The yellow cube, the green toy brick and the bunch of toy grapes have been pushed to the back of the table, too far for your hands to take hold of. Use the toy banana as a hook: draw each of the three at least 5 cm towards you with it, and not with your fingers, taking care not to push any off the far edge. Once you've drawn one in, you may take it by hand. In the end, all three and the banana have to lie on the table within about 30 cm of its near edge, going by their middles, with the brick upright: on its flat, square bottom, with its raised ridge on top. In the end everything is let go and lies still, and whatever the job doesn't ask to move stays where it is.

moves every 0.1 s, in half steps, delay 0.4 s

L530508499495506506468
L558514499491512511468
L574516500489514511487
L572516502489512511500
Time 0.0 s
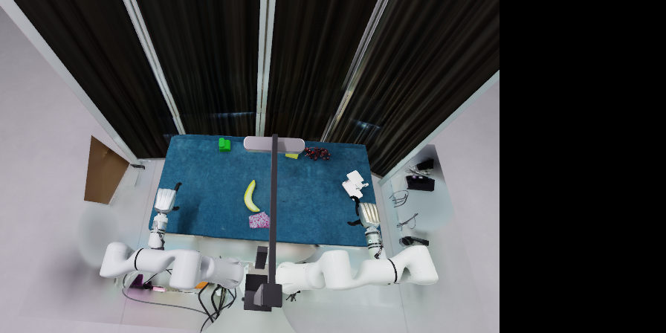C563 R612789344444574537513463592103e627712274 L414792365530583547515447584101e386727289

L572516502489512509500
L572516502491512509500
L574516502491510509500
L577516503491510509500
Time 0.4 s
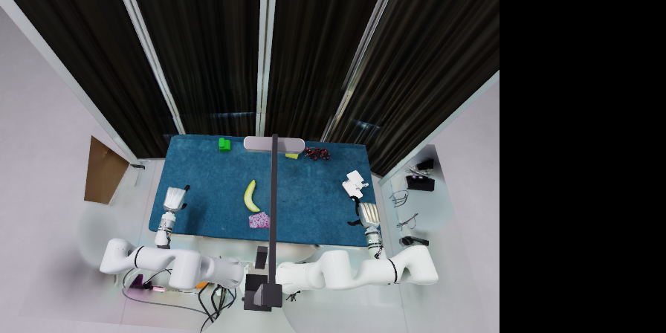C563 R612789344444574537513463592103e627712274 L427795365526588539526455585068e387726292

L575514504491510507500
L575516504491510507500
L574518502491510509500
L576516501491510507500
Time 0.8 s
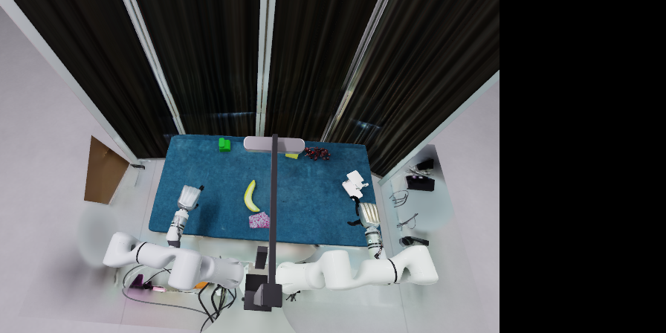C563 R612789344444574537513463592103e627712274 L441798366521593532536463585068e389728298

L576516501491510507500
L576518501491510507500
L576520499491510507500
L574522498491510507500
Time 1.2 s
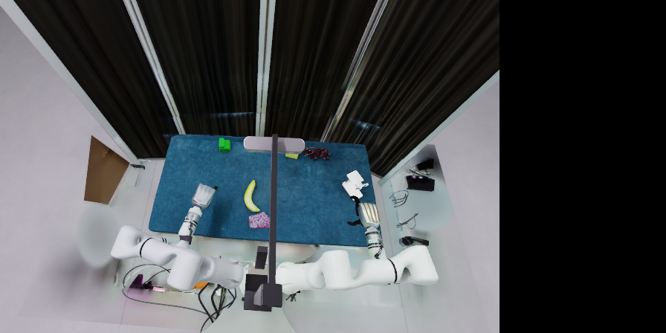C563 R612789344444574537513463592103e627712274 L455801366516596525544471585068e392732305

L576524496491510507500
L574524496491510509500
L572526494491512509500
L568528494489510509500
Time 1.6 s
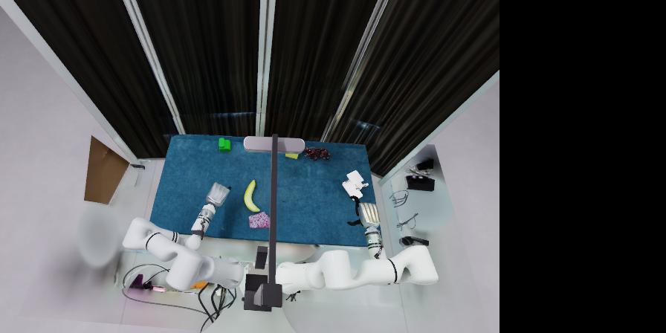C563 R612789344444574537513463592103e627712274 L469805367510598519552479583068e399737313

L564528493491510509500
L544518494494506504500
L532518493494506504500
L530522493495506506500
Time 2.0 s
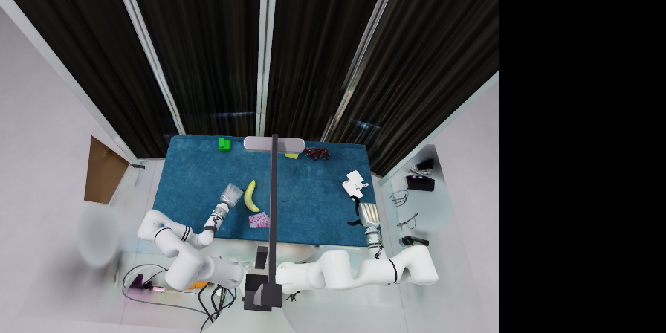C563 R612789344444574537513463592103e627712274 L483810366504599512559488580068e409742321

L531520491494506504500
L525516492496506502500
L520512494496504502500
L516512495496504504500
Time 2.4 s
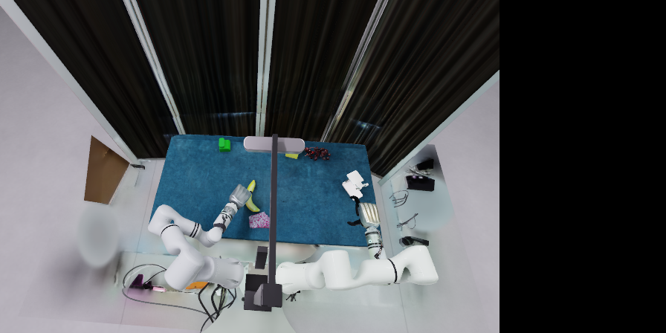C563 R612789344444574537513463592103e627712274 L490815365500600508563494577068e416744326

L516510495
L514510495498502502500
L514510495498502502500
L512508497498502502500
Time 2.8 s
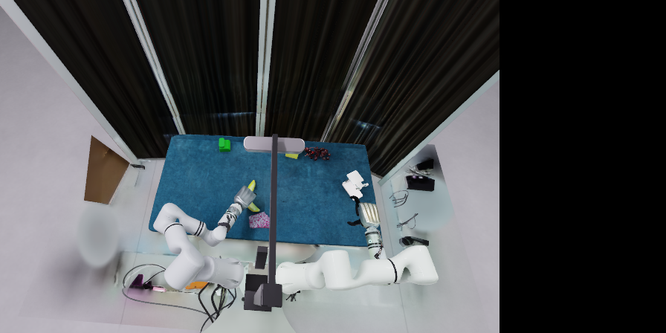C563 R612789344444574537513463592103e627712274 L494817364498600505565498576068e420745328

L508504497
L504502498
L504500498
hold
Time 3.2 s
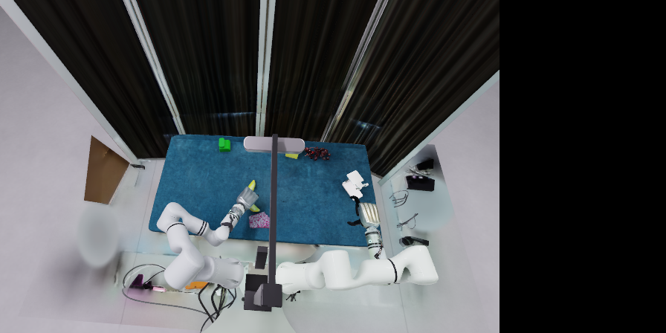C563 R612789344444574537513463592103e627712274 L496819363496600504566499575068e422746328

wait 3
L504506500
L508510499502500502500
L510512499
L510510499502500504500
L506510501
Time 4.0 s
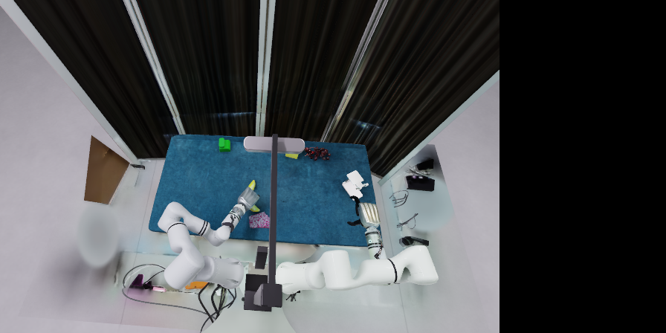C563 R612789344444574537513463592103e627712274 L497819363496600504566500575068e423746329

L508512497502500504500
L506514499
L508514497504500504500
L506512499
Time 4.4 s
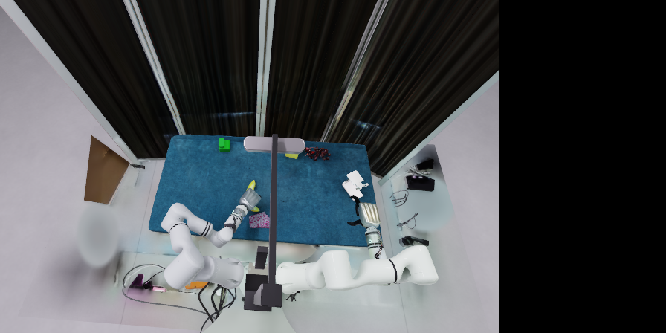C563 R612789344444574537513463592103e627712274 L499822363494600505567500575068e426748329

L506512499504500504500
L504514502
L506514499502500504500
L504512500504500504500
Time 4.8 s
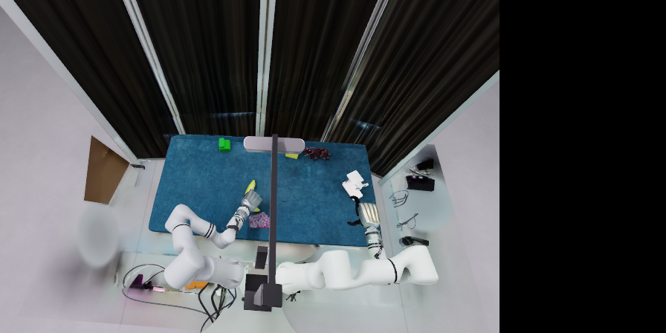C563 R612789344444574537513463592103e627712274 L500824363492599507566500575068e429751328

L502514500
L500514500504500504500
L500514500
L500508498502500502460
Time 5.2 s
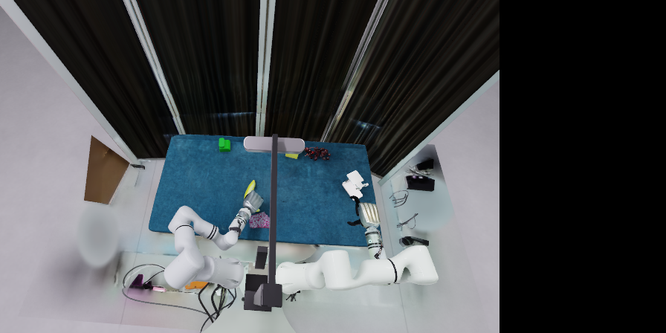C563 R612789344444574537513463592103e627712274 L501827363489599509566500575068e432754327

L500502500500500500460
L498500500500500500460
L498500502500500500473
L498500500500500500474
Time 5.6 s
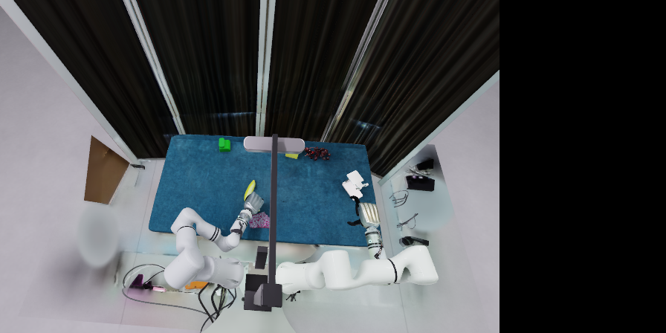C563 R612789344444574537513463592103e627712274 L502830363487599511566500575058e434756326

L500500500500500500474
L500500500500500500474
hold
hold
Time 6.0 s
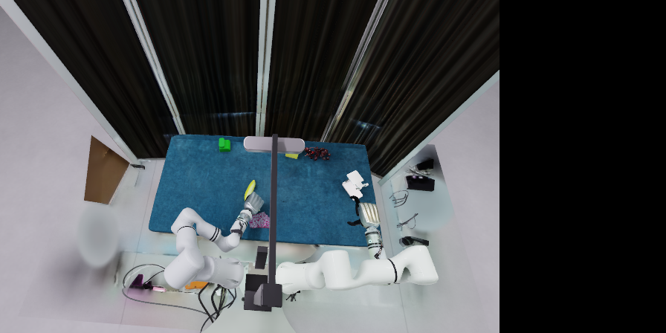C563 R612789344444574537513463592103e627712274 L502830363487599511566500575031e433755327

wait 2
L490462519502492496490
L481424536503484494490
L469414561507472487490
L466428567506468479490
L460438572506468477490
L458442574504468476490
L460448574502470474490
L462450573502470474490
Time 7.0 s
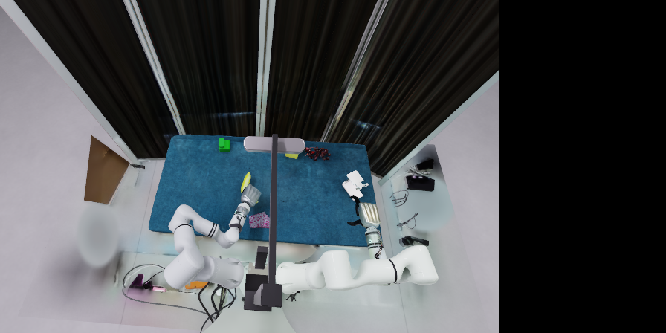C563 R612789344444574537513463592103e627712274 L498817370493599512556494583031e430752328

L466458567502474474490
L471464561500478474490
L478478544498484482490
L480476546500484480490
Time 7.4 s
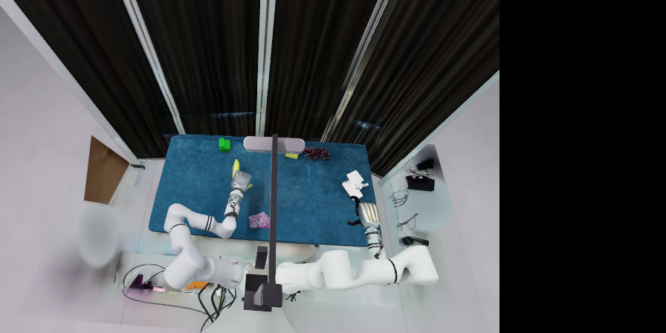C563 R612789344444574537513463592103e627712274 L489804387510598515531482593031e425748328

L478474552500482474490
L478480542500484482490
L481482542498484480490
L482478552498482472490
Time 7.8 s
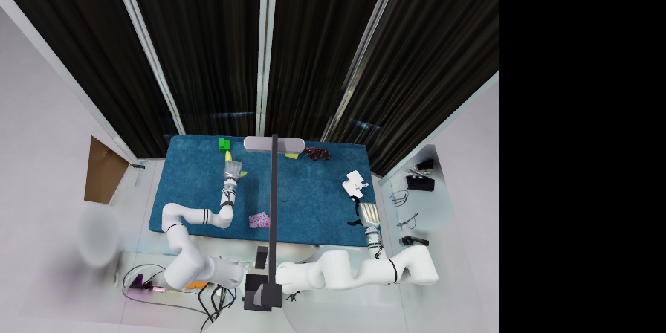C563 R612789344444574537513463592103e627712274 L485798397524595517515479597031e421746328

L483482540500488482490
L485484535500488480490
L484482548497484470490
L475478558499478468490
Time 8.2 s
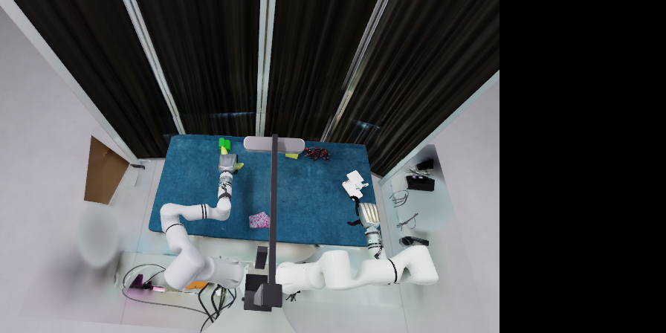C563 R612789344444574537513463592103e627712274 L481794406536591520501478598031e420746327

L479478556499480466490
L486480551499482466490
L488482549499482466490
L492484547497484464490
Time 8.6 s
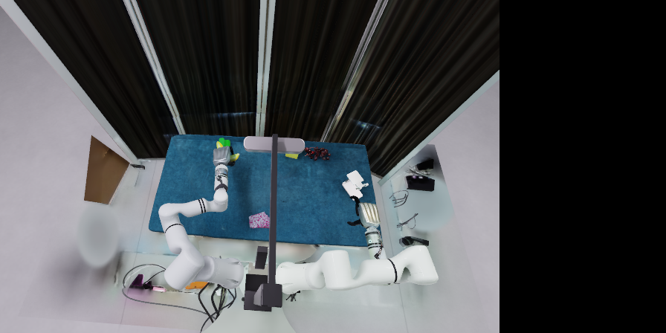C563 R612789344444574537513463592103e627712274 L475790417551582527482480596031e420746327

L492486545497484464490
L490486545499482464490
L493488541499484464490
L495488539499486464490
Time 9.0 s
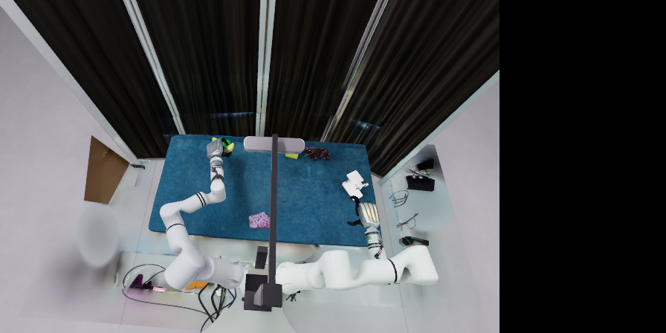C563 R612789344444574537513463592103e627712274 L472786428565568534465487593031e422746328

L497488538499484464490
L499490536499484464490
L501492534499486464490
L499494530499486464490
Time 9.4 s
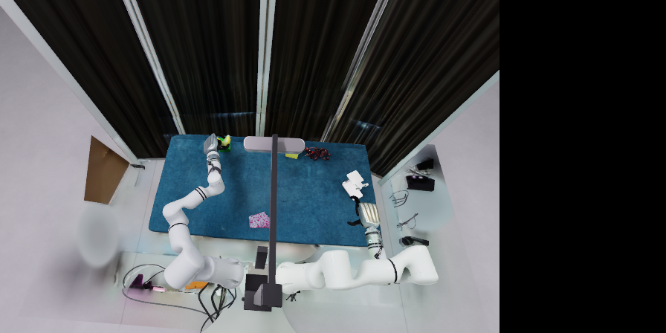C563 R612789344444574537513463592103e627712274 L469784435575552541453497588031e425747329

L501492530499486464490
L502494528501486464490
L504494526501486462490
L504496524499488464490
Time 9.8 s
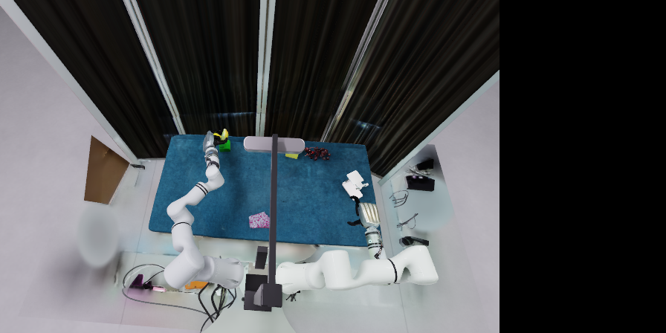C563 R612789344444574537513463592103e627712274 L467782444580530552443513581031e430747331

L504494522499488466490
L505496514500492478490
L509498509500494480490
L505498512502492474490
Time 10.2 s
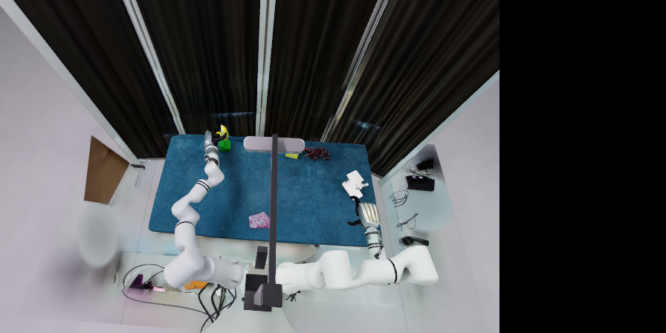C563 R612789344444574537513463592103e627712274 L466781449580511560440527575031e433748332

L505498512500492476490
L507498511500490474490
L507496515501488468490
L509500509500494478490
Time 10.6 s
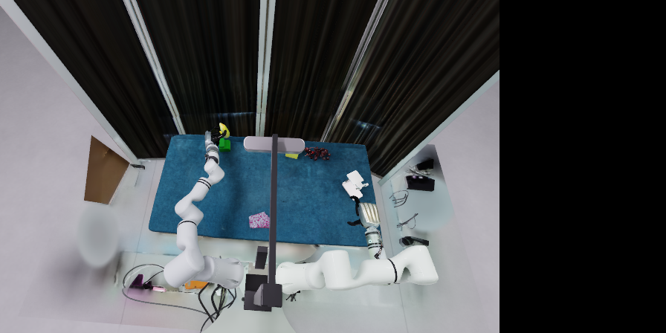C563 R612789344444574537513463592103e627712274 L465781452575494566441539570031e437747333

L508498503499500492490
L506498499
hold
hold
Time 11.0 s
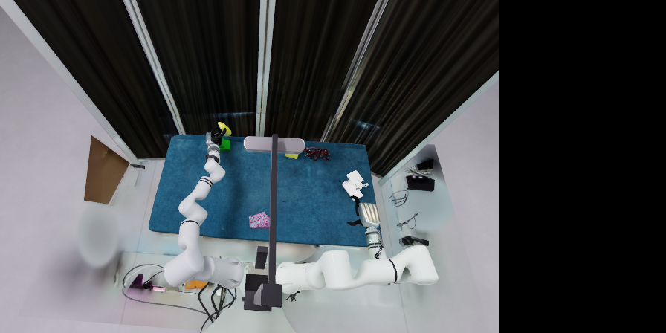C563 R612789344444574537513463592103e627712274 L465781454568482571444550566031e440747334

hold
hold
L500522500
L500544500496498500490
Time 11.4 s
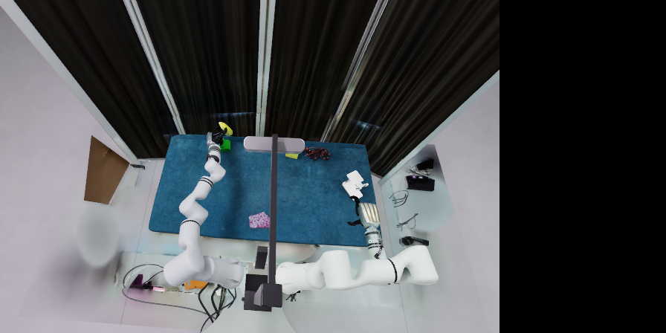C563 R612789344444574537513463592103e627712274 L466781454568481571445550567031e441747334

L506548499
L514534501
L512522501
L510514499
L496502482498502500490
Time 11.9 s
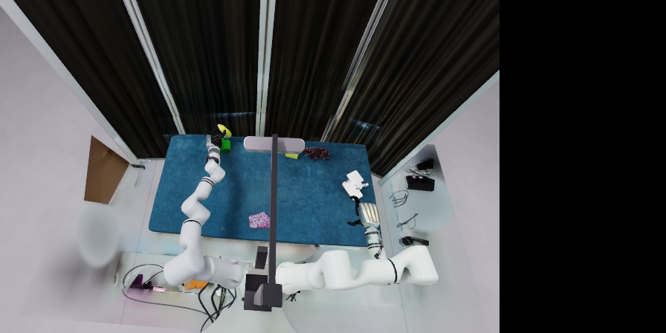C563 R612789344444574537513463592103e627712274 L465788454567483573443552564031e444747334

L479498464496500500490
L449506446492488499490
L441510439488480501490
L455506446490484503490e453518472
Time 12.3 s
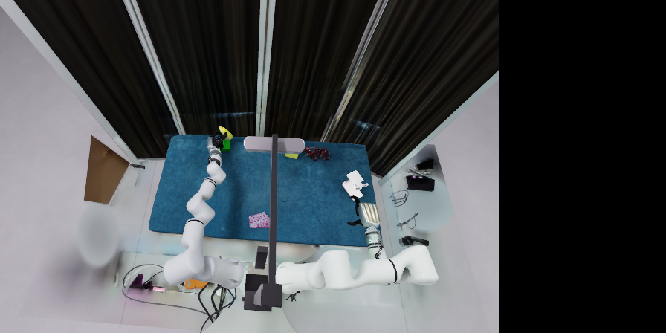C563 R612789344444574537513463592103e627712274 L467790453569483571445551566031e444748333

L459506445490484503490e458512476
L455506440490482501490
L461506443490482501490
L461506443490488501490
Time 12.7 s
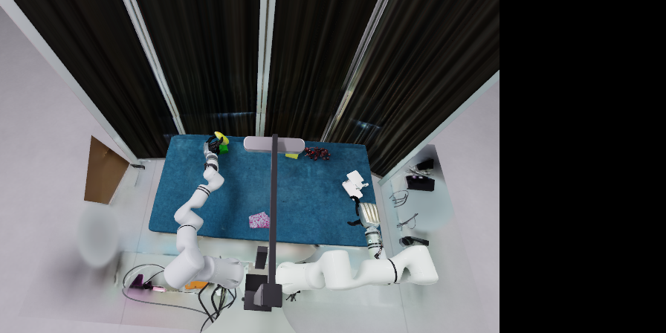C563 R612789344444574537513463592103e627712274 L459789443562486577440555558031e433755326

L460504437490492501490e455504470
L461504443492492499490e456500474
L463504441492496501490
L464504437492500501490
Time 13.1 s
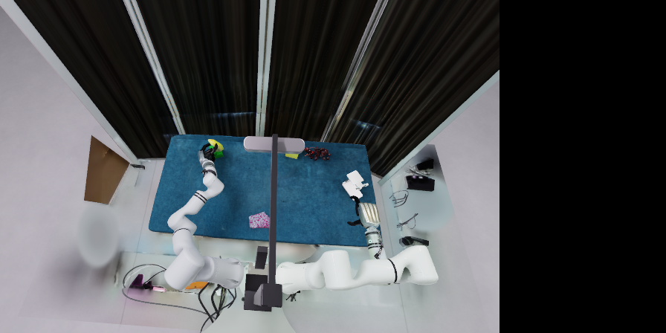C563 R612789344444574537513463592103e627712274 L453789433555490583435557550031e427757322

L465504443492498501490
L465504441490498499490
L468504434490500499490
L467504441492498499490
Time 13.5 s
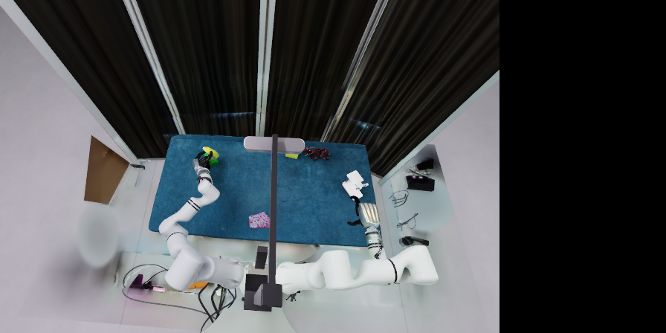C563 R612789344444574537513463592103e627712274 L446788420553494585434560545031e418758315

L469504440492498501490
L468504434490498501490
L467504441492498499490
L474504454494498499490
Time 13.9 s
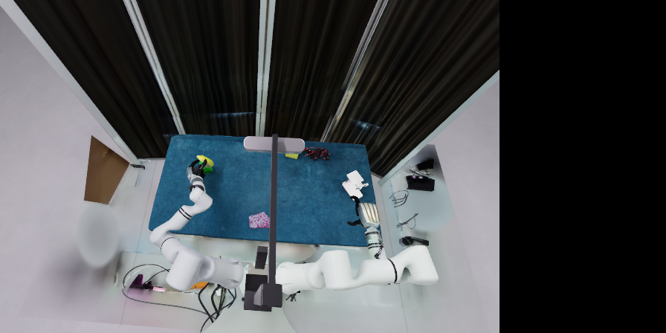C563 R612789344444574537513463592103e627712274 L440788408552498585434563542031e411759307

L479504462494500501490e476488474
L492464499488500501490e483458542
L503420534482500502490
L513428535492502501490
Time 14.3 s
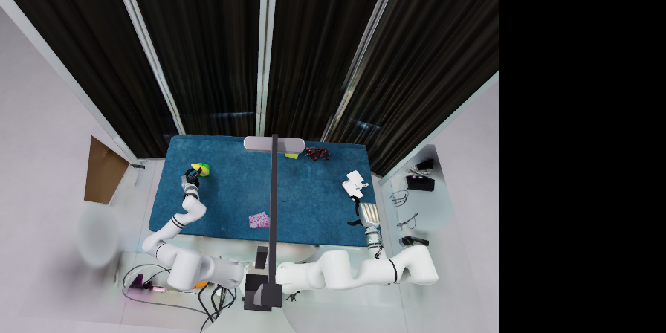C563 R612789344444574537513463592103e627712274 L435787398552501585434565539031e406757301

L509476511
L502506496
hold
hold
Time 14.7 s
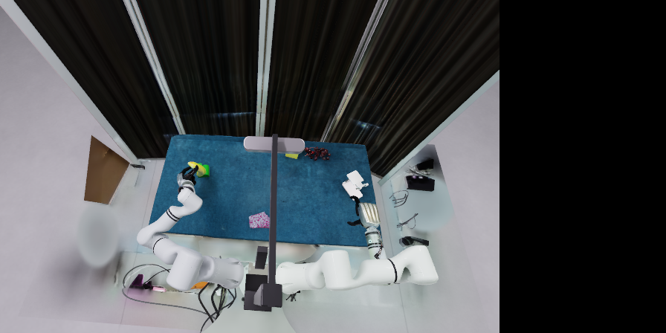C563 R612789344444574537513463592103e627712274 L434779399552509585434567533031e404751308

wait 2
L498492528498500500490
L495484557
L495476555500498498490
L497484554
L494490567
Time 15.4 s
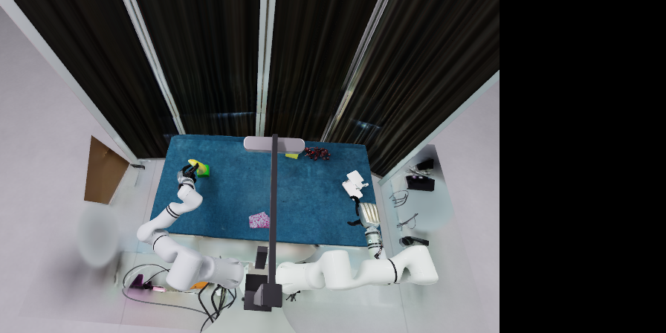C563 R612789344444574537513463592103e627712274 L434778401552511585434568531031e404748312

L495490557
L499502554500500498490
L497520562
L500512550500500498490
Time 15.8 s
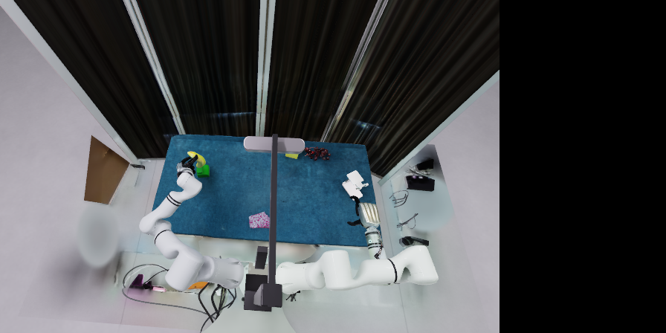C563 R612789344444574537513463592103e627712274 L432776412551512585434569530031e407744318

L504534522
L503560506
L500568498
L496550500
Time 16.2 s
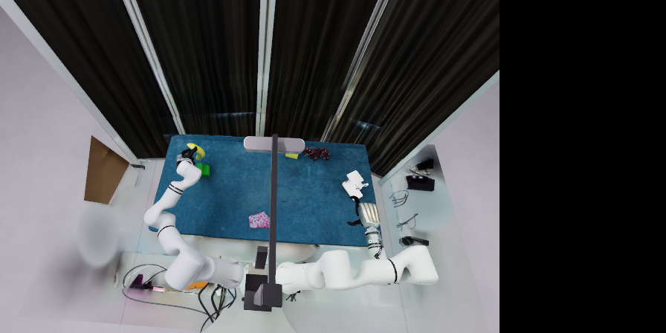C563 R612789344444574537513463592103e627712274 L431778424551512585434569529031e411742323

L496538502
L496528500
L498518500
L500506478
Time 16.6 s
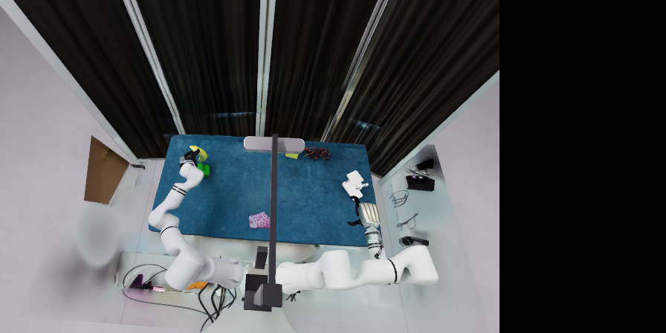C563 R612789344444574537513463592103e627712274 L432788425551512585435570529030e414746323

L502502454498498500490
L498504434
L496504428496498502490
L496506448
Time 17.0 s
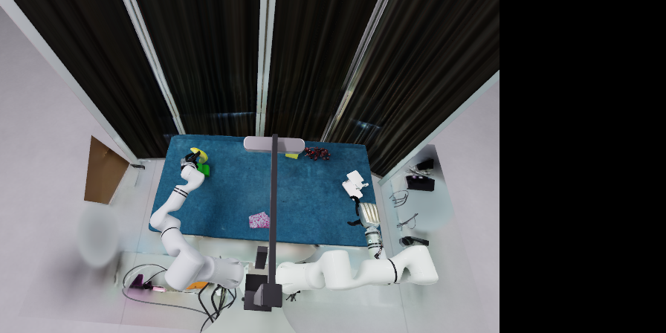C563 R612789344444574537513463592103e627712274 L432792423551511585435570530030e413748320

L496504448496500500490
L499500436
L493506446
L493506460496498502490
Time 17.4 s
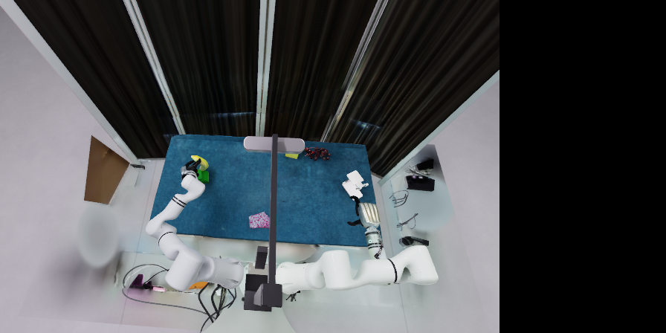C563 R612789344444574537513463592103e627712274 L433792412551513585435570529030e410751315

L497500466
L497470492494498501490
L494442521492498501490
L499416538494500501490
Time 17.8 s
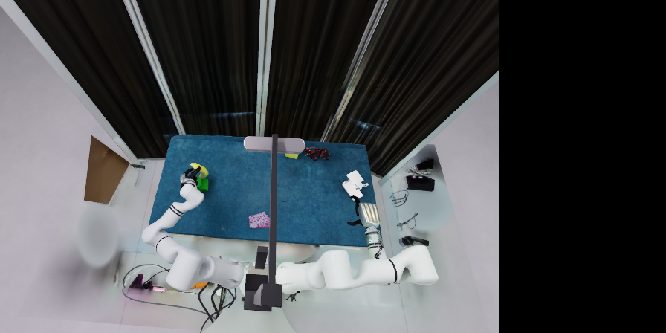C563 R612789344444574537513463592103e627712274 L434792401551514585435571528030e407752310

L501422536490500501490
L500452522
L503482508
L500502498
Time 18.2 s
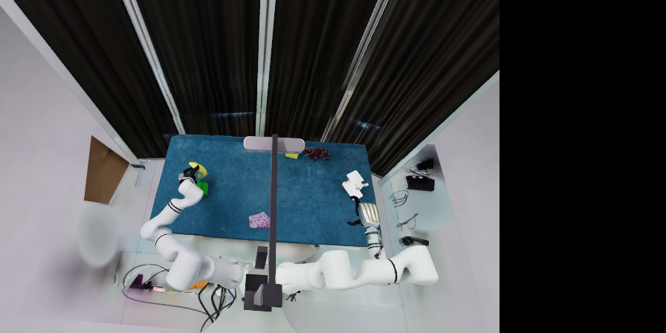C563 R612789344444574537513463592103e627712274 L433783403551519584434572523030e407748314

hold
hold
hold
hold
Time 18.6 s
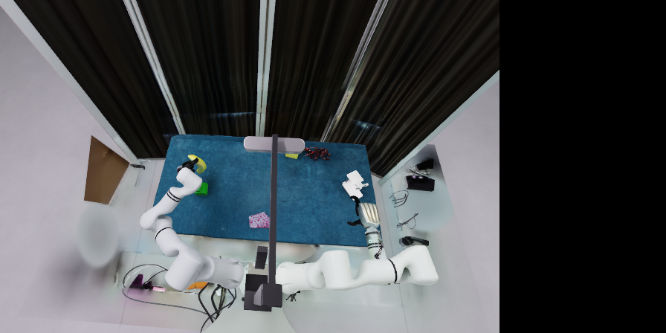C563 R612789344444574537513463592103e627711274 L433777405550521584434572522030e408742320

R488502505491496513466 L526502498499512488490
R475502510480492526466 L552502496498522476490
R461506515476490526486 L566504492497524470490
R451512516476492526500 L569508490495526468490
R467510509485496515500 L542506494496516480490
R465512511487496513500 L538508493498512482490
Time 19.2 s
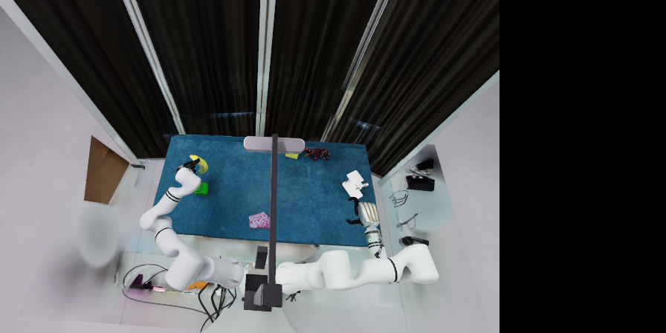C563 R609789345436570531514471595068e627709276 L439777405559518579441577526030e407742319

R447516517482494522500 L553512487498518478490
R449512514486492519500 L549512488496516480490
R451514512487494515500 L543508490498514482490
R441520515483494517500 L549510488498516480490
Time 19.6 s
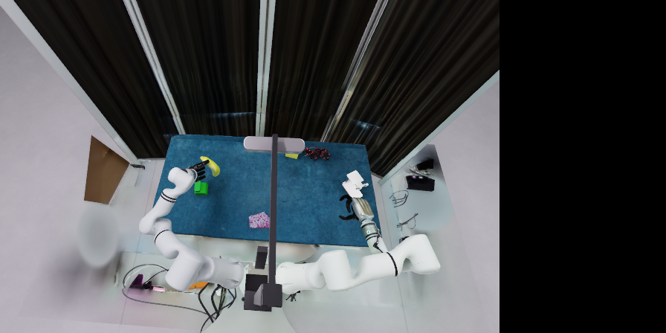C563 R601791348425563520513485598068e625704282 L449778403572510569458585531030e407745317

R435518518484494519500 L551514486496516478490
R437518517486494519500 L549512484496516480490
R433520518486494519500 L549512484496516480490
R429520518484494519500 L551512482496516478490
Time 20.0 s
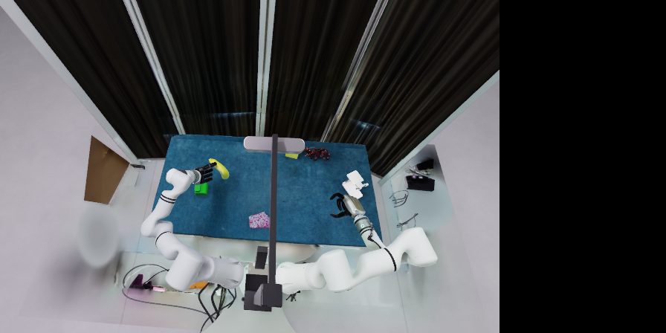C563 R589794351416553509510498599068e624704287 L460781400581501559474591534030e408748315

R457512512491496513500 L529506489499508486490
R459512512491496511500 L529506489499508486490
R445518515487496515500 L539510485499514484490
R427518518486494521500 L548514478496516478490
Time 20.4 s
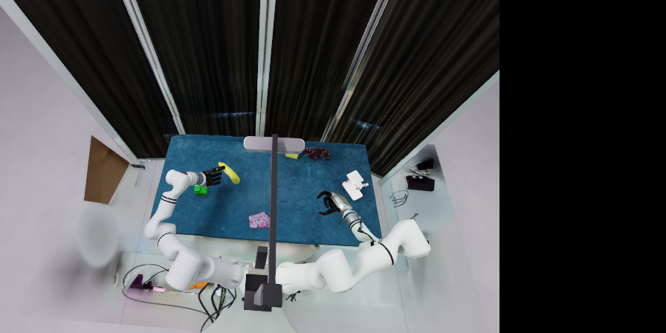C563 R578797354410543502506508599068e623706293 L469784397587493549489594534030e410751314

R457514510491496513500 L529506487497508486490
R457514510491494511500 L529506487497508486490
R443516513485494517500 L538508481498516482490
R429516514486492519500 L548510476496516478490
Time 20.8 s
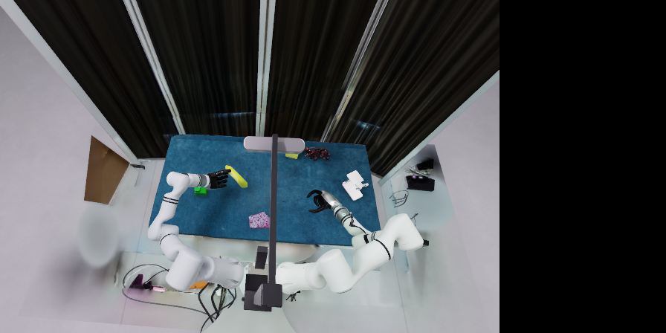C563 R565800357405531496501518598068e620709299 L477786393590483540504595532030e412755313

R431518512486492519500 L548506476496516478490
R429518512484492521500 L550508472496520476490
R441516509485492517500 L540504476496516480490
R448512506487492517500 L538502475496514480490
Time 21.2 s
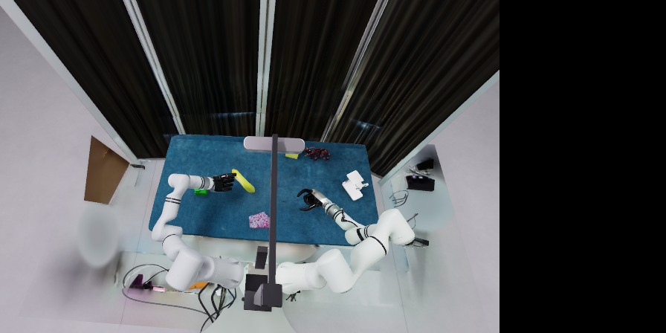C563 R555803360402519490496527596068e617714305 L484788389591473531517594529030e415757314

R454510506487494517500 L534500475496516480490
R460512501489492513500 L532502475494514482490
R474510500491494509500 L523498484497510488490
R480506498493496509500 L517498485497510490490
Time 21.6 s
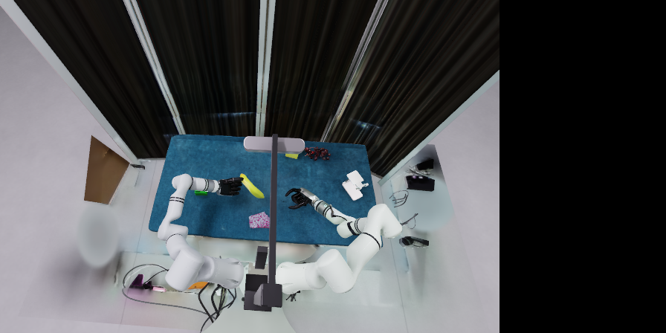C563 R543805362401502485487536592068e612720311 L492790384590461520534591525030e420759315

R484502497493496509500 L515496487499508490490
R484502497495496508500 L515496487499508490490
R488502499497496506500 L511498489497506490490e503492512
R488504497495496506500 L509498491497506492490e501490512
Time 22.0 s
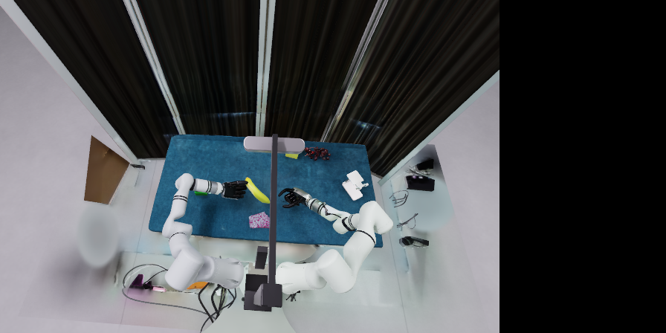C563 R537807363402492483481541589068e608724315 L497790379587453513544588519030e423760317

R490502497495496506500 L509498493499506494490
R490502497497496506500 L511496491499506494490
R490502499496498504500 L509498491497504494490
R494502499 L506498496
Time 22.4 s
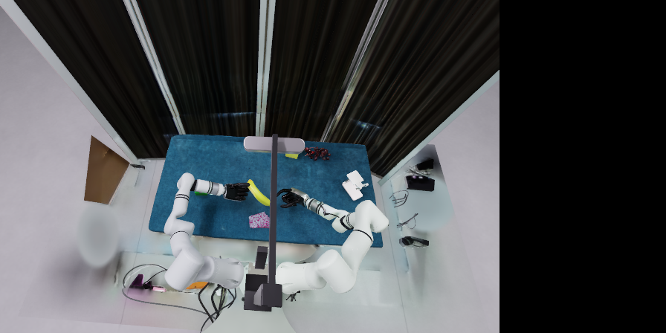C563 R534807363403486481477544587068e606726317 L499790377585448509551585516030e425759319

hold
hold
hold
hold
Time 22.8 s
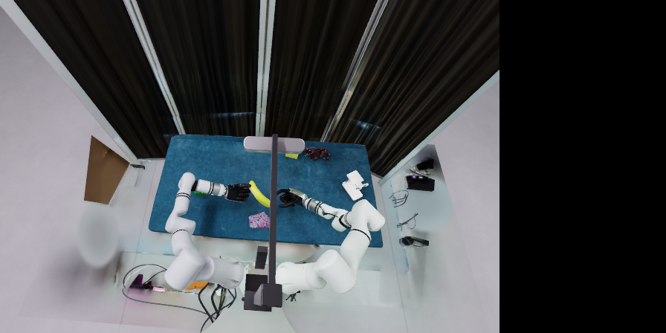C563 R532807363404482480474545585068e604727318 L501790375583445507553583514030e426758321

R483500493504500500500
R467500489508504499500
R473496492502504502500
R478494496500504504500
R478496498506504499500
R474496496504506502500
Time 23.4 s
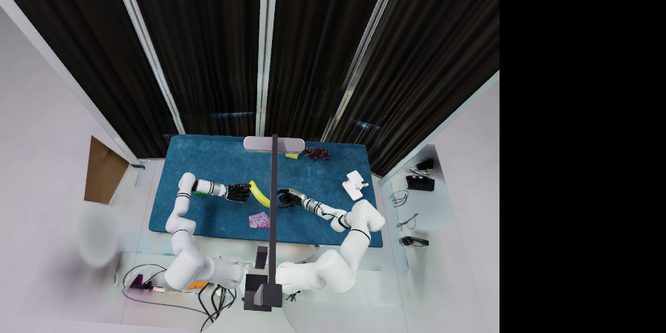C563 R530807361403485479475542587068e604728317 L501790375583445507554583514030e426758321

R486496499
R488496499
R488496499
R486496497502502502500
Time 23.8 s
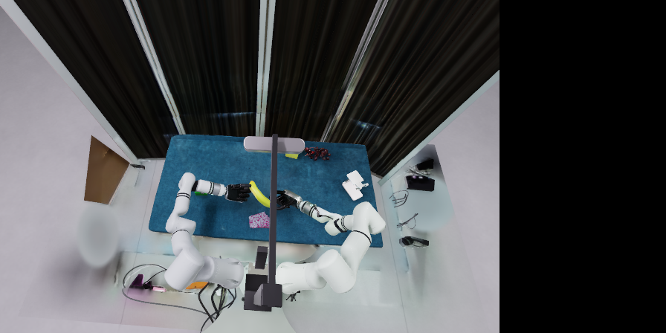C563 R525807360403485481477540589068e605730316 L501790375583445507554583514030e426758321

R486496499
R486496499502504502500
R486496499
R492496499500502502460
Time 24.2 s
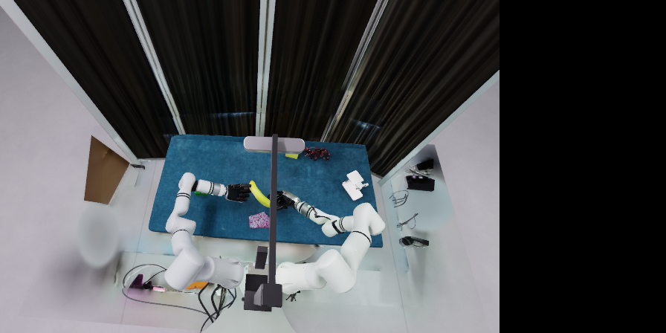C563 R523807360403485482477539589068e605731315 L501790375583445507554583514030e426758321

R498496502500500500460
R500498502500500500460
R502498504500502500474
R503498506500502500476
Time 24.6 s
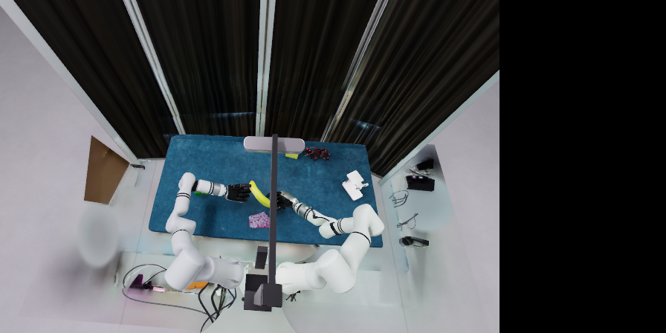C563 R521806359403485483478538590056e605732315 L501790375583445507554583514030e426758321

R503498506500502500476
R503498506500502500476
R502498504
R502498504
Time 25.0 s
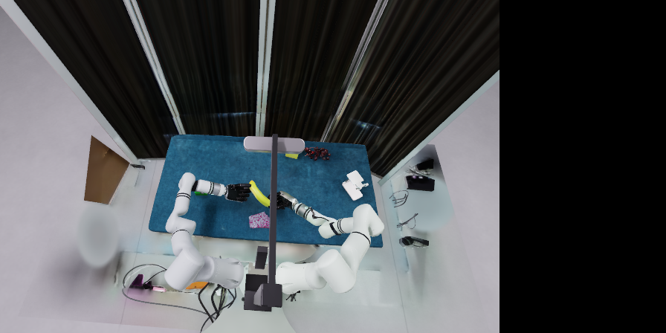C563 R520806359403485482478538590027e605732315 L501790376583445508554583514030e426758321

R502498504
R502498504
R502500504
R502500504
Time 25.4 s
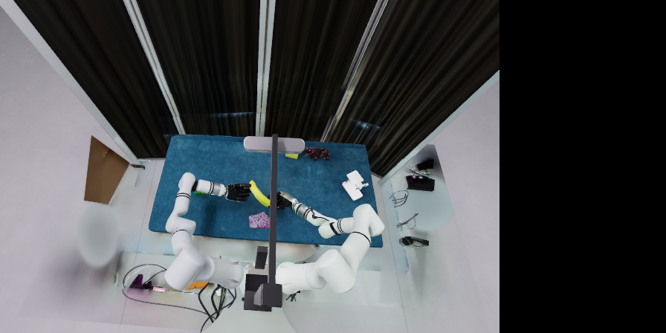C563 R520806359403485482478538590027e605732315 L501790376583445508554583514030e426758321

R502500504
R500500504
R500500504 L500500498500502500540
R502500504 L500500498500502500540
R502498504 L500500498500500500533
R498500496 L499502506502498500511
R497500494 L497504506500498502506
R498500496 L498502504
hold
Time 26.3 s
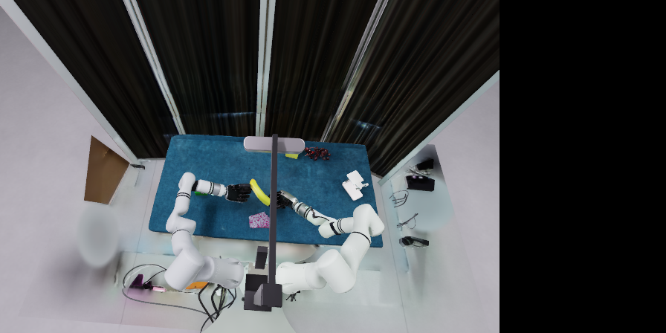C563 R521806360402485484479538590027e605732315 L501789375583444506555583513060e426758321

hold
L469498495
L441494489
L449494492
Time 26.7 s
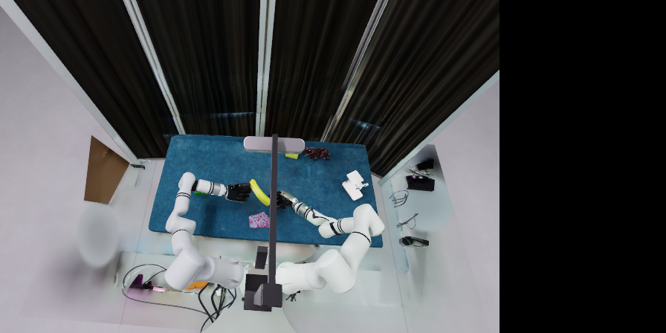C563 R521806360403485483479538590027e605732315 L501789375583445507554583514062e426758321

R496488502493506511490 L453486488
R494476504484514521490 L444478479
R494480504487512517490 L450482484
R497482508490512519490 L456476482
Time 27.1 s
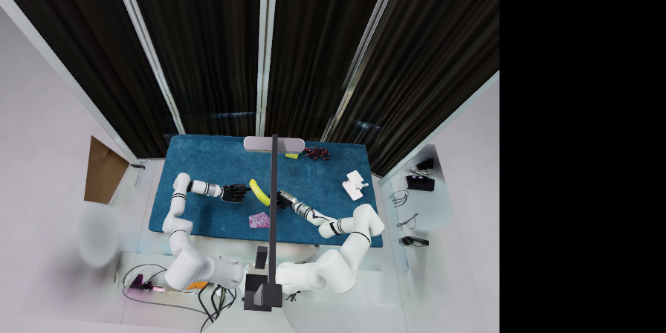C563 R520806360403485483479538590027e606732314 L493789374584446507553584514062e422757319

R499476514486516523490 L451466472
R499484508489510517490 L458474478
R499482512489510517490 L464472475
R502480518486514521490 L459460467
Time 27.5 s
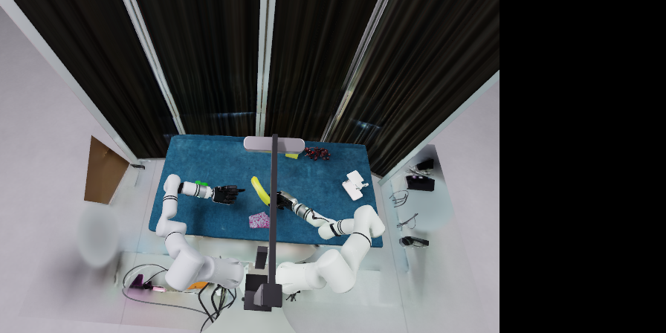C563 R520802360404473492481543588026e606733314 L485786371584446507553584514062e417756316

R501484516489512517490 L466468475
R503484516489512517490 L470468472
R506480524484516523490 L467456465
R506484520489512517490 L471464470
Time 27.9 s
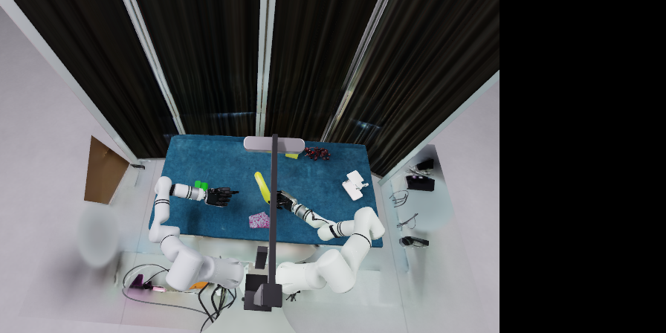C563 R520798363410457506482550585026e607735312 L476779365583445507553583514062e411756311

R506484522489512517490 L487486487
R511480531482516526490 L498496496
R513480537480518528490
R513482539482518526490
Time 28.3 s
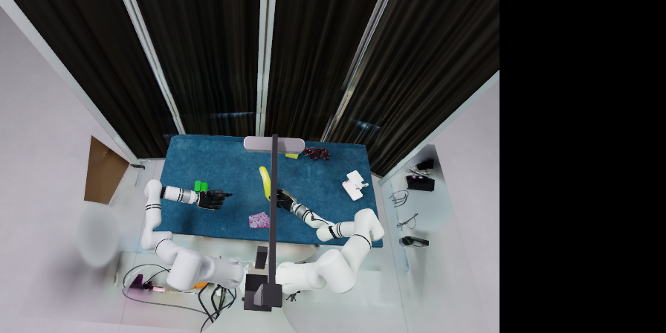C563 R520795366417447517482555582026e607736311 L470772359583445507553583514062e406755306

R516482543482520528490
R518482545482520528490
R520484546480518528490
R520484548480518528490
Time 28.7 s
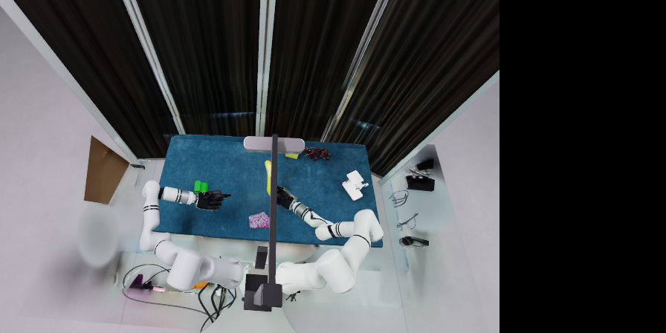C563 R523791373431436534480562576026e606737311 L470772359583445507553583514062e405755305

R521484552482518526490
R521484554482518528490
R523484556482518528490
R523486554482518528490
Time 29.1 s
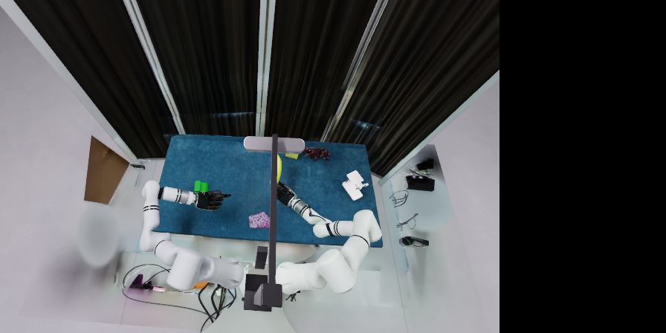C563 R526787381449430550477567570026e606739311 L470772359583445507554583514063e405755304

R525486556482518528490
R525488558480518528490
R525488560480518526490
R525488562482518526490
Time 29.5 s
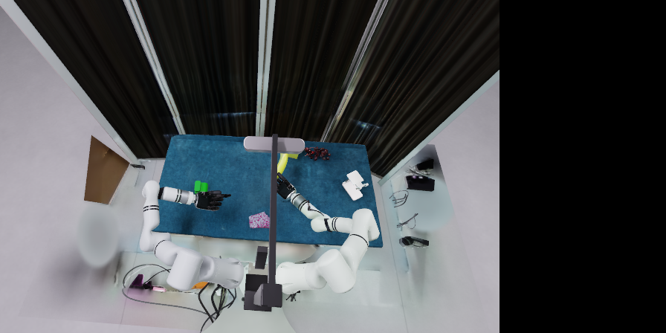C563 R531784392470430565472571564026e604739312 L470772359583445507554583514063e405755304

R529488562482518528490
R529490562482518528490
R525492560480518526490
R525492562480520528490
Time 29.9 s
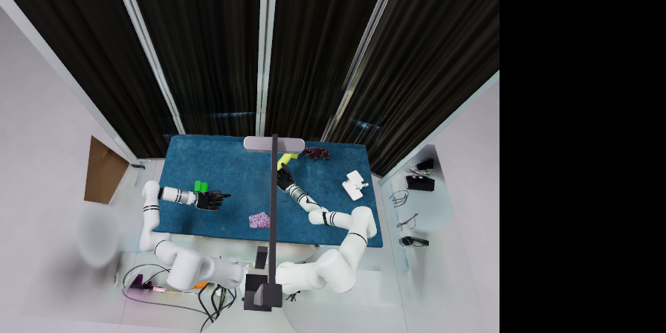C563 R536782403493437577465574558026e602738315 L470772359583445507554583514063e405755304

R527492562480520528490
R527494562482518528490
R525496560482518528490
R523498558482518526490
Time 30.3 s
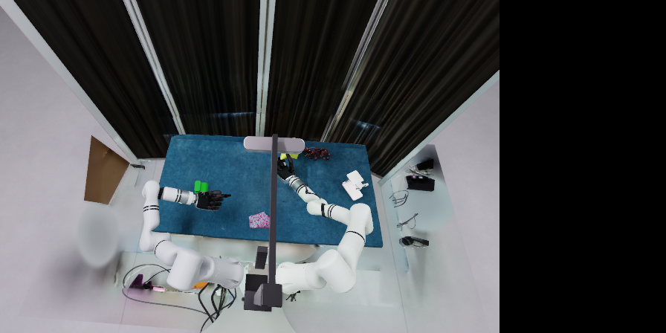C563 R542780417519451585456574552026e599737318 L470772359583445507554583514063e405755304

R523500556480518528490
R523500552480518528490
R513500533489510517490
R508500527491508515490
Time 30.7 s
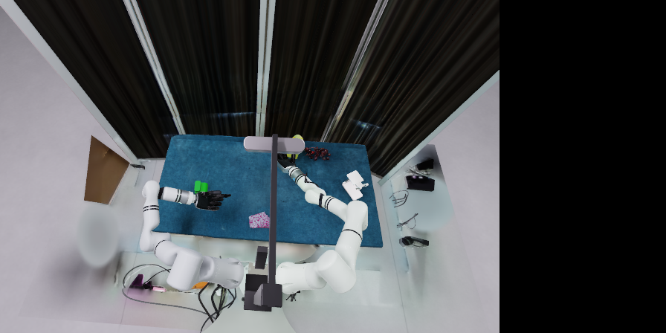C563 R548779430538468587449571549026e595737320 L470772359583445507554583514063e405755304

R512508527487510517490e477506510
R511502529487512517490
R508504519491508513490
R503502516495506508490
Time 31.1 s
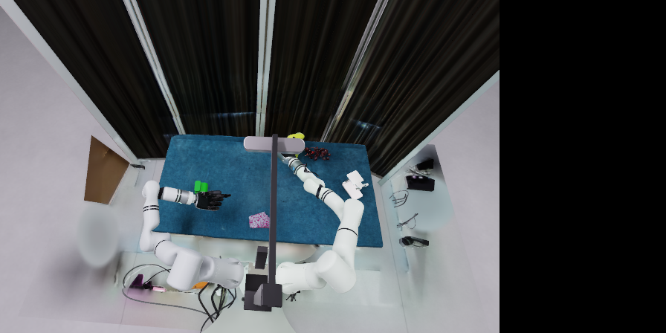C563 R551780437549483585443568546026e590738323 L470772359583445507554583514063e405755304

R507506515493508511490
R503502514493506511490
R505504512493506509490
R505504514493506509490
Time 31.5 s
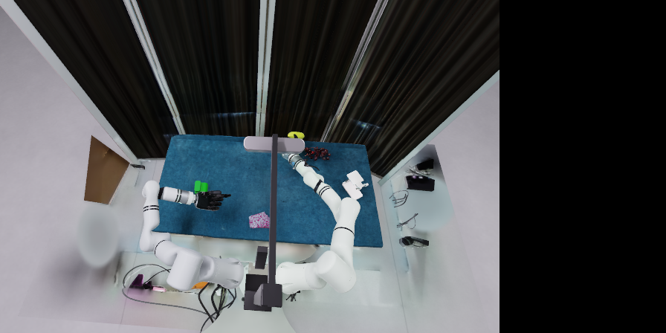C563 R552780442555492583440565546026e587739324 L470772359583445507554583514063e405755304

R503502514495504508490
R503502510495504508490
R502504504497504506490
hold
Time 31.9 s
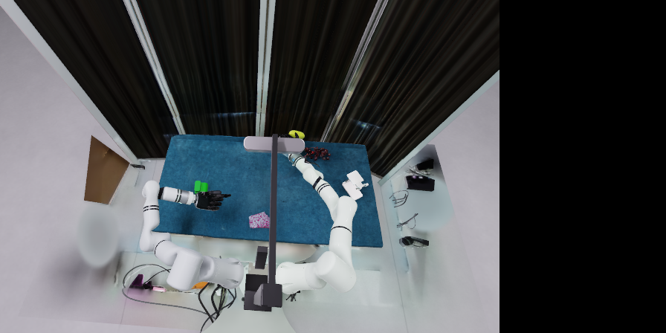C563 R553780445559500581438564546025e584738326 L470772359583445507554583514063e405755304

hold
hold
hold
hold
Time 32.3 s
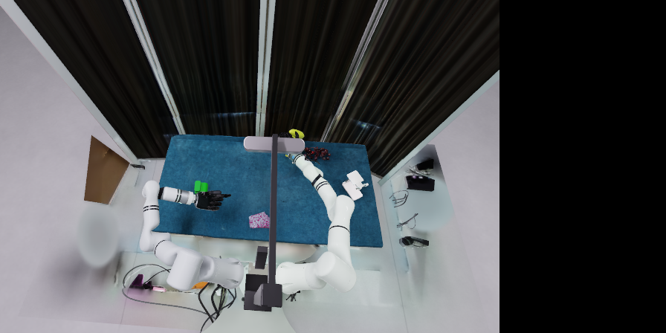C563 R554781446561504579436562545025e580739327 L470772359583445507554583514063e405755304

hold
R500524502497498494490
R500550504495496488490
R500550500494498497490
R500530498494500504490
R496508478496498504490
R490502455494494503490
R487496437497478492490
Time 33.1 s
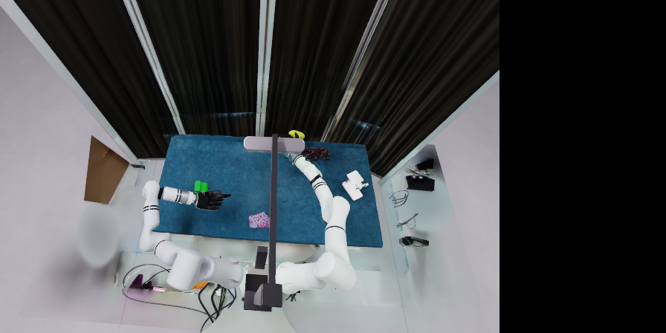C563 R554786447559501581439567543025e577741327 L470772359583445507554583514063e405755304

R490492431497470492490
R502496448496478498490
R498494448496476498490
R495494436494470501490
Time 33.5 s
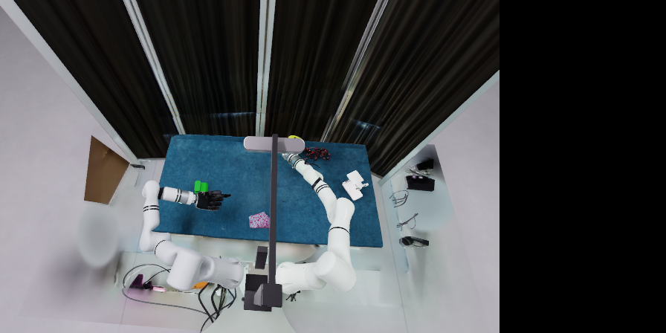C563 R552788439555507584435566537025e585741323 L470772359583445507554583514063e405755304

R496496428492472499490
R492494428492476501490
R487494443494480499490
R487498441494490499490e536466481
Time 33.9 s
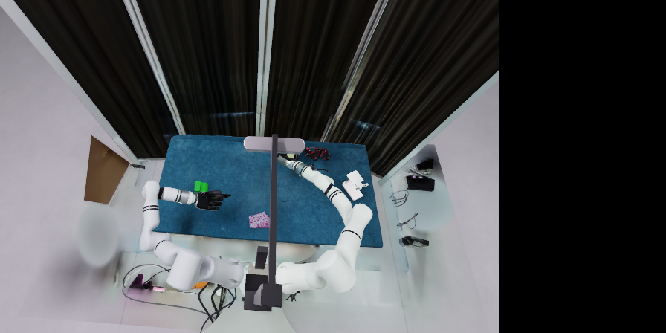C563 R552788427538508592431569522026e598739317 L470772359583445507554583514063e405755304

R480496435494498499490
R480500435494498497490
R481496439496496494490
R480496435494498495490
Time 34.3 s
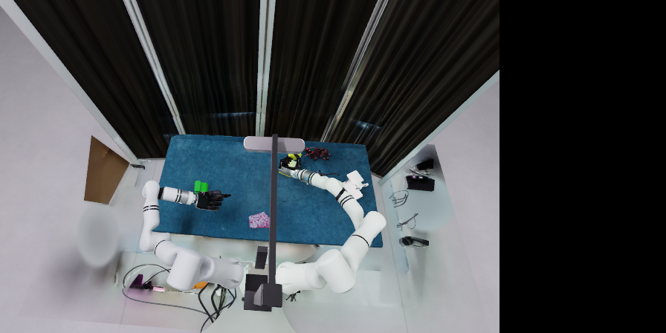C563 R550787414526513596429570510026e607736311 L470772359583445507554583514063e405755304

R479496438496498494490
R479496438497498494490
R480498435496498496490
R483498439496498496490e476430522
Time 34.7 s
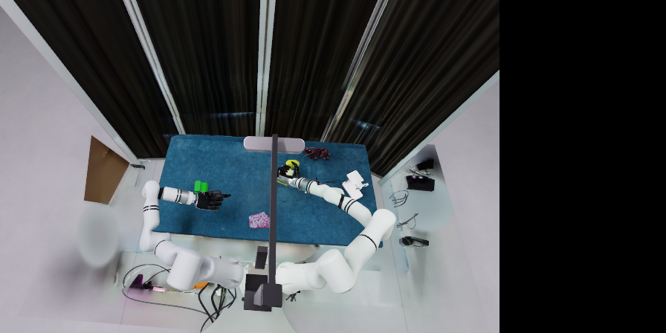C563 R546787403527518595429570506026e612726310 L470772359583445507554583514063e405755304

R490500453496500496490
R493500462496500498490
R500460500490500499490
R507420534482500502490
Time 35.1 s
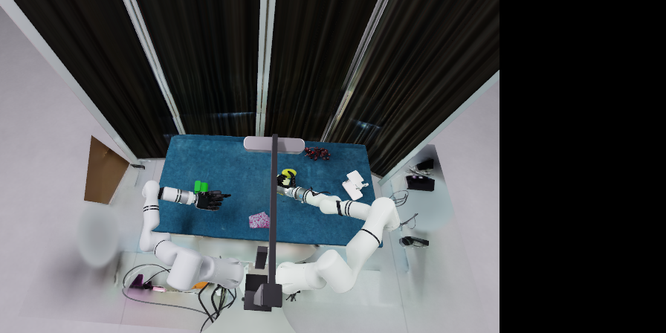C563 R541787390526521594431572503026e610710314 L470772359583445507554583514063e405755304

R505428538494500501490
R507474511
R501504494
hold
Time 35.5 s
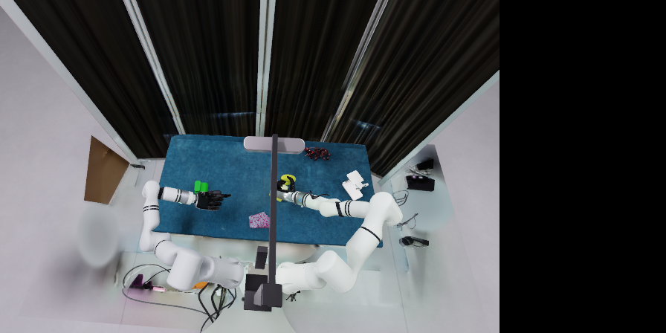C563 R539780387526529592431572496026e608701315 L470772359583445507554583514063e405755304

hold
hold
R522500520506506496490
R544498540511510489490
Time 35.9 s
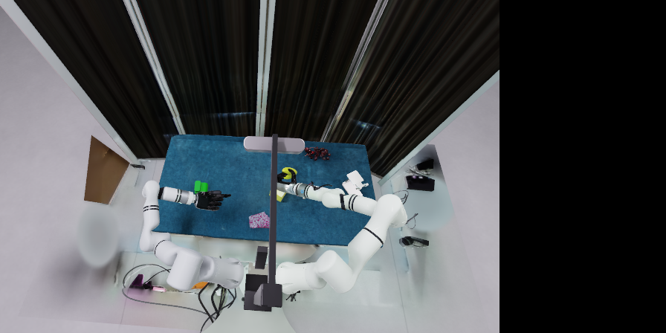C563 R540776389526529592431572496025e609698313 L470772359583445507554583514063e405755304

R552496550513512489490
R548500550511510491490
R547506552511508491490
R547510552509508491490
R549512554507508493490
R547512554507506493490
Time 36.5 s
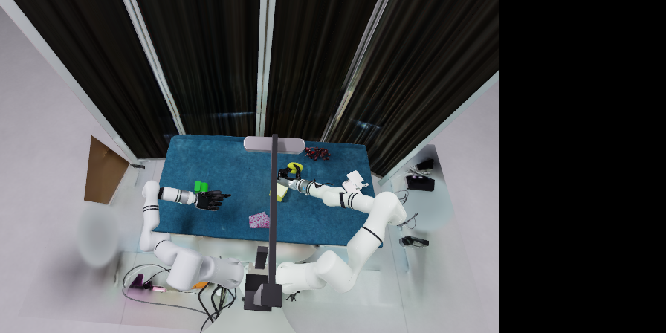C563 R549776398534520592436577507025e607697315 L470772359583445507554583514063e405755304

R545512554507506493490
R543514555508508495490
R543516557508508495490
R541516555507506493490
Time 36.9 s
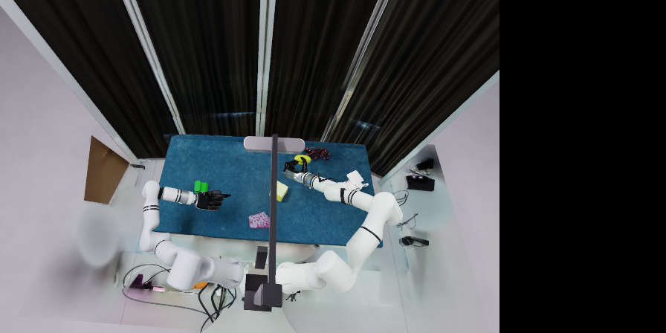C563 R559778409540512591441579515025e607703316 L470772359583445507554583514063e405755304

R541516555507508493490
R539518555508508495490
R536518551508506495490
R525516532504506498490
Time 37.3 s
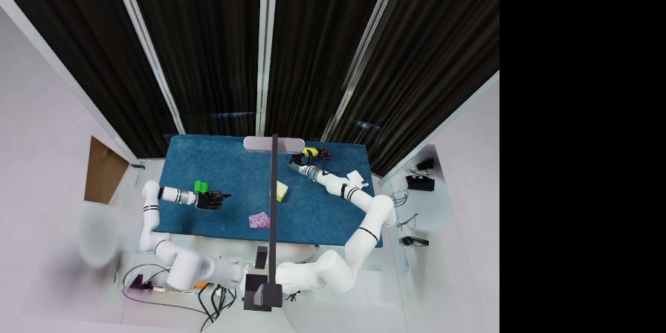C563 R568780420545505589446581523025e607714317 L470772359583445507554583514063e405755304

R516514527504506498490
R510512527506504497490
R514512527504506498490
R512512521502504498490e479518512
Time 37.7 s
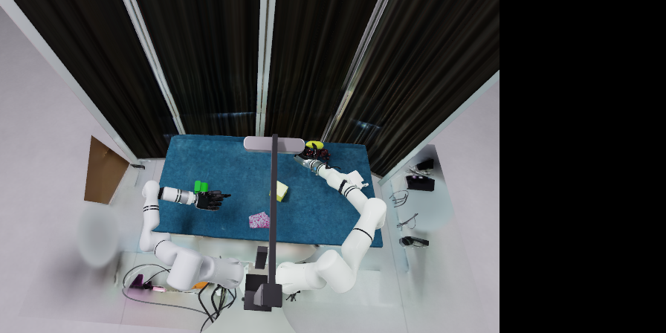C563 R575783429549499587450582529025e605723318 L470772359583445507554583514063e405755304

R506508518504502498490
R505508514
R503506512502502500490
R505504512502504500490
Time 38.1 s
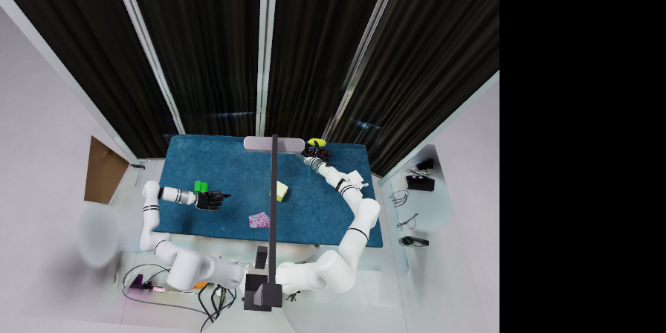C563 R579785435551494586454582533025e601729320 L470772359583445507554583514063e405755304

R503506510502502498490
R503504512
R503504508502502500490
R500504502
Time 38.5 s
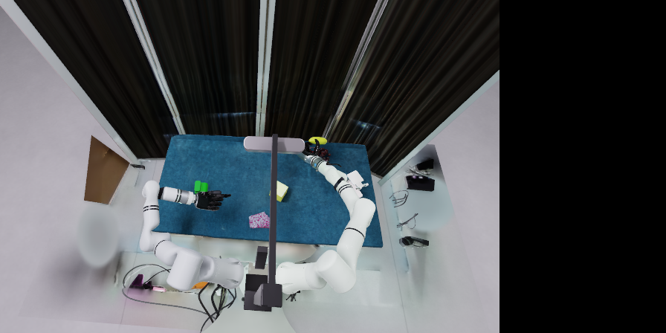C563 R580786438553493584455582536025e598732321 L470772359583445507554583514063e405755304

R496502500
R496502500
hold
hold
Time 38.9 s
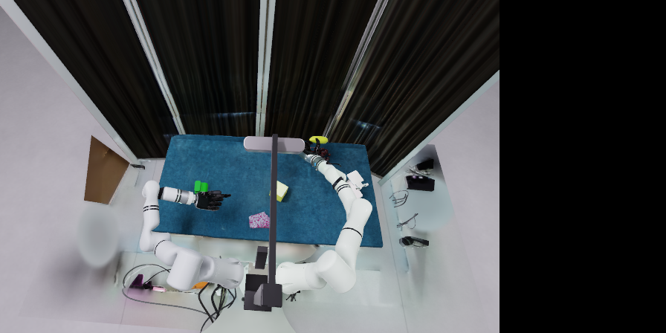C563 R581787439554491584456582537025e596734322 L470772359583445507554583514063e405755304

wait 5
R500528500
R500554500
R499564494
R500550496499504506490
R500530500
R500520498
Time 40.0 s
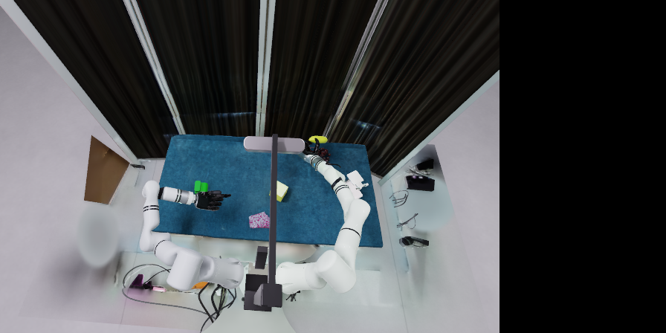C563 R581791440553489584458582538025e592738322 L470772359583445507554583514063e405755304

R494508474498498502490
R488502453498494500490
R486498435499484494490
R488496431502482496490
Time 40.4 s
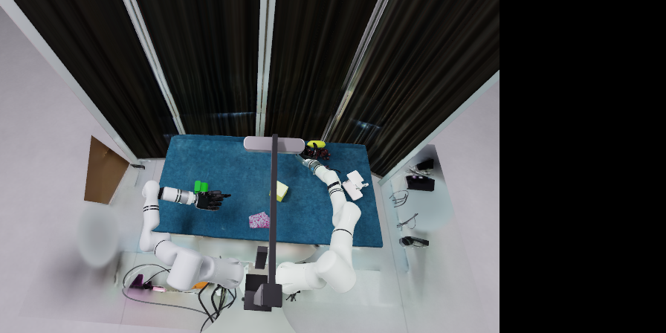C563 R581798439554490584457582538025e589743320 L470772359583445507554583514063e405755304

R494498430500482498490
R494498428498480500490
R496498426498478500490
R500500430498480500490
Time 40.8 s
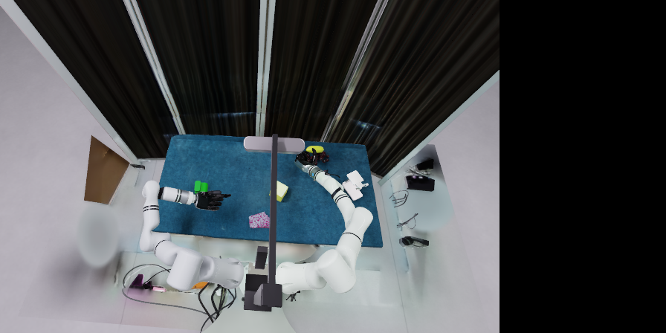C563 R578799430549491587454582534025e599743314 L470772359583445507554583514063e405755304

R498498430498486502490
R496498428498488502490
R494498428498488500490
R496500428498494500490e532478451
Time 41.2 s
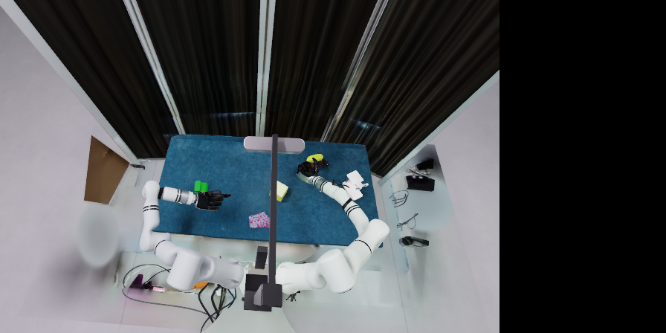C563 R577799413534492594450583526025e611742301 L470772359583445507554583514063e405755304

R494498426
R492502426
R494500428
R496500426
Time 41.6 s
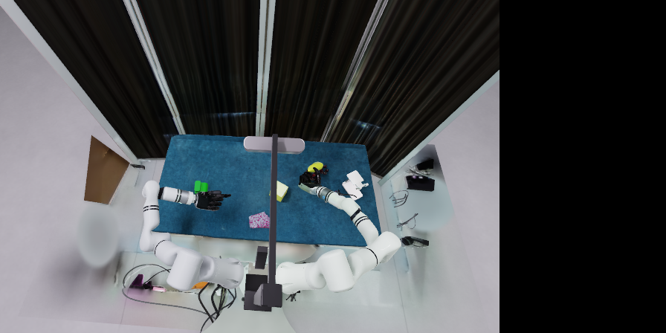C563 R576798399528492596448582522025e617741290 L470772359583445507554583514063e405755304

R498500428498500498490
R496502426e516472456
R496500426
R498504426
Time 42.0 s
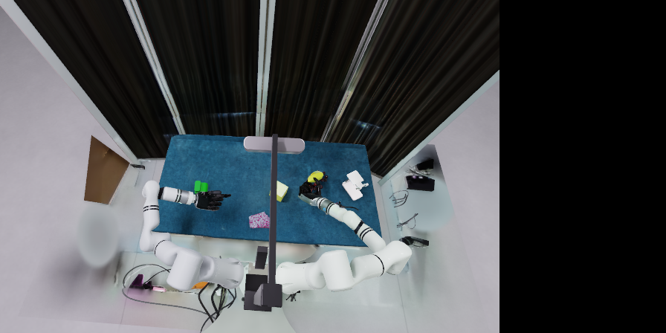C563 R574798385528493596447582522025e621737281 L470772359583445507554583514063e405755304

R497500442496502500490
R498500454
R501476486494500501490
R503452512490500501490
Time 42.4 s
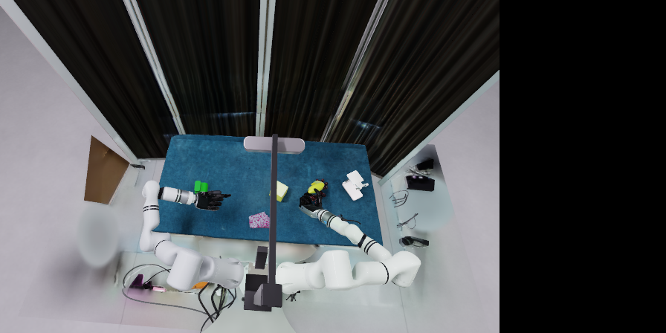C563 R573798370527493596448583521025e624732272 L470772359583445507554583514063e405755304

R502434528492498499490
R504438524492498499490
R503464512
R502488504
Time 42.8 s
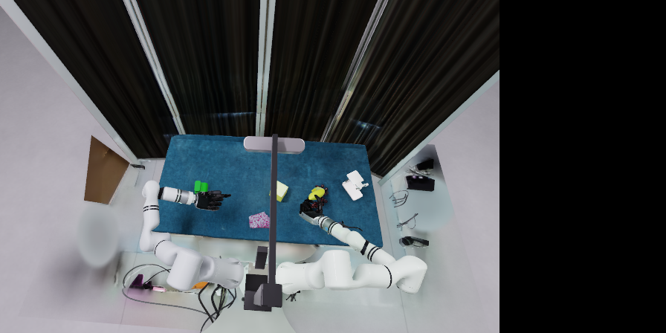C563 R573793367528498596447583517025e625724271 L470772359583445507554583514064e405755304

R500502496
R502502498
hold
R503500494499494486490
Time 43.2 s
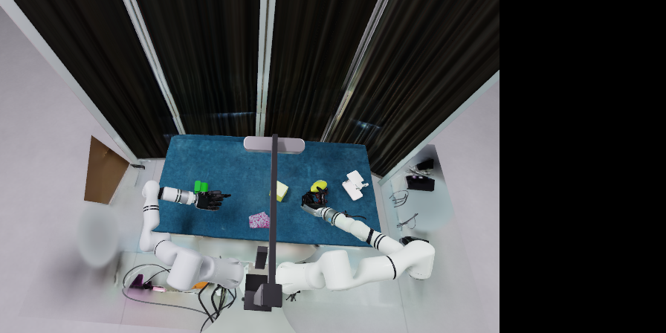C563 R573785370527500596448584514025e627712278 L470772359583445507554583514064e405755304

R503498490502486474490
R507496487503480468490
R511500485501480466490
R515502485503480466490
R517502483503480466490
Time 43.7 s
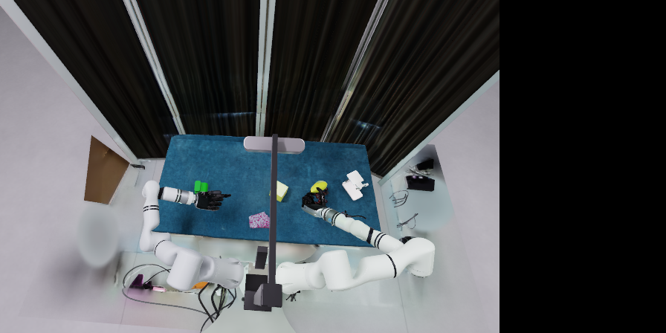C563 R573785370524499597452587513025e626709280 L470772359583445507554583514064e405755304

R521506482501480468490
R523504482503480468490
R527508482503480466490
R526508480501480466490
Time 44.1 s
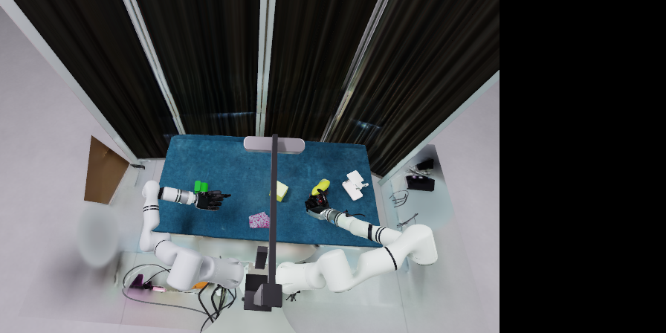C563 R575785367509493599472596509025e623697287 L470772359583445507554583514064e405755304

R530510479501482468490
R534510479501482468490
R534512479501482468490
R536512479503482468490
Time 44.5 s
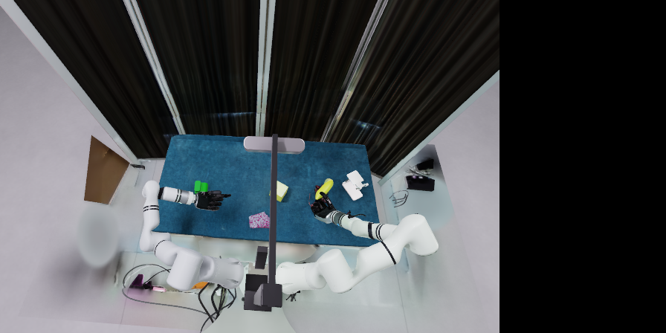C563 R580786363489491599498600509025e617688293 L470772359583445507554583514064e405755304

R538514479503482470490
R538516479501484470490
R538516479501484468490
R538516477503482468490
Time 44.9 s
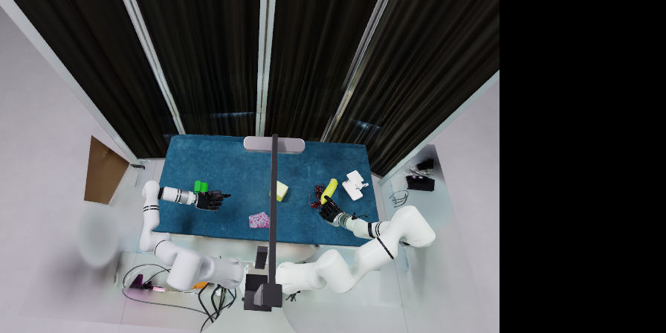C563 R586789359472494596519597512025e613683297 L470772359583445507554583514064e405755304

R540518476503482468490
R540520478501482470490
R538520479501482470490
R542520478503482468490
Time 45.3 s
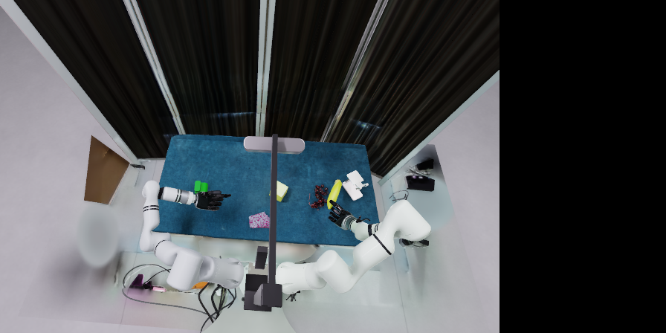C563 R593792354458500591539590518025e610682301 L470772359583445507554583514064e405755304

R542520478503482468490
R540522478503482468490
R540522478503484468490
R540522478503484470490
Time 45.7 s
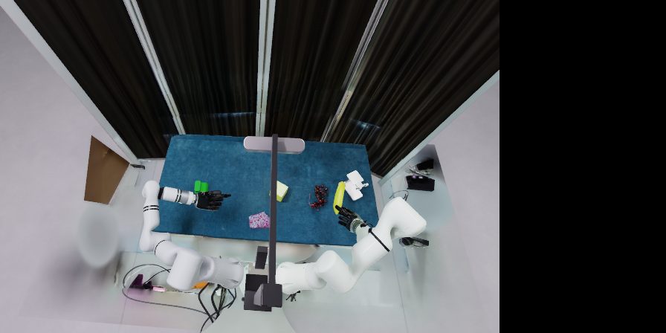C563 R601795350446509584556579527025e610685305 L470772359583445507554583514064e405755304

R540522478501482470490
R538522481501480468490
R536522481503482468490
R536524481503482468490
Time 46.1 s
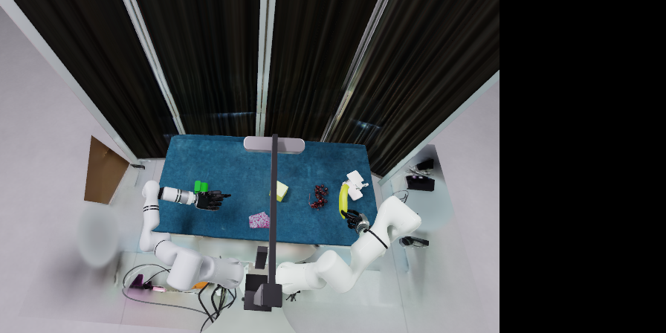C563 R608799346439519577567565536025e610691307 L470772359583445507554583514064e405755304

R535524481503482468490
R533522483503480470490
R531524483503480470490
R529524485503480468490
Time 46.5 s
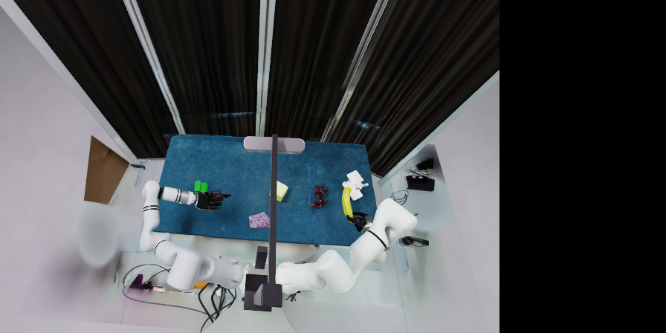C563 R616804342435535567575546548025e613700309 L470772359583445507554583514064e405755304

R525524488503482468490
R525524488503482470490
R521524488503480470490
R519522488503480468490
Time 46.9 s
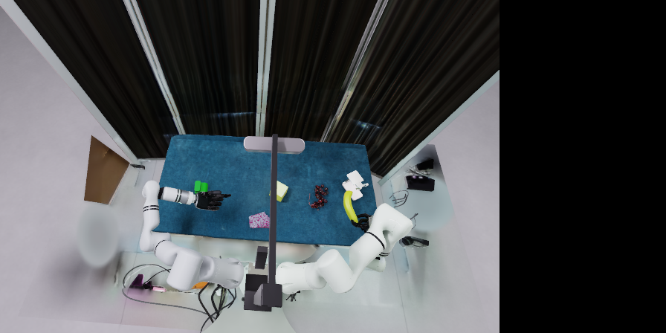C563 R623809339435549558575527561025e615711308 L470772359583445507554583514064e405755304

R515522491503480468490
R513522493503482470490
R511528493503482470490
R510532495503482470490
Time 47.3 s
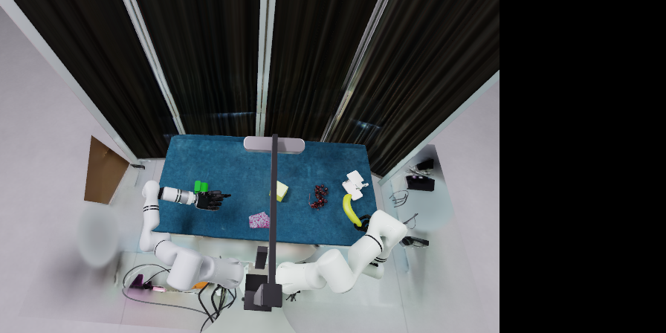C563 R627814337441562551570508571025e615722306 L470772359583445507554583514064e405755304

R504534496501488484490
R498532498
R500528498
R500516498
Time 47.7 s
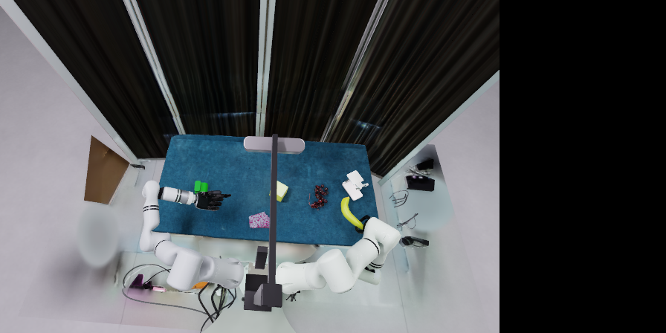C563 R630818335449573545561494579025e615731304 L470772359583445507554583514064e405755304

R500512500
R500514500
R500516498
R500516500
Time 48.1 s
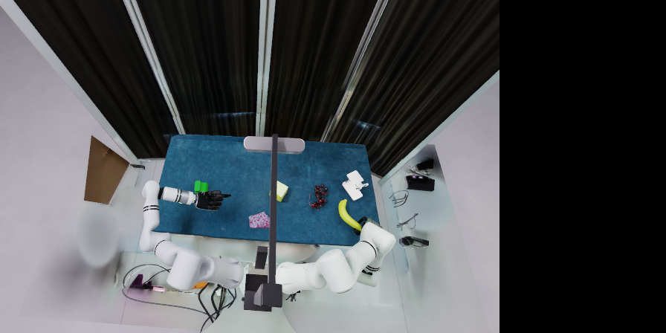C563 R630824335450575543557491582025e613738302 L470772359583445507554583514064e405755304

R500514500
R498514500
R500510498
R500504498
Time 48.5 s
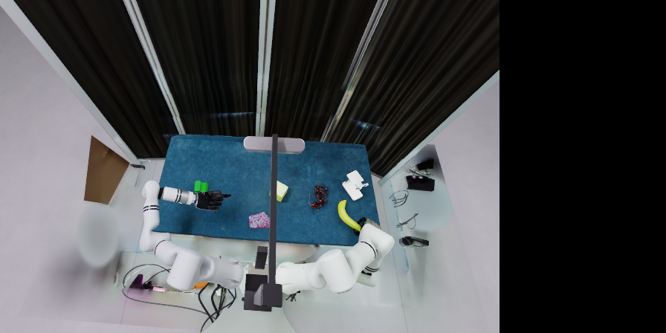C563 R630827335450575543557491581025e613739301 L470772359583445507554583514064e405755304

hold
hold
hold
R500498500502502500538
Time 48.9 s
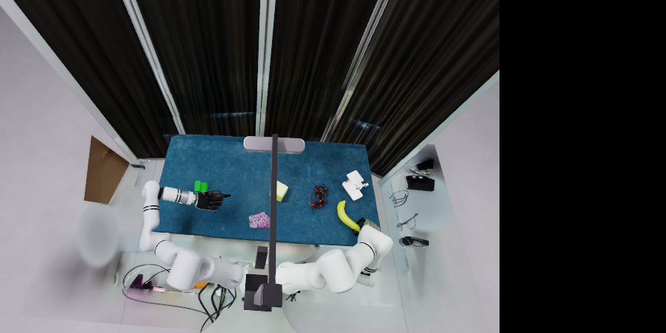C563 R630829335450575543557491581025e612741300 L470772359583445507554583514064e405755304

R500496500502502500538
R500496500500500500527
R500494500500500500506
R508456495
R513420491
R527400492
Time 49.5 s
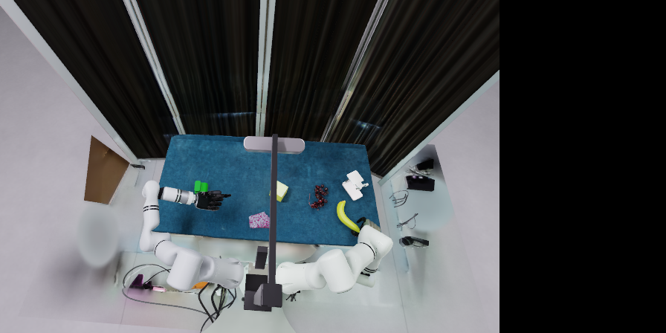C563 R630828335450575544558491581051e613740300 L470772359583445507554583514064e405755304

R529404491
R541408490
R549412490
R534448493
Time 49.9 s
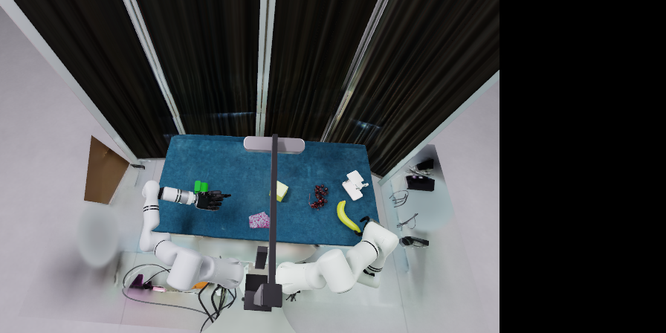C563 R632816334450574544558491581051e616731302 L470772359583445507554583514064e405755304

R512484497
R496502498
hold
hold
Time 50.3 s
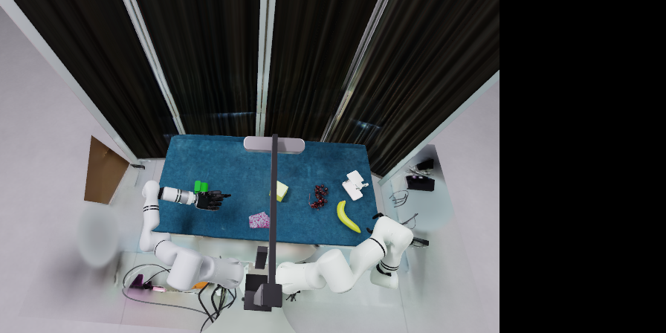C563 R640800332451575545558490581051e619718302 L470772359583445507554583514064e405755304

hold
hold
hold
hold
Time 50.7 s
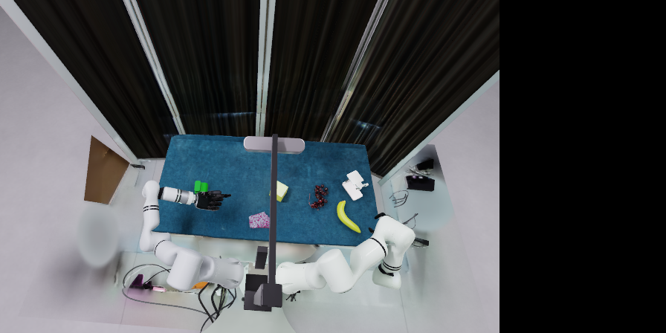C563 R640800332451575544558490581051e619717302 L470772359583445507554583514064e405755304

hold
hold
hold
hold
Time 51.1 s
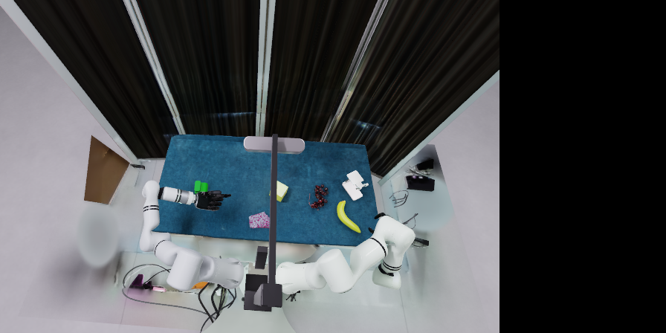C563 R640800332450575544558491581051e619717302 L470772359583445507554583514064e405755304

hold
hold
hold
hold
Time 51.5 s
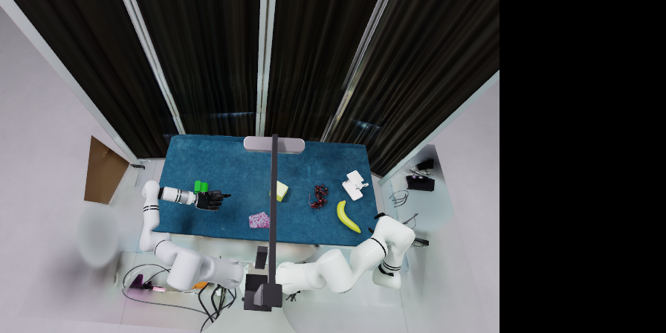C563 R640800332450575544558491581051e619717302 L470772359583445507554583514064e405755304

done
